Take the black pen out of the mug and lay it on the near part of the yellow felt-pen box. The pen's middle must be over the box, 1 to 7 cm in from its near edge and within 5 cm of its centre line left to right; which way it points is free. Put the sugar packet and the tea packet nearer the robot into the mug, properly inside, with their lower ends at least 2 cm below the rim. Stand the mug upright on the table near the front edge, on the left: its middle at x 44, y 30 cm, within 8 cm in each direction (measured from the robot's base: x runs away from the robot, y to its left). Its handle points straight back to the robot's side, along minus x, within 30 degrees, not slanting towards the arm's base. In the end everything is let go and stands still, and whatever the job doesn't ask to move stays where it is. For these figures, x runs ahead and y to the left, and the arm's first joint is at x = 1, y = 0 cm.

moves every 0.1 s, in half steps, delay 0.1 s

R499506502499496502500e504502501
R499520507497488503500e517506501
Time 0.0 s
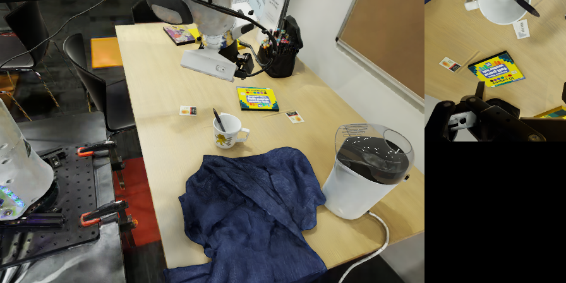C546 R522604419529585544412506546088e426478355

R497540513494476508500e537516502
R494562516493462512500e561526501
R496580517493450518500e586536493
R494590516495442522500e603548481
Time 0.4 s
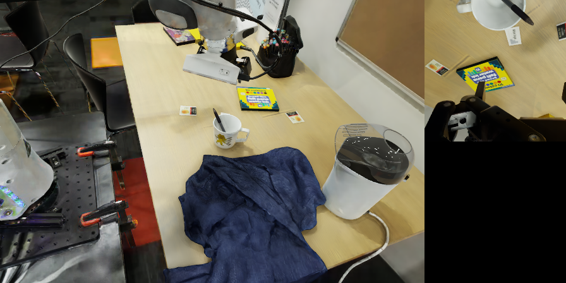C546 R519609421520588544406504535088e430479355

R493588512498438524500e616556466
R492578509504436524500e619562447
R495558503509440520500e611564431
R501538498513444519500e599562421
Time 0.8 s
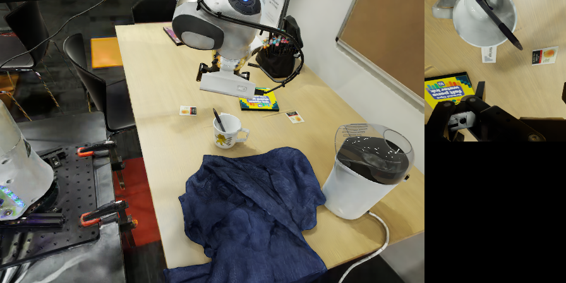C546 R515622421495590543400492505088e443485351

R508518496515452513500e581556417
R514504496515462510500e564548426
R514496499512472505500e544536443
R512494505509482502500e528524466
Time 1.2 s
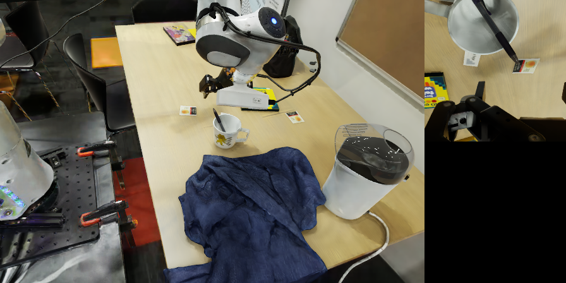C546 R515626419480587544402485484088e454492341

R506494508506490502500
R502494510504492501500
R502494507503494500500
R502494504
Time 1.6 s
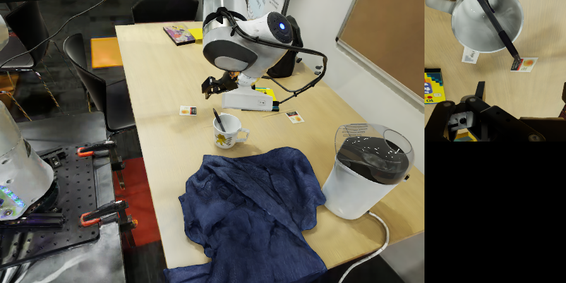C546 R516626419476586546403485479088e457494337

R503494503
R504496501
hold
hold
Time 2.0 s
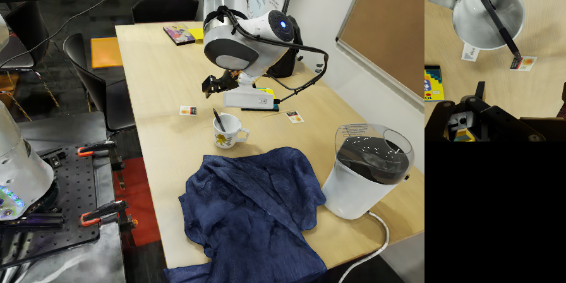C546 R516625419476586546404485477088e457494337

hold
hold
hold
hold
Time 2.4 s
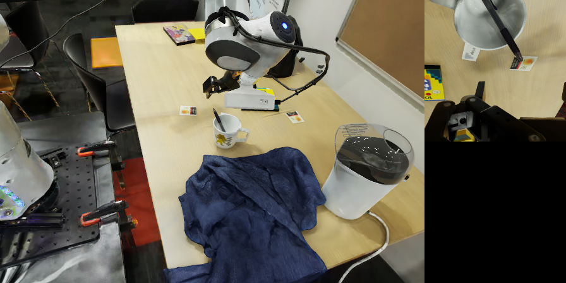C546 R516625419475585546404485476088e458495336

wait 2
R496504502500494500500e505506497
R487516510503480503500e523526488
R479532519512462505500e548556473
R477548525521446507500e574592455
R482562524528434507500e591628437
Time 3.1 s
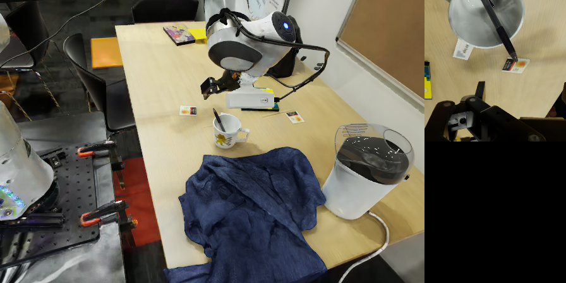C546 R513627420469585543408485464088e460498335

R495568519535432505500e594656424
R510570510539434503500e587670419
R522564502538444501500e571670424
R527556499534456500500e552654437
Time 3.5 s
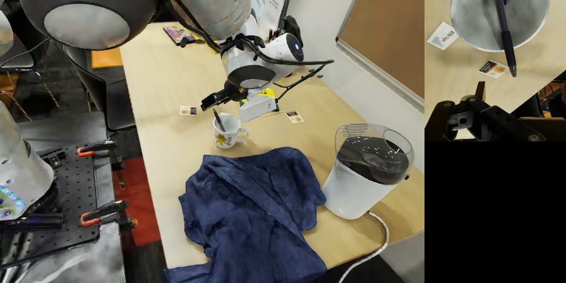C546 R511635419453580538427490432088e471515326

R524540502526472500500e534618456
R515522510517484501500e521576478
R506508515512492502500
R499500517506494502500
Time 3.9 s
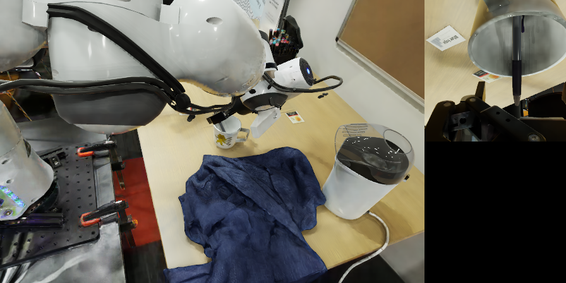C546 R515642417448575541438499422088e476531317

R494496516
R494498513
R494500511
R495504509
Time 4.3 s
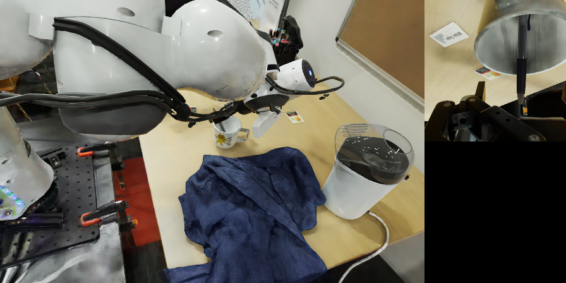C546 R515641418447574541439500421088e476533317

R496504507
R497504503
hold
R500502497
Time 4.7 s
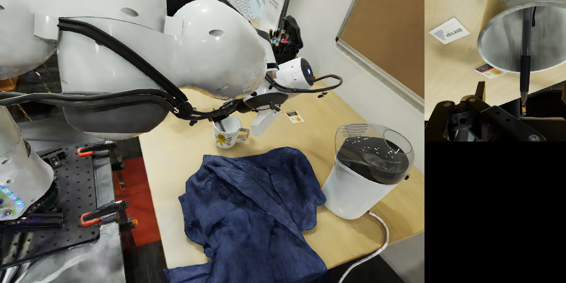C546 R514641419446574541440500420088e477533318

R501502496
R501502496
R501502496
hold
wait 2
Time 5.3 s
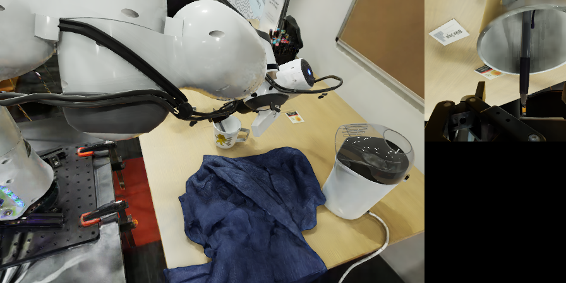C546 R514642419446574541439500420088e477533318

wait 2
R500498500498500499460
R500498500498500499460
R500498500498500499460
R500498500498500499460
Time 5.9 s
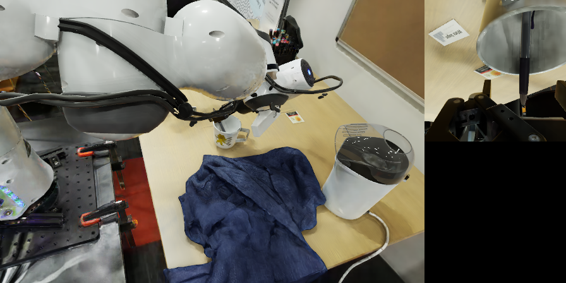C546 R514642419446574541439500420071e477533318

R500498500498500499460
R500498500498500499460
R500498500498500499460
R501500498498502499462
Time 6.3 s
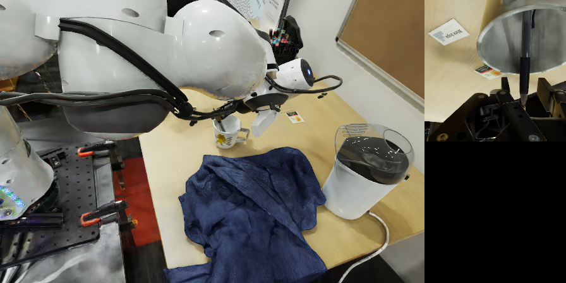C546 R514642419446574541440500420034e477533318

R500500497500502500472
R498500499500502500481
R498502499500502500490
R498502499500502500491
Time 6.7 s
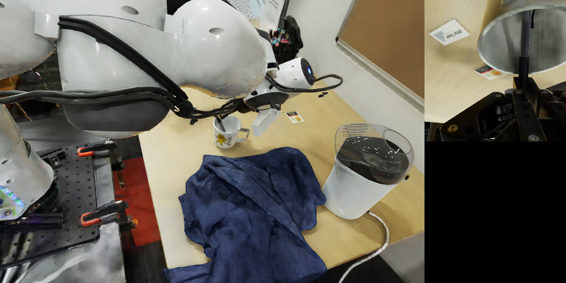C546 R514641419447574540440500420010e477532318

R489474507494502492491
R481446513488502483491
R476410529477500471491
R470382543469500462491
R487400557463498457491
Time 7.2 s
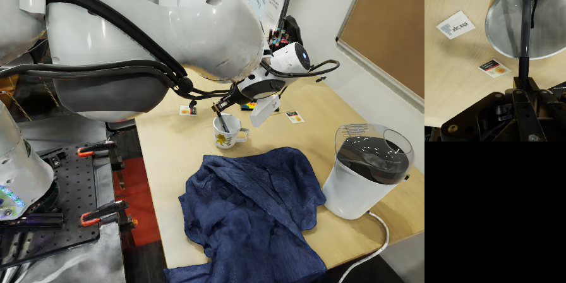C546 R514638422451578539439501421010e475528319

R503432565460498454491
R512466551470500465491
R528494557472502464491
R544512557474502466491
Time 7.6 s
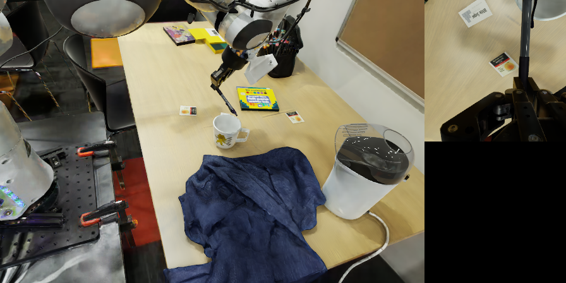C546 R512624433469593523440500420010e469510332

R547518547480504471491
R551522560480500471491
R555526569480498471491
R552528563483498473491
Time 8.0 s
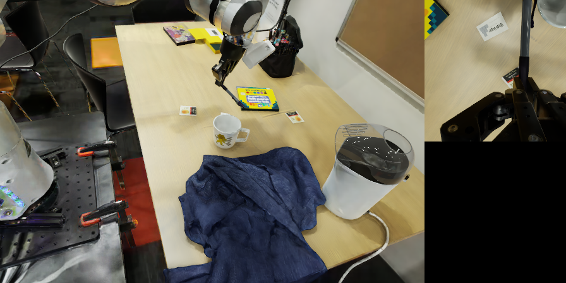C546 R516625439483598513441500419010e468508343

R548538571487492479491
R547552572490486481491
R553566574491480485491
R543566558494484492491
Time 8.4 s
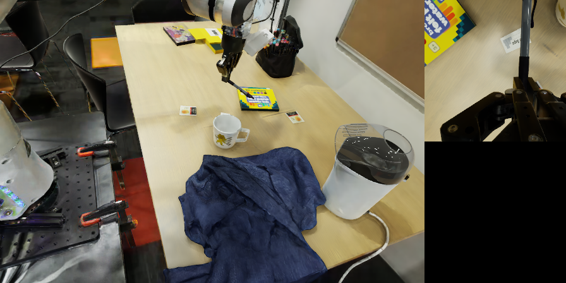C546 R523628450498600504447503415010e467511356

R541574560492482494491
R544580560492480494491
R547586565490476490491
R538578555492480494491
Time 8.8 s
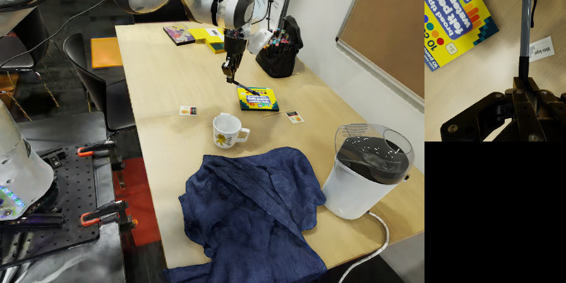C546 R529634458505600501456503410010e469519365

R538582557492478494491
R541584557492478491491
R545588558490476490491
R537582549491480492491
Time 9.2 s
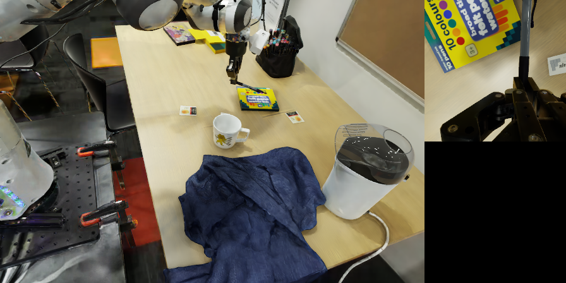C546 R534641467512599500467503406010e469529374

R529586540493486496491
R525584526494490498491
R524582515494494498491
R521578507494496501491
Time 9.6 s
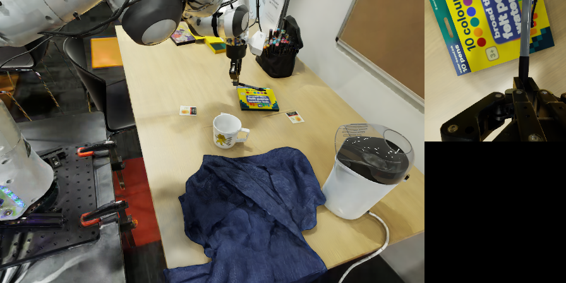C546 R537648474516599499475503403010e467539381

R517572504494496501491
R513564500494498501491
R510560498494498501491
R508558496493500502491
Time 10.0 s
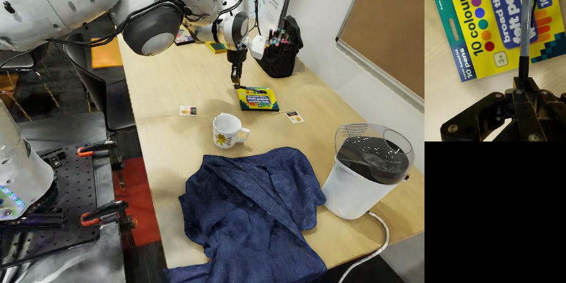C546 R539652476518598499478503402010e466546384

R507558495493500502491
R507560495493500502491
R505556491
R503552487
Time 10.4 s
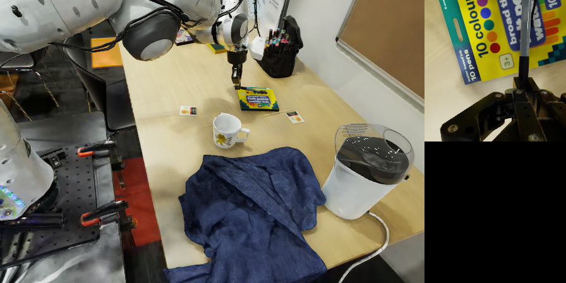C546 R540655478519598498479502402010e465550386

R501548483
R501544480
R501542480495502503491
R500538484
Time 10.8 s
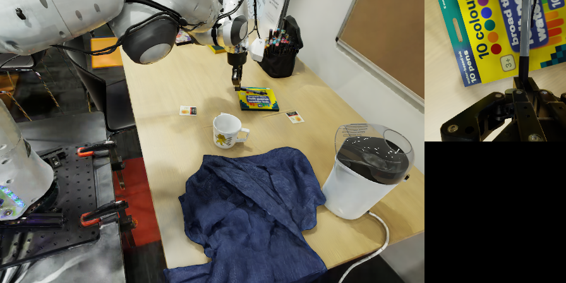C546 R541657478519598497479501402010e464552387

R499528492
R497514497
hold
R496492505
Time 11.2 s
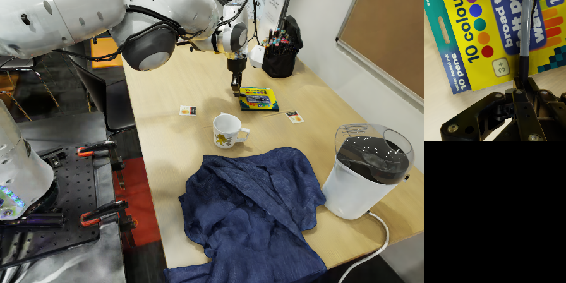C546 R541662476518598496479500402010e464556388

R497490503
R497494500
R498498499
hold
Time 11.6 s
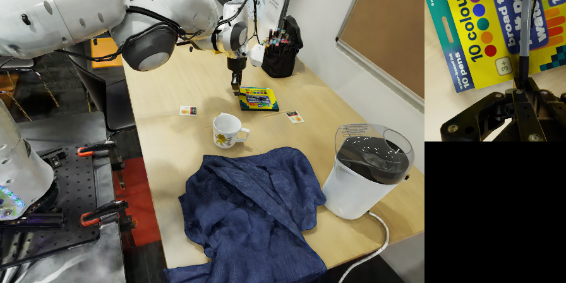C546 R541661476518598496479500402010e464556388

hold
hold
hold
hold
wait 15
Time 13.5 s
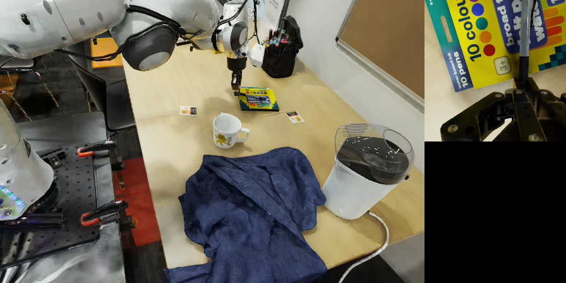C546 R540661476517598496479500402010e464556388

hold
R500500500500500500540
R500500500500500500540
R500500500500500500539
R500500500500500500530
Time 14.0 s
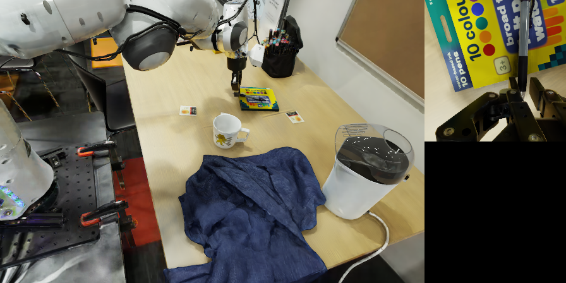C546 R540661476517598496479500402021e464556388

R500500500500500500521
R500500500500500500512
hold
hold
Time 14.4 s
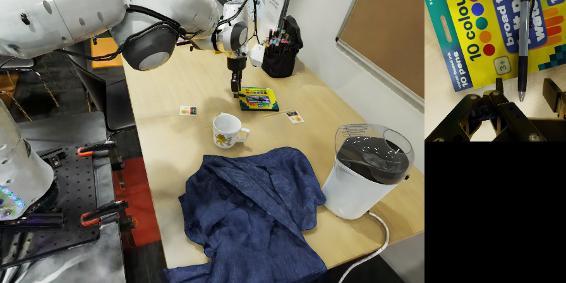C546 R540661476517598496479500402051e464556388

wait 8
R493476496502502501500
R484452492502506501500
R466452482503520503500
R449460474506536502500
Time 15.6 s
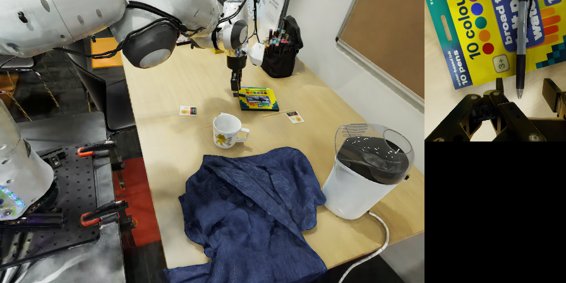C546 R540658476517598496478500402050e465553386

R436478465506548505500
R427494460506552505500
R424502460508554506500
R424502460509556505500
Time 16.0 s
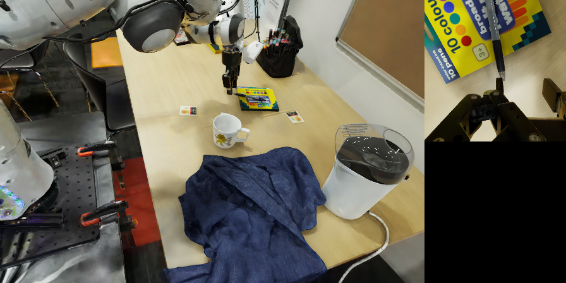C546 R532655472515599494458501409050e467542382

R425500462509556505500
R427498460509558505500
R429496460507558504500
R431494461507558504500
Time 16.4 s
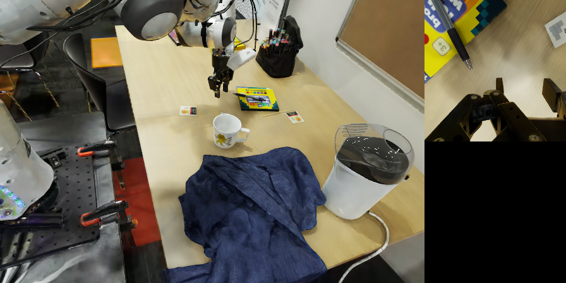C546 R522656467510599494436502423050e468534378

R432494462507558504500
R436494465507556504500
R437492466507556504500
R437492466509558502500
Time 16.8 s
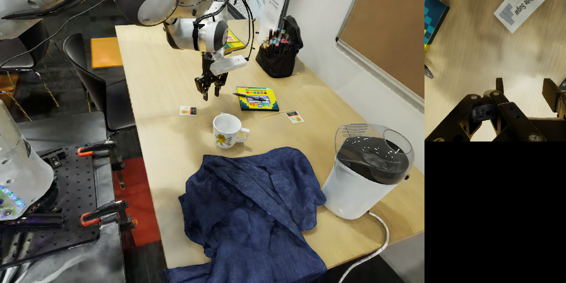C546 R511657461506600494418502443050e468527374

R437492469509558502500
R437492469509558502500
R439492470509556502500
R446492474509552502500
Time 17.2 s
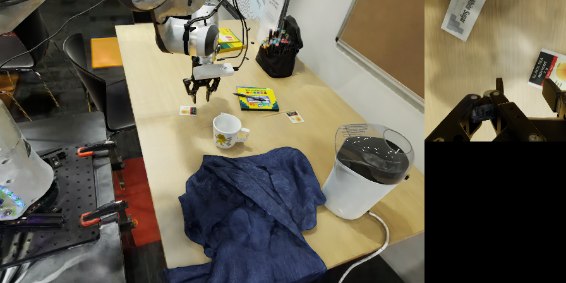C546 R501658455502600496405501468050e466520371

R460490483507542501500
R474498491506532499500
R486506499506522499500
R491510505504518498500
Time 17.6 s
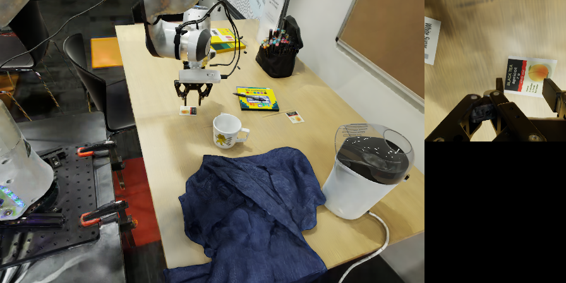C546 R494659451500600497401500486050e465516370

R495512509504514498500
R499512514504512498500
R500512518504510498500
R499514520505510497500
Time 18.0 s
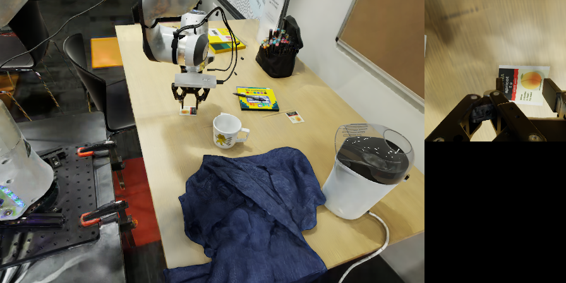C546 R492661448499600498400499492050e465516370

R499516520505508497500
R501514521505508497500
R504508524503506497500
R508504528503504497500
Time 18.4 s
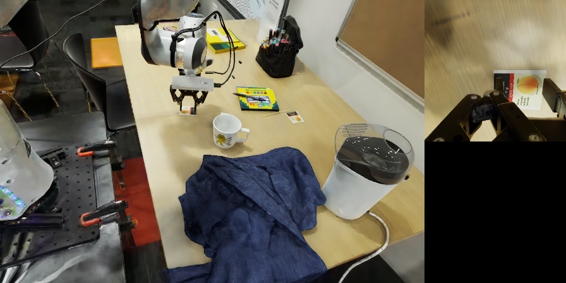C546 R490663447499600498400499494050e465516370

R510502529504504495500
R511502527504504495500
R511502527
R512502523
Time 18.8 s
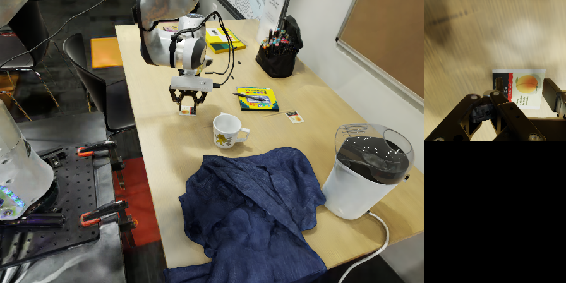C546 R490663448499600499400499495050e465516371

R510502519
R508504512
R505504507
R502506501
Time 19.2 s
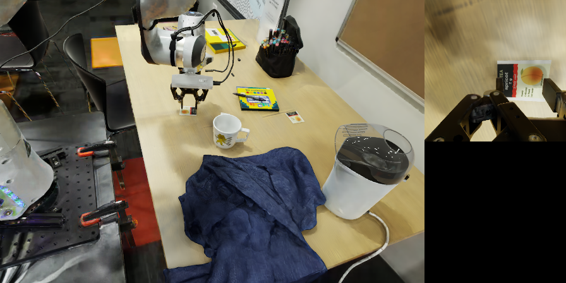C546 R491663450501600499400501496050e464516372

R500506500
R497504500
hold
hold
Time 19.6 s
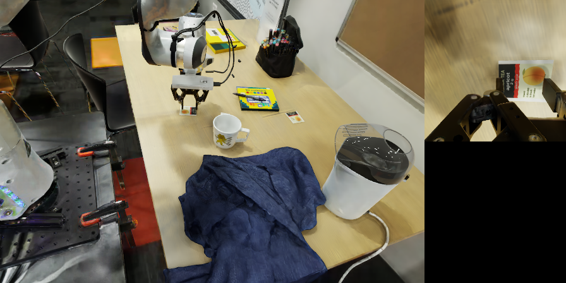C546 R492664451501600499400501496050e464517373

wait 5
R494504498
R491510498
R491518498
R491526498
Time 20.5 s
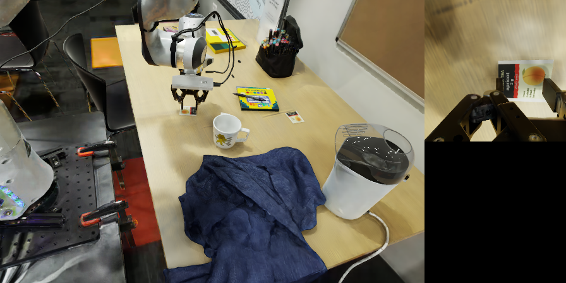C546 R492664451501600500400501496050e464517373

R494528498
R498522499
R503516500
R504514498
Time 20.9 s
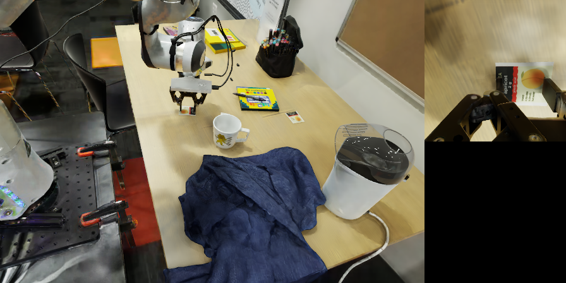C546 R490666451499600500400499497050e465519373

R504514498
R504512498
R503512500
R504512498
R504512498498498499460
R504512498498498499460
R501512498498498499460
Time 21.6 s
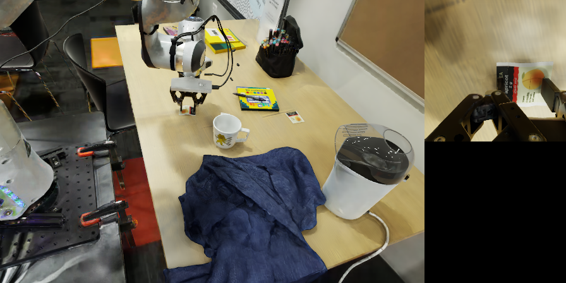C546 R491666451500600500400500497043e465519373

R497516495498498499463
R495518493497498500472
R495518491497498500481
R495518491497498500485
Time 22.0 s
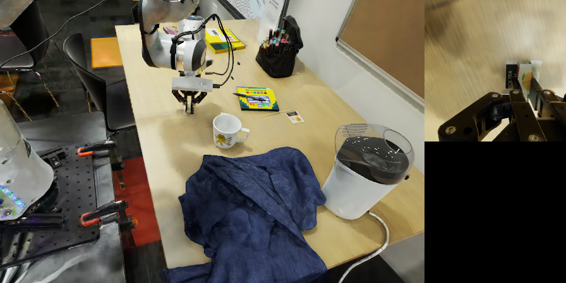C546 R491666452500600501400501497016e465519373

R495518491497498500485
R495518491497498500485
R495518491
R495518491
R495518491
R495518491
R495518491
R495518491
R495518491
R495518491
R495506491
R493496489
R493496489
R493496489
R493496489
R493496489
R493496489
R493496489
R493496489
R493496489
R493496489
R493496489
R496466489
R500436487
R528404476499494502490
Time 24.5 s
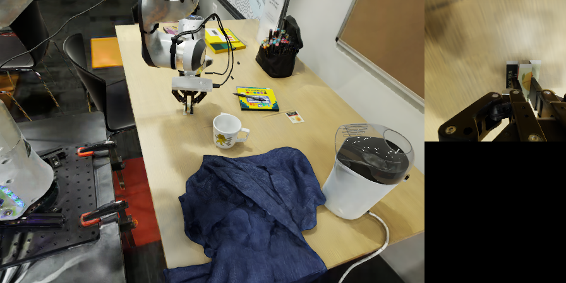C546 R491665452500600500400501496016e464518373

R558378465500490500490
R578386453500488500490
R583406447500488500490
R576428449500486503490
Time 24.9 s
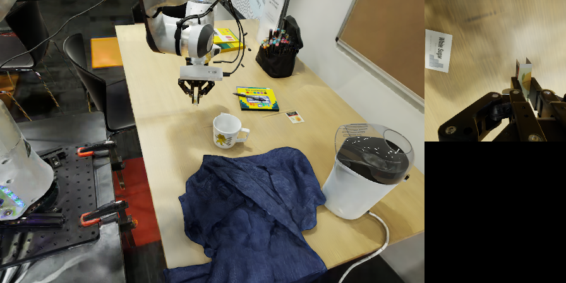C546 R497653448501600499400501492016e464511367

R548454467502490504490
R552448465502482504490
R564434460502474504490
R567416441503464503490
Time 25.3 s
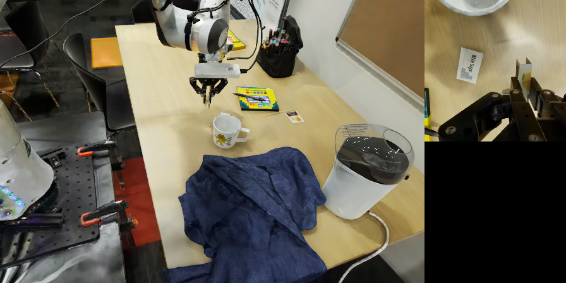C546 R508645439501600499401501484016e464507358

R567404428503456503490
R557422418502454501490
R540444417502458501490
R527464426502462501490
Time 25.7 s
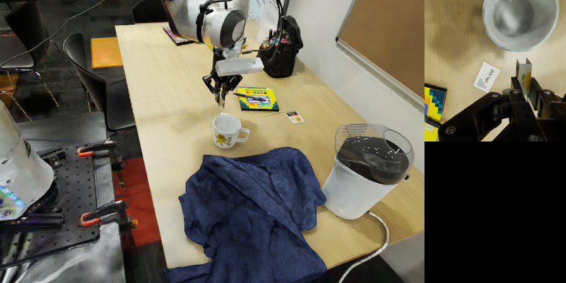C546 R519635428501600499407501464016e463503349

R514476452503474503490
R512482463503478503490
R511482470504480501490
R514482473503482500490
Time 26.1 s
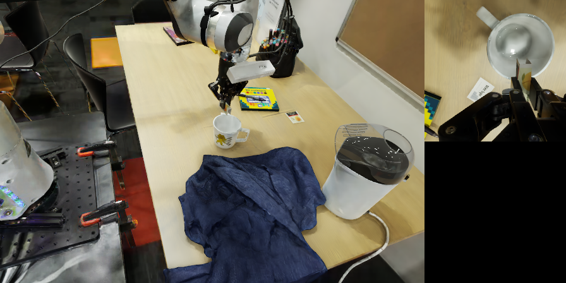C546 R522634419500600499413499451016e462501343

R516482474503484500490
R516482477503486500490
R515482481504488498490
R513482485504490498490
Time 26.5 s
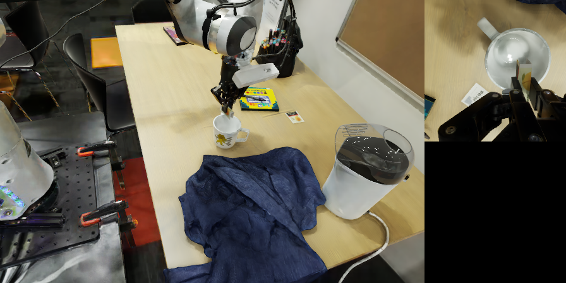C546 R523634414499600499417499444016e462500341

R514482486503490497490
R514482486503490497490
R513482490503492497490
R512482495503494497490
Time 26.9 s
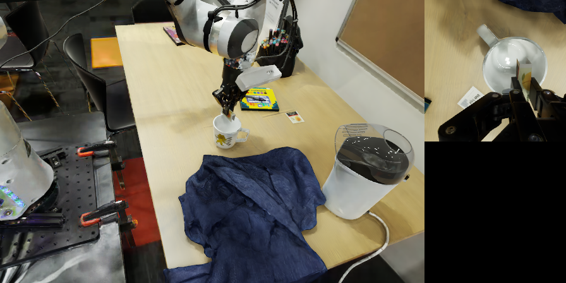C546 R524634412499600499419498441016e462500339

R511482499
R512482502
R510482503
R510482503
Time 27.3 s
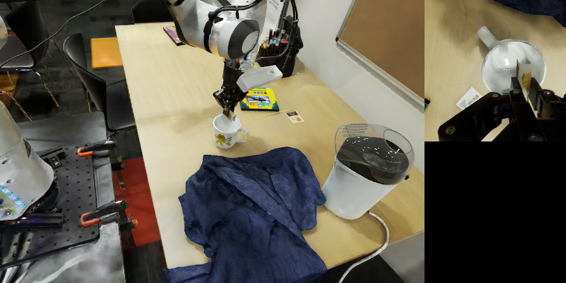C546 R524634411499600499420498440016e462500339

R510484500
R507490501
R503496500
hold
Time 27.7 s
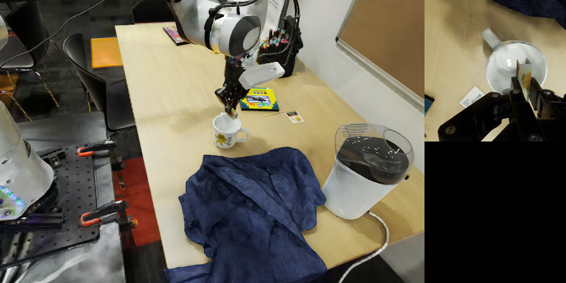C546 R526631411500600499421500439016e461499338

R497502503
hold
hold
hold
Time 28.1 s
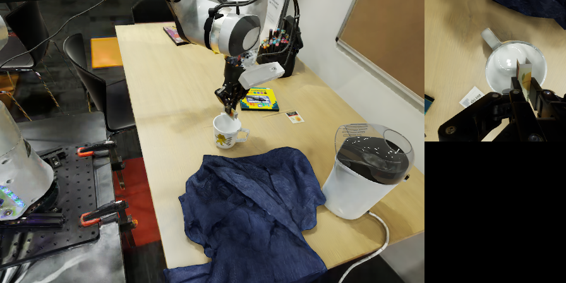C546 R526632411500600499421500439016e461499338

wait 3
R500524500
R499544502
R499572502
R500594503
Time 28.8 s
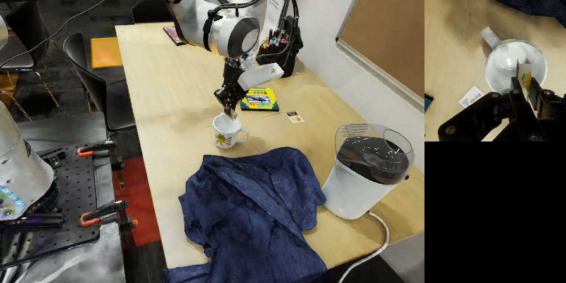C546 R525632411500600500421500439016e461499338

R502596507
R504590511
R511578512
R517570511
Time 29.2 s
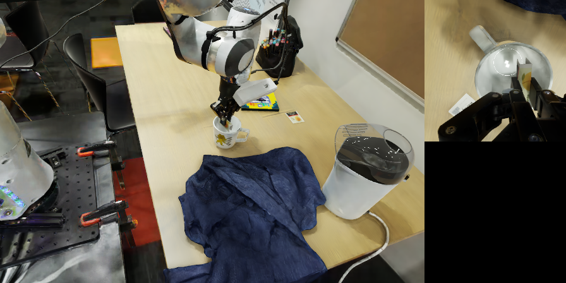C546 R523644410499600501421500438016e466505339

R518550510
R518536510
R516524508498504496514
R516518508498504496513
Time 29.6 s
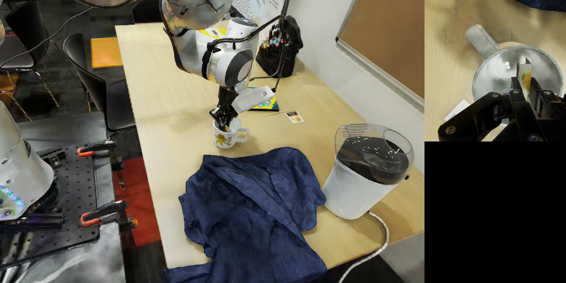C546 R523650411499600501421500438015e468509340

R516516506497504497513
R515516504497504497505
R512516505
R507514504
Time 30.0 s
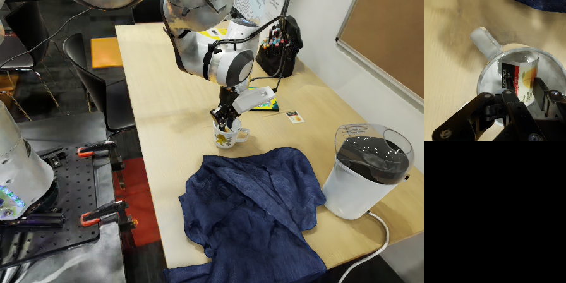C546 R524651411500600501421500439029e469510341

R503484503
R502454501
R500418497
R495390493
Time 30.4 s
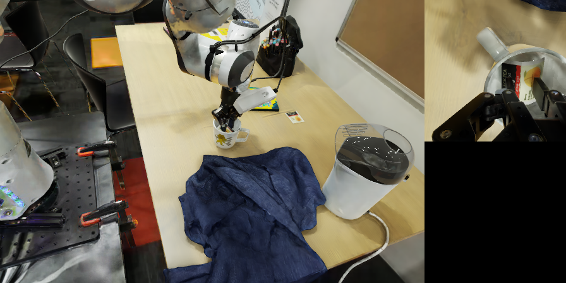C546 R526650413501600501420501440029e469510342

R489402488
R483428483
R474460478496496505500
R470480480498496506500
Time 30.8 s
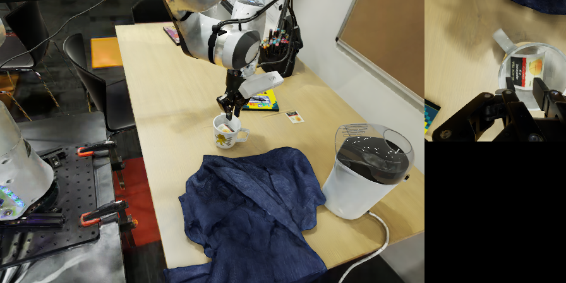C546 R529640414503600501419503441029e466505340

R468486482499496507500
R476486485499496504500
R486484489
R494488495
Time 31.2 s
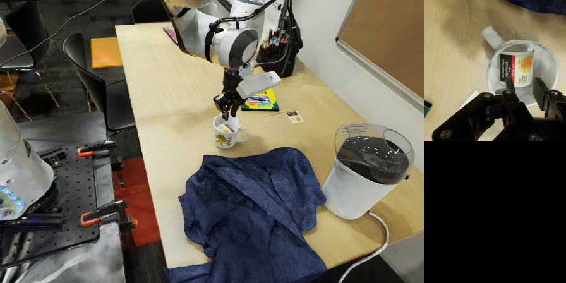C546 R525639412500600500420500440029e465503340

R498492499
hold
R503502503
R503504503
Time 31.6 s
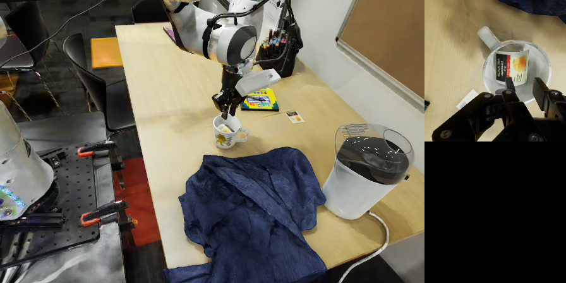C546 R525637411501600500421500439029e463502339

R503504503
R505504504
R503504503
R503504503
R505504504
R505504504
R505504504
R505504504
R505504504
R503504503
R503504503
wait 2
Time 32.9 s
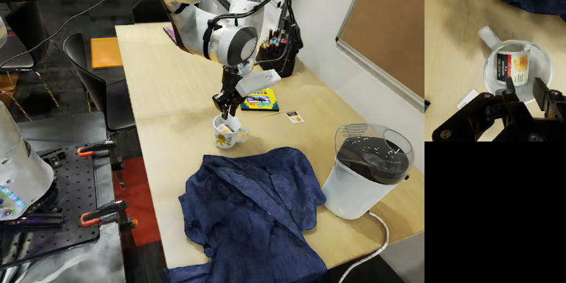C546 R525637412500600500420500439029e464502339

hold
hold
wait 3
R508500506497494503512
R514500514495486506512
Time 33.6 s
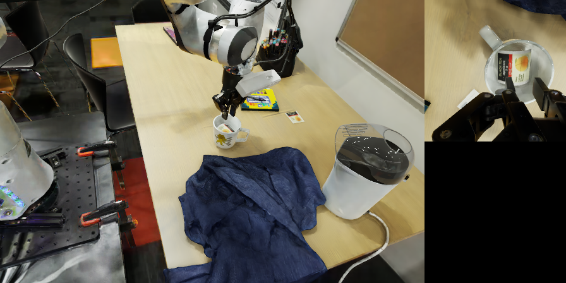C546 R525638412500600500420500439029e464502339

R526502529492476509509
R531504544490470512500
R536514553490468515500
R538522557490468515500
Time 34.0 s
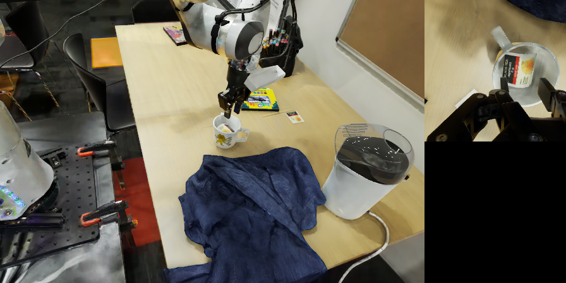C546 R528637414498600494428494431041e466506343

R528524544494478513500
R520536527498486509500
R512542510501494506500
R508542499
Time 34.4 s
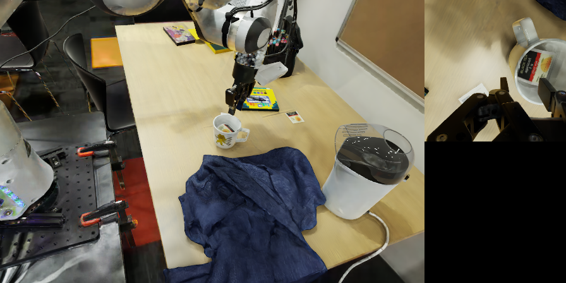C546 R531640421494599490437488423041e470513348

R507536495
R507530498
R507524501
R507522504
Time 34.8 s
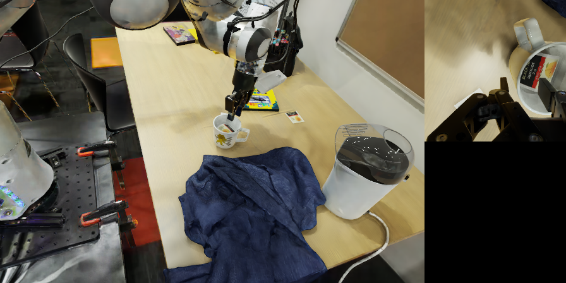C546 R531645420491599489437486423041e472517349

R509522505
R509522505
R509518505
R509512505
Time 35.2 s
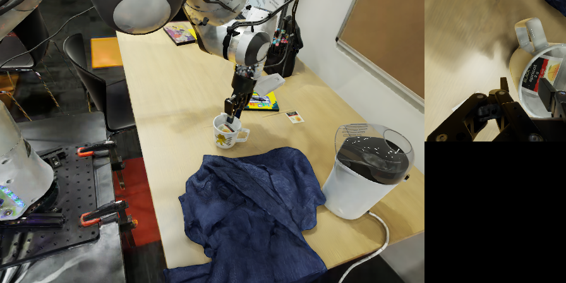C546 R531648419491599489438486423041e473519349

R509506505
R511504506
R507502504
R506502502
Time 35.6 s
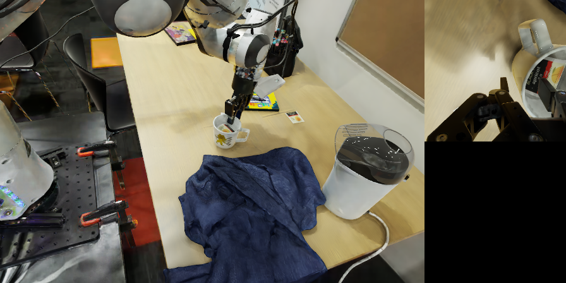C546 R531649420492599489438487423041e473519349

hold
hold
hold
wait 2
R498500499500502500460
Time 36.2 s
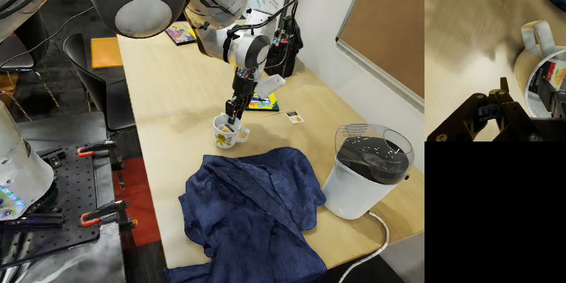C546 R532649420493599490438488422041e473520349

R498500499500502500460
R498500499500502500464
R498500499500500500473
R498500499500500500482
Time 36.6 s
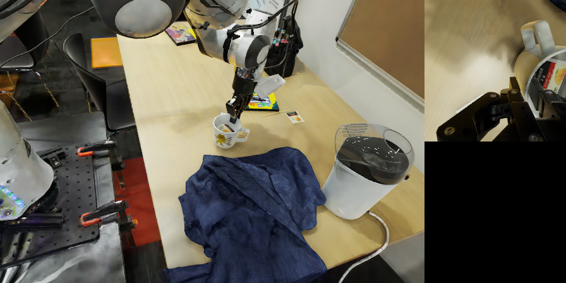C546 R532649420493599490438488423014e473520349

R498500499500500500491
R486478501500504500495
R476454504500506500495
R464450506500522500495
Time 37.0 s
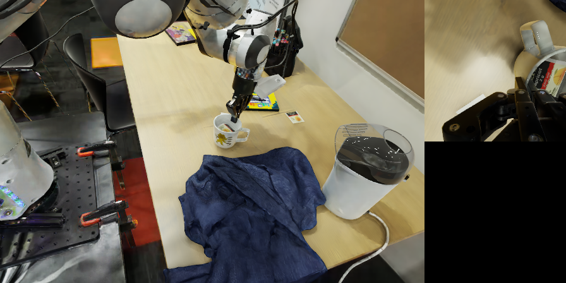C546 R532649420493599490437488423006e473519349

R452448507499536502495
R445454504499546502495
R441460503500552503495
R439466502500554503495
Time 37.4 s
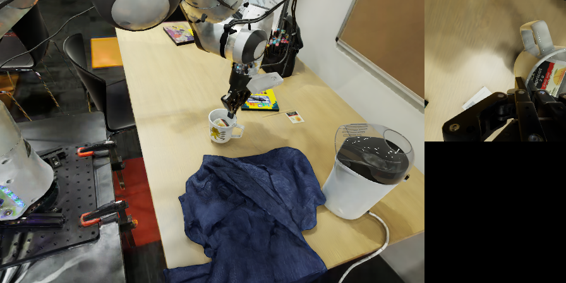C546 R528646423492599492425488435006e472517349

R438468500500556503495
R439470499499556502495
R440470497499556502495
R441470496499556502495
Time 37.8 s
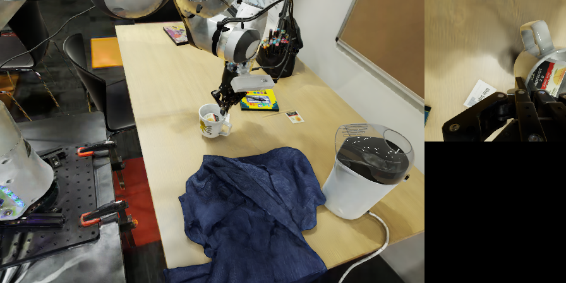C546 R521646425489599495410488458006e470514349

R443470494497556500495
R444470493497558500495
R444470493497558500495
R443472494497558500495
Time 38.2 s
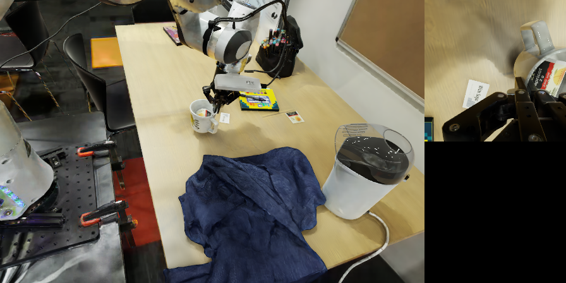C546 R515645427487599499402487485006e468510349

R444472495496556499495
R444474495496556499495
R446474497496556499495
R446474497496556499495
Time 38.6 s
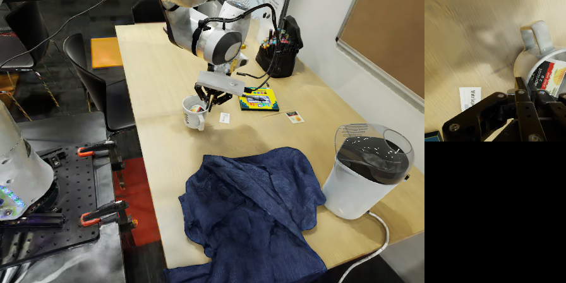C546 R508645428487599503402486513006e466506349

R446474497496556499495
R444474495496558499495
R444474495496558499495
R445476494494558498495
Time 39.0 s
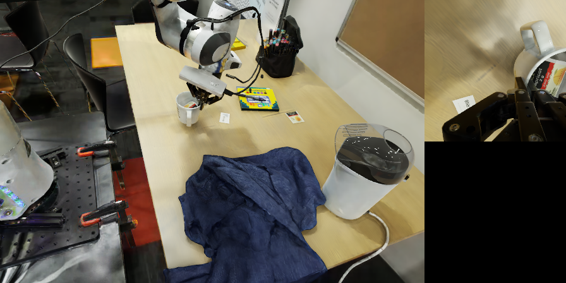C546 R501645430487599507410486541006e463503351

R445476494494556498495
R447478495494556498495
R447478495496556499495
R449478496497558497495
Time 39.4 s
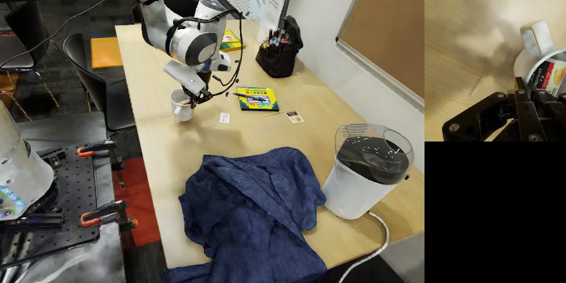C546 R494645431489599509425486564006e459499354

R449478496497558497495
R447480495497558497495
R447478495494558498495
R450478495494558498495
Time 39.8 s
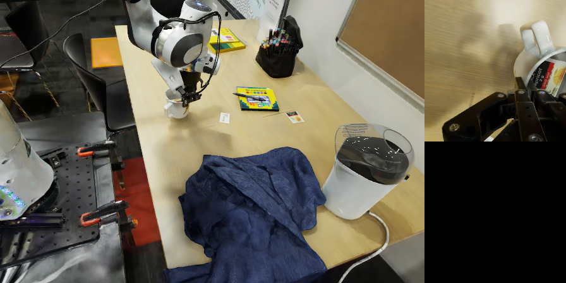C546 R487646433492599512446485583006e455496358

R450478495497558497495
R451482496497558497495
R453484495497556497495
R465484492497540497495
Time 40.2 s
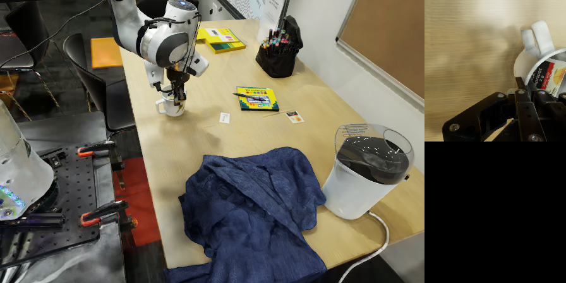C546 R481646434494599513468486594006e450494362

R472490493497532497495
R481492492497526497495
R485496490497522497495
R484498492498520499495
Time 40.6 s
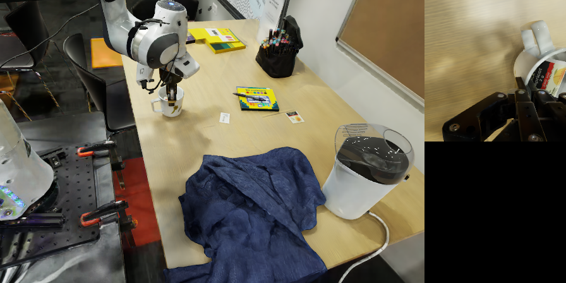C546 R476648435497599513487487598006e447493367

R484498494498518499495
R483500496498516499495
R484502497498516499495
R484502497500514500495
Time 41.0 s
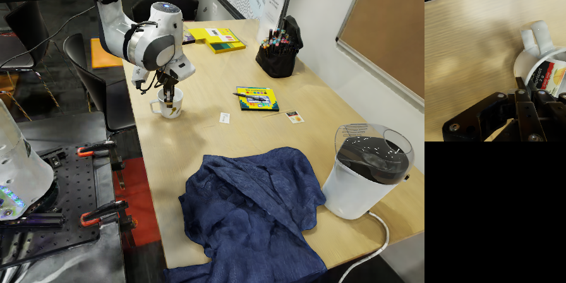C546 R475649435499599513494487599006e445493369

R485500496500510500495
R485500493499506502495
R486500491
R486500491
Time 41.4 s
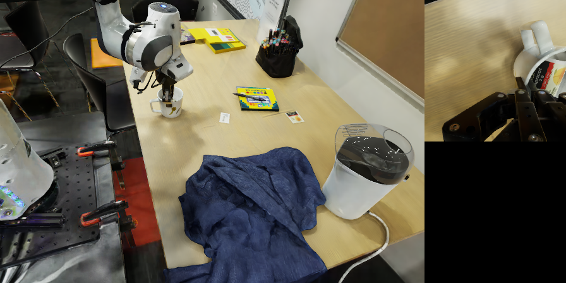C546 R475649435500599513498487599006e444493370

R486500491
R486500491
R488500493
R488500493
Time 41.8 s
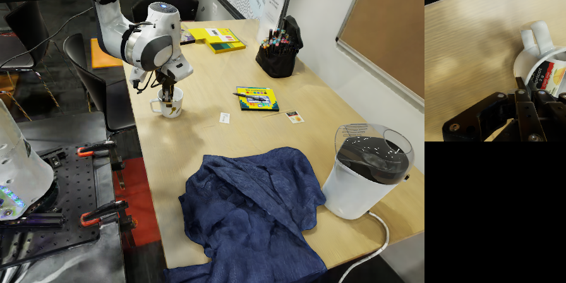C546 R474649435500599513499487599006e444493371

R489500491
R489500491
R494500492
R496500492
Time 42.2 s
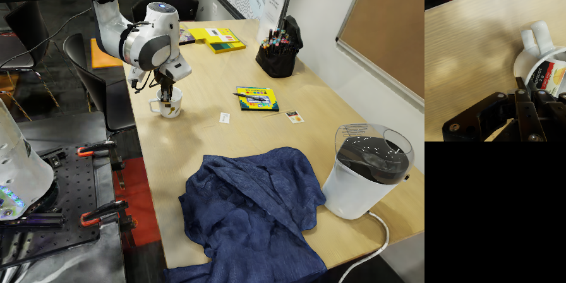C546 R473649435500599513500487599006e444493371

R498500493
R499500494
R501500496
R501500496
hold
R501500496498498499531
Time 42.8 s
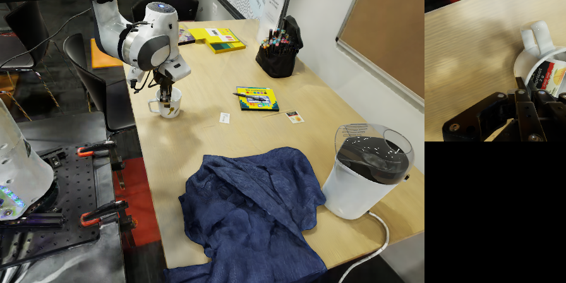C546 R473649435500599513500487599006e443492371

R501500496498500499531
R503500497498500499528
R505496504500500500519
R509464505501500498510
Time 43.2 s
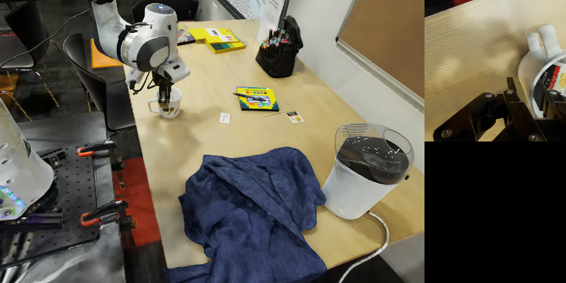C546 R472650433499599512500488599026e443492371

R509432502
R534424510500502500500
R555426515
R570442516497504500500
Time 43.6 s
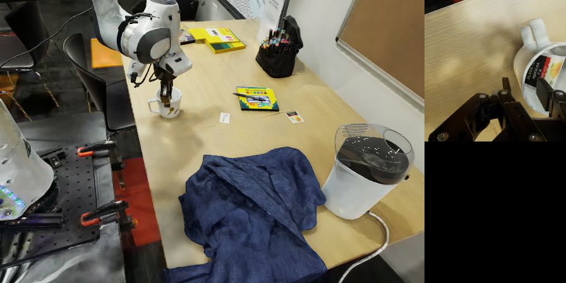C546 R474644434500599511500489599037e440489368

R582468526497504500512
R589490537496506502512
R594504544497506503510
R575514538
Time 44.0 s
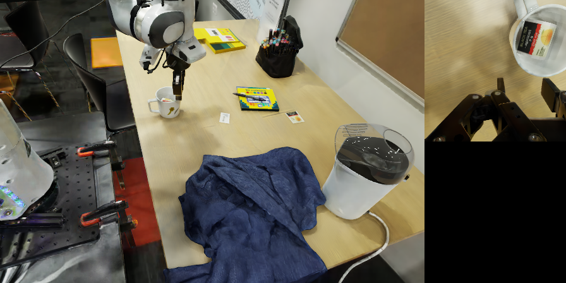C546 R485636436501600508502492600048e439487366

R579526539499504502500
R585534539497506503500
R599536540496506502500
R583534535
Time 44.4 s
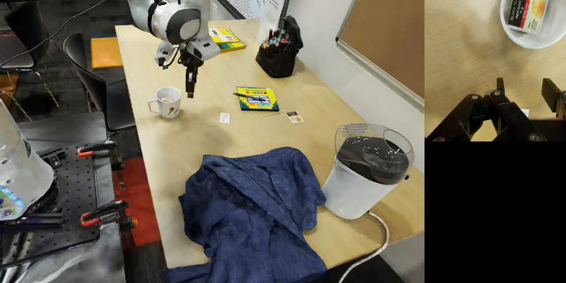C546 R495636439500600507505493600049e444491368

R585544532497504500500
R586556527494504501500
R596564525494504501500
R580556522
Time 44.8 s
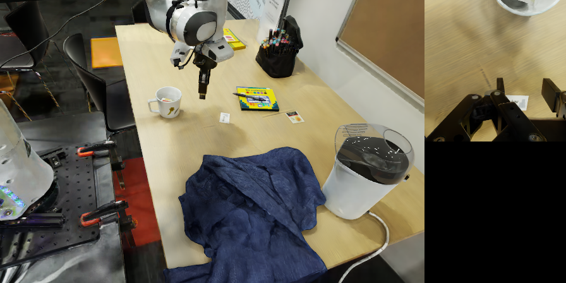C546 R505639442499600505508495600049e449497371

R581564518496502499500
R582572513494502498500
R586576509493504496500
R576570508494502498500
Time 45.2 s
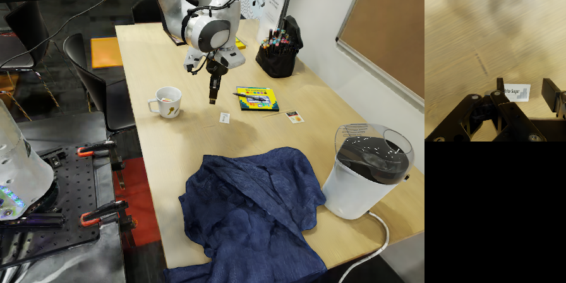C546 R514646443498600503510497599049e455505374

R563570508494502498500
R550568508
R543564507
R537560505
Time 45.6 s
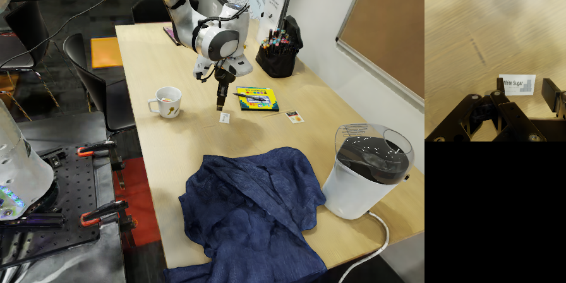C546 R521653443498600501512499599049e459512376

R534552502
R532546503
R530542501
R530540501498500496500
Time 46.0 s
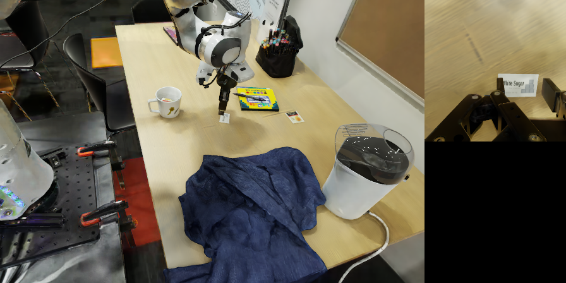C546 R523658444498600501512499599049e461517378

R528540500
R528540500
R524534499
R523530501
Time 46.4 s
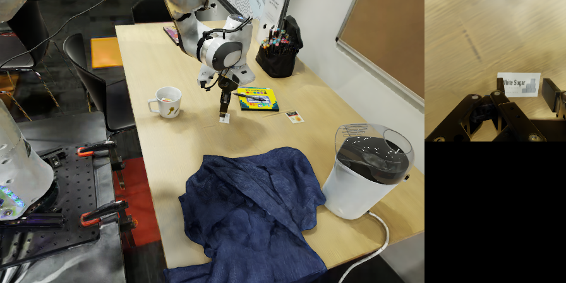C546 R524660444498600501513499599049e462519378

R520524501
R518522500
R520520498
R518522497
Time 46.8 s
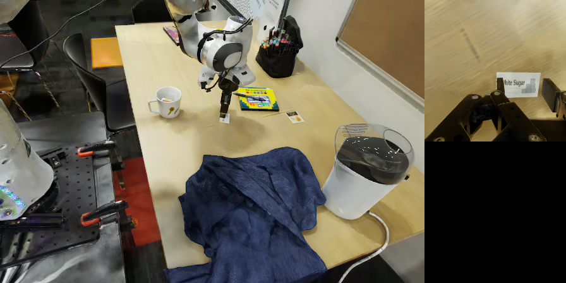C546 R525661444498600501512499599049e462521379

R517520498
R510516500
R507508504
R505502504
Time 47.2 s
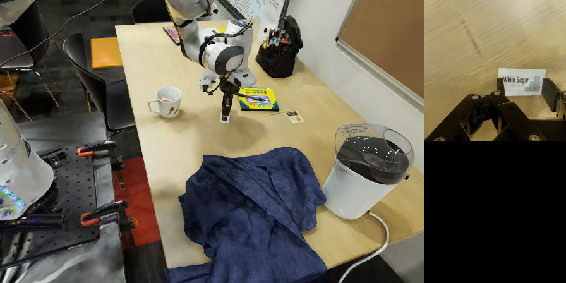C546 R527664443499600500511501599049e463523379

R503496503
R499496502
R497496500
R496498499
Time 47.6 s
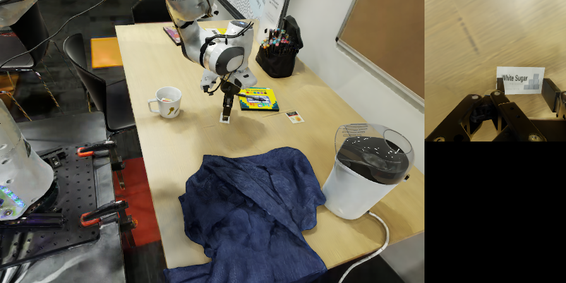C546 R527664444500600500512500599049e463524379

R496498499
R496498499
R496498499
R494498498
R494498498
R494498498
R496496499
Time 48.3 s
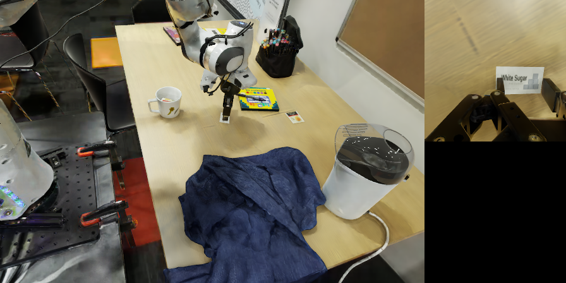C546 R527664444500600500512500599049e463524379

R496496499
R498496499
R498496499
R498496499
R498496499
hold
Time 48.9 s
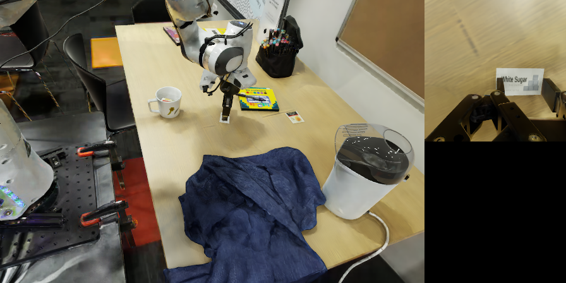C546 R527664444500600500512500599049e463523379

hold
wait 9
R501506498
R501512498
R501522498
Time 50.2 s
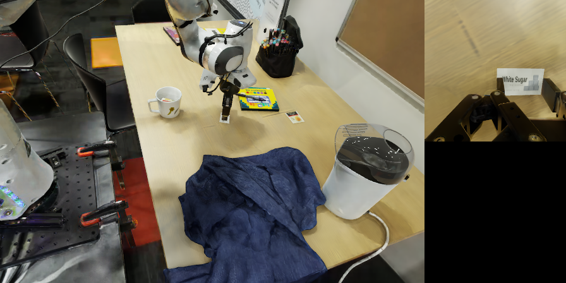C546 R527664444500600500512500599049e463523379

R501528498
R502532501
R504528501
R507524504
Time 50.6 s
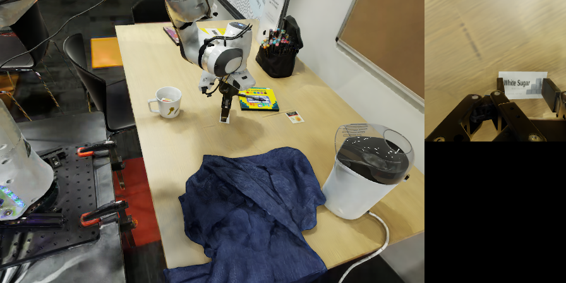C546 R526665443499600500512500599049e464523379

R509518505
R510514503
R510514503
R510514503
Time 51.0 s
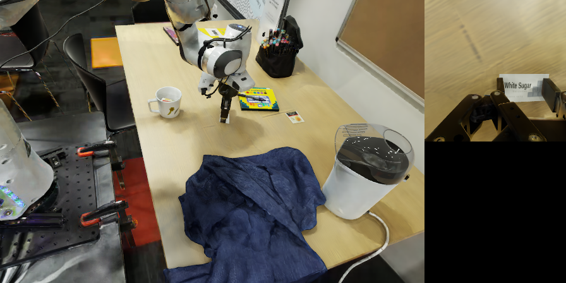C546 R526666443499600500512500599049e464524379

R510514503
R510514503498500499460
R507512504498500499460
R506514502498500499460
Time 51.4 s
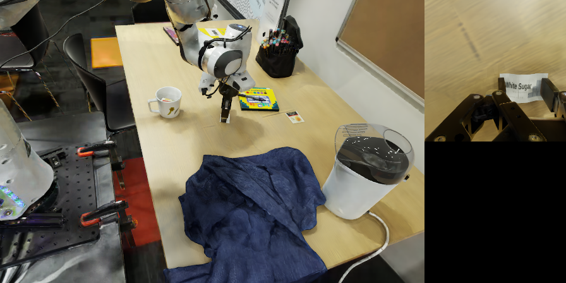C546 R526666443499600500512500599041e464524379

R501516498497500500464
R498518499497500500474
R497518497497500500483
R494518498497500500487
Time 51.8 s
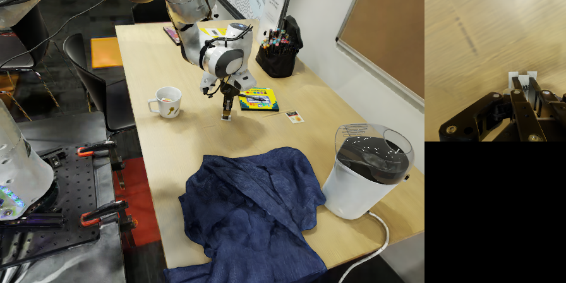C546 R528666444500600501512499599014e464525379

R494518498497500500487
R494518498497500500487
R494518498
R494518498
R494518498
R494518498
R494518498
R494518498
R494518498
R494518498
R494506498
R494496498
R494496498
R494496495
R494496495
R493496496
R493496496
R494496495
R494496495
R494496495
R494496495
R494496495
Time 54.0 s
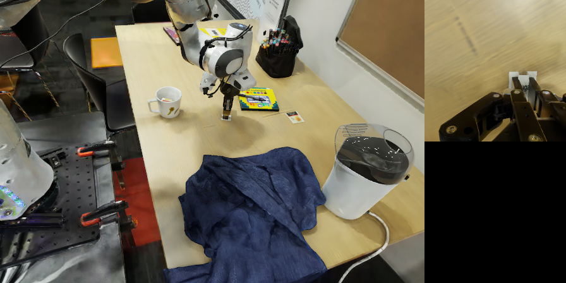C546 R528666444500600500512500599014e464525379

R494496495
R494496495
R495496496
R495496496
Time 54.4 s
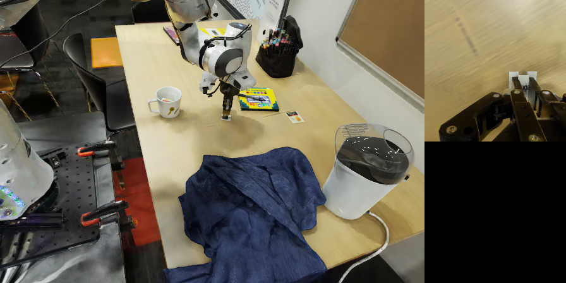C546 R527666444500600500512500599014e463524380

R497498497
hold
hold
hold
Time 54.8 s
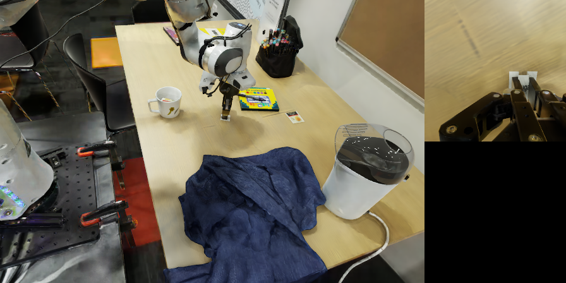C546 R527665443500600499512501599014e463524380

hold
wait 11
R500470500
R499440502
R480404502503494503490
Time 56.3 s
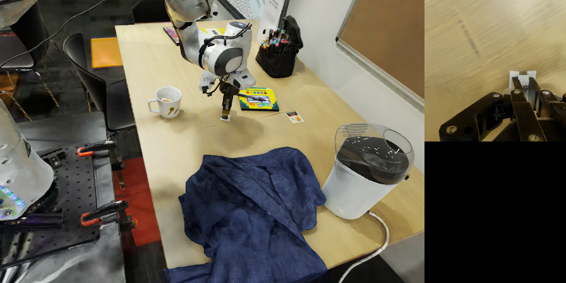C546 R527664444500600499512501599014e463523379

R459378500506488502490
R423380499512474505490
R396390494516460506490
R378406490521452507490
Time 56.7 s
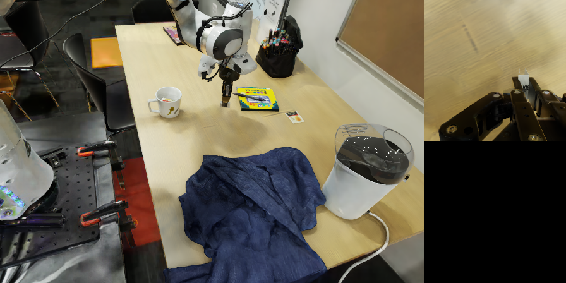C546 R523649446500600503507497600014e459512376

R374418489525450505490
R382432489524452502490
R392442489523456501490
R408452492518462500490
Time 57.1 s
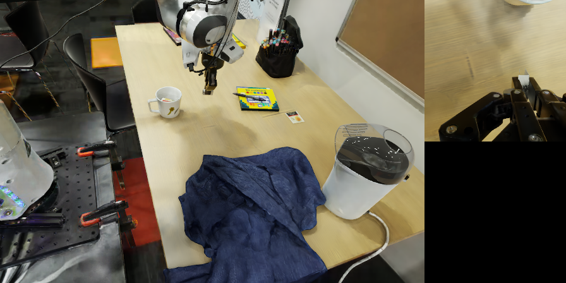C546 R506638446494599512485487598014e454499367

R413462496514472499490
R412470500511482496490
R414474504508488496490
R432478504507492495490
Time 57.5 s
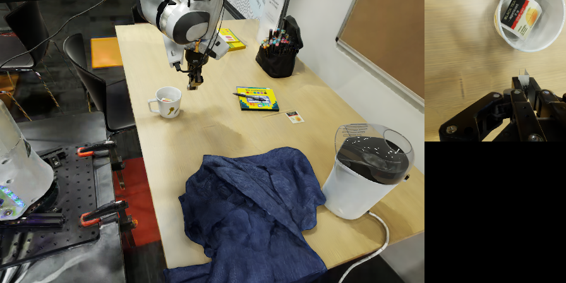C546 R494635445491598516474482595014e450493362

R444482505507494495490
R455484504505498494490
R460488508504498495490
R464488509
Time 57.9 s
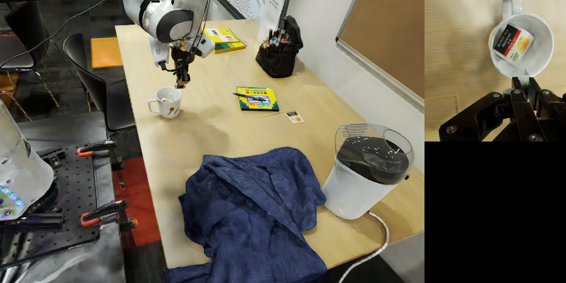C546 R482634444491598517470481594014e445489362

R470488514
R476486517505502497490
R480486518505502497490
R482486516505502497490
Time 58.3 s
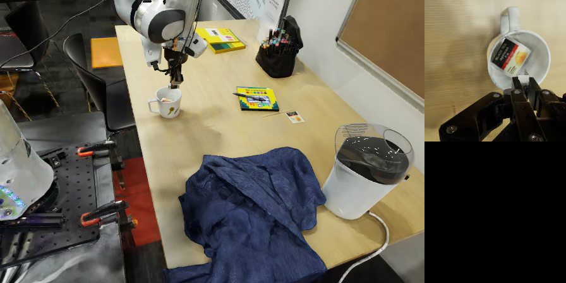C546 R477634444490598517470481594014e443488362

R483486517505500497490
R483486517505500497490
R489486517504500495490
R494486516504502495490
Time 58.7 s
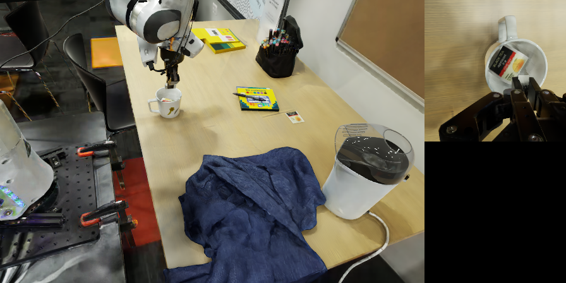C546 R474634444490598517470481593014e442488362

R499486517504502495490
R502486517504502495490
R504488517505500497490
R504488517505500497490
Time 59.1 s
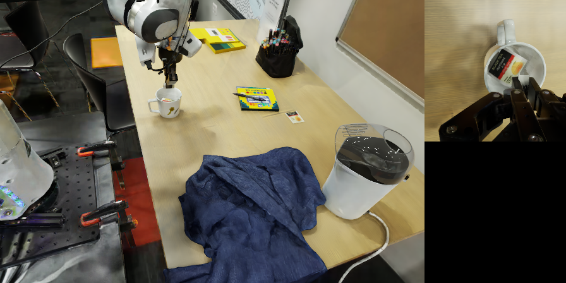C546 R473634444490598517470481594013e442487362

R503490515
R501492511
R499496507
hold
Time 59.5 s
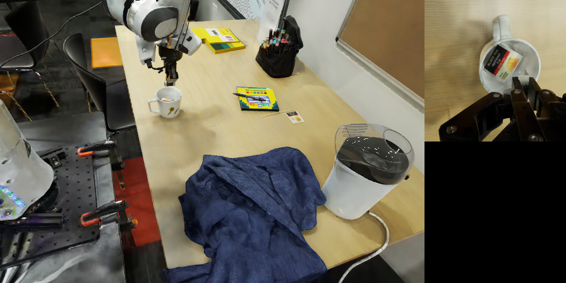C546 R474633446492598519470480593013e441487362

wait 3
R501526498
R498552499
R498574499
R498588499
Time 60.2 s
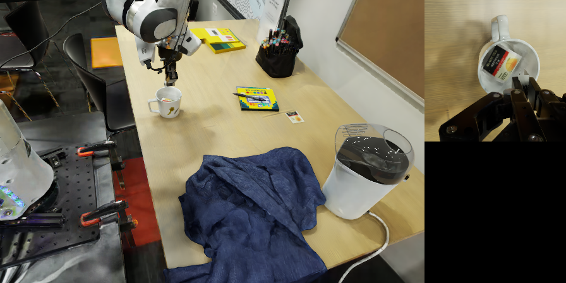C546 R473634446492598519471479593013e442488363

R499590502
R502586504
R506564508
R510542510
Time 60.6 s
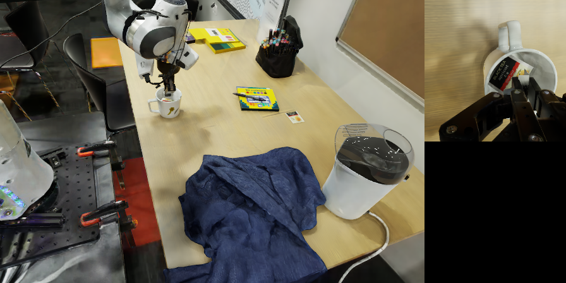C546 R472644444491598520471479593013e447493367

R512526510500498497516
R512518507498498496516
R511516506498498496516
R509516505497496497507
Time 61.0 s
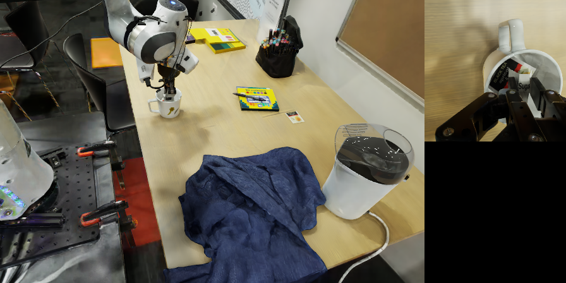C546 R472647445491598520472478593022e448495368

R506514505
R505512504
R503480500
R501448498
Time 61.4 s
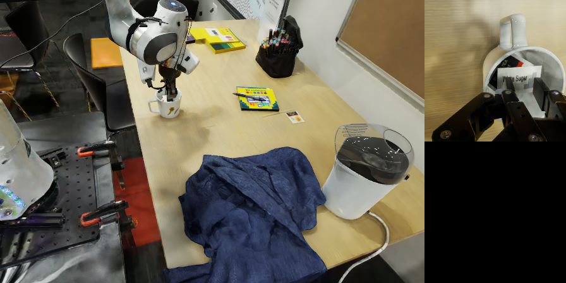C546 R473648446493598519470479593029e448496369

R500410497
R496378492
R494392485499500502540
R489420478497500500540
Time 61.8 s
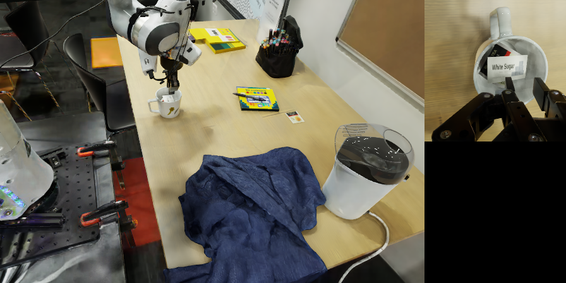C546 R475639449493598520470478593031e446492367

R484456472496498502538
R479480472497498503530
R479490475497498503521
R482490478499498504512
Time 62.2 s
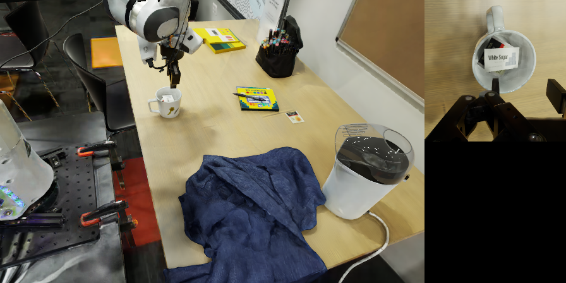C546 R475633448494598520471479593063e442488363

R485488480
R488486483
R493488486
R496490492
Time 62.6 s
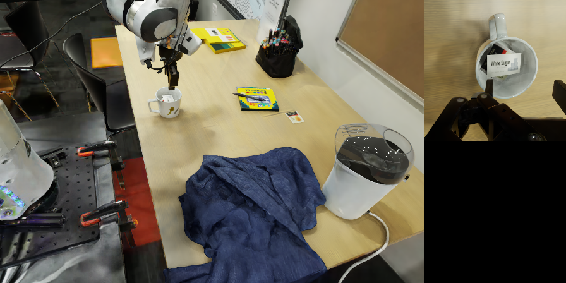C546 R474633446492598520471479593071e441487362

R497496497
hold
hold
R502504504
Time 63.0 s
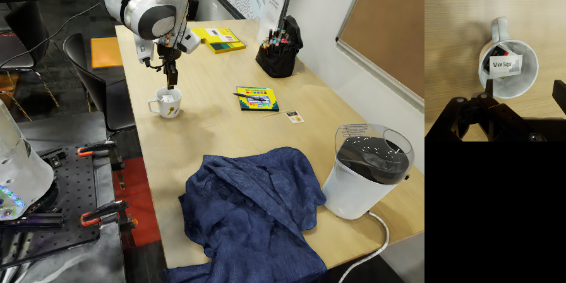C546 R473631445492598519470479593071e440486362

R502504504
R502504504
R502504504
R502502504
R502502504
R502502504
R502502504
R502502504
R502502504
R502502504
R502502504
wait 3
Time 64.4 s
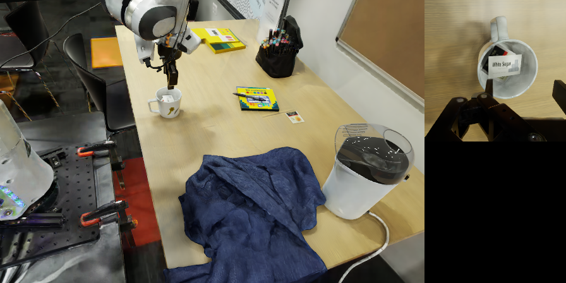C546 R473632446492598519470479593071e440486362

hold
hold
hold
hold
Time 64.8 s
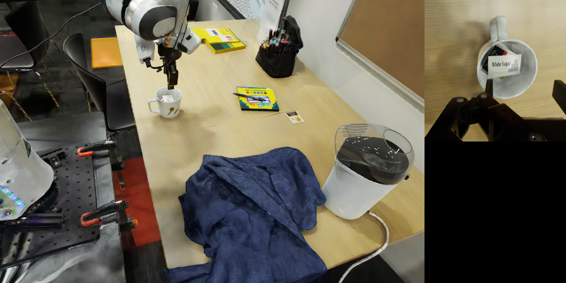C546 R473632446492598519470479593071e441486362

hold
hold
hold
hold
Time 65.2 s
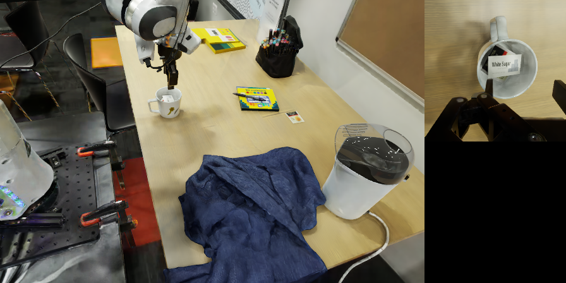C546 R473632446492598519470479593071e441486362

hold
hold
hold
hold
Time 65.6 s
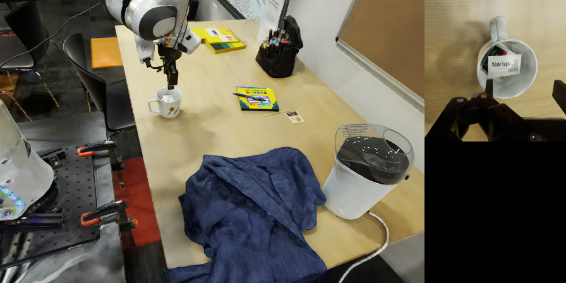C546 R473632446492598519470479593071e441486362

done
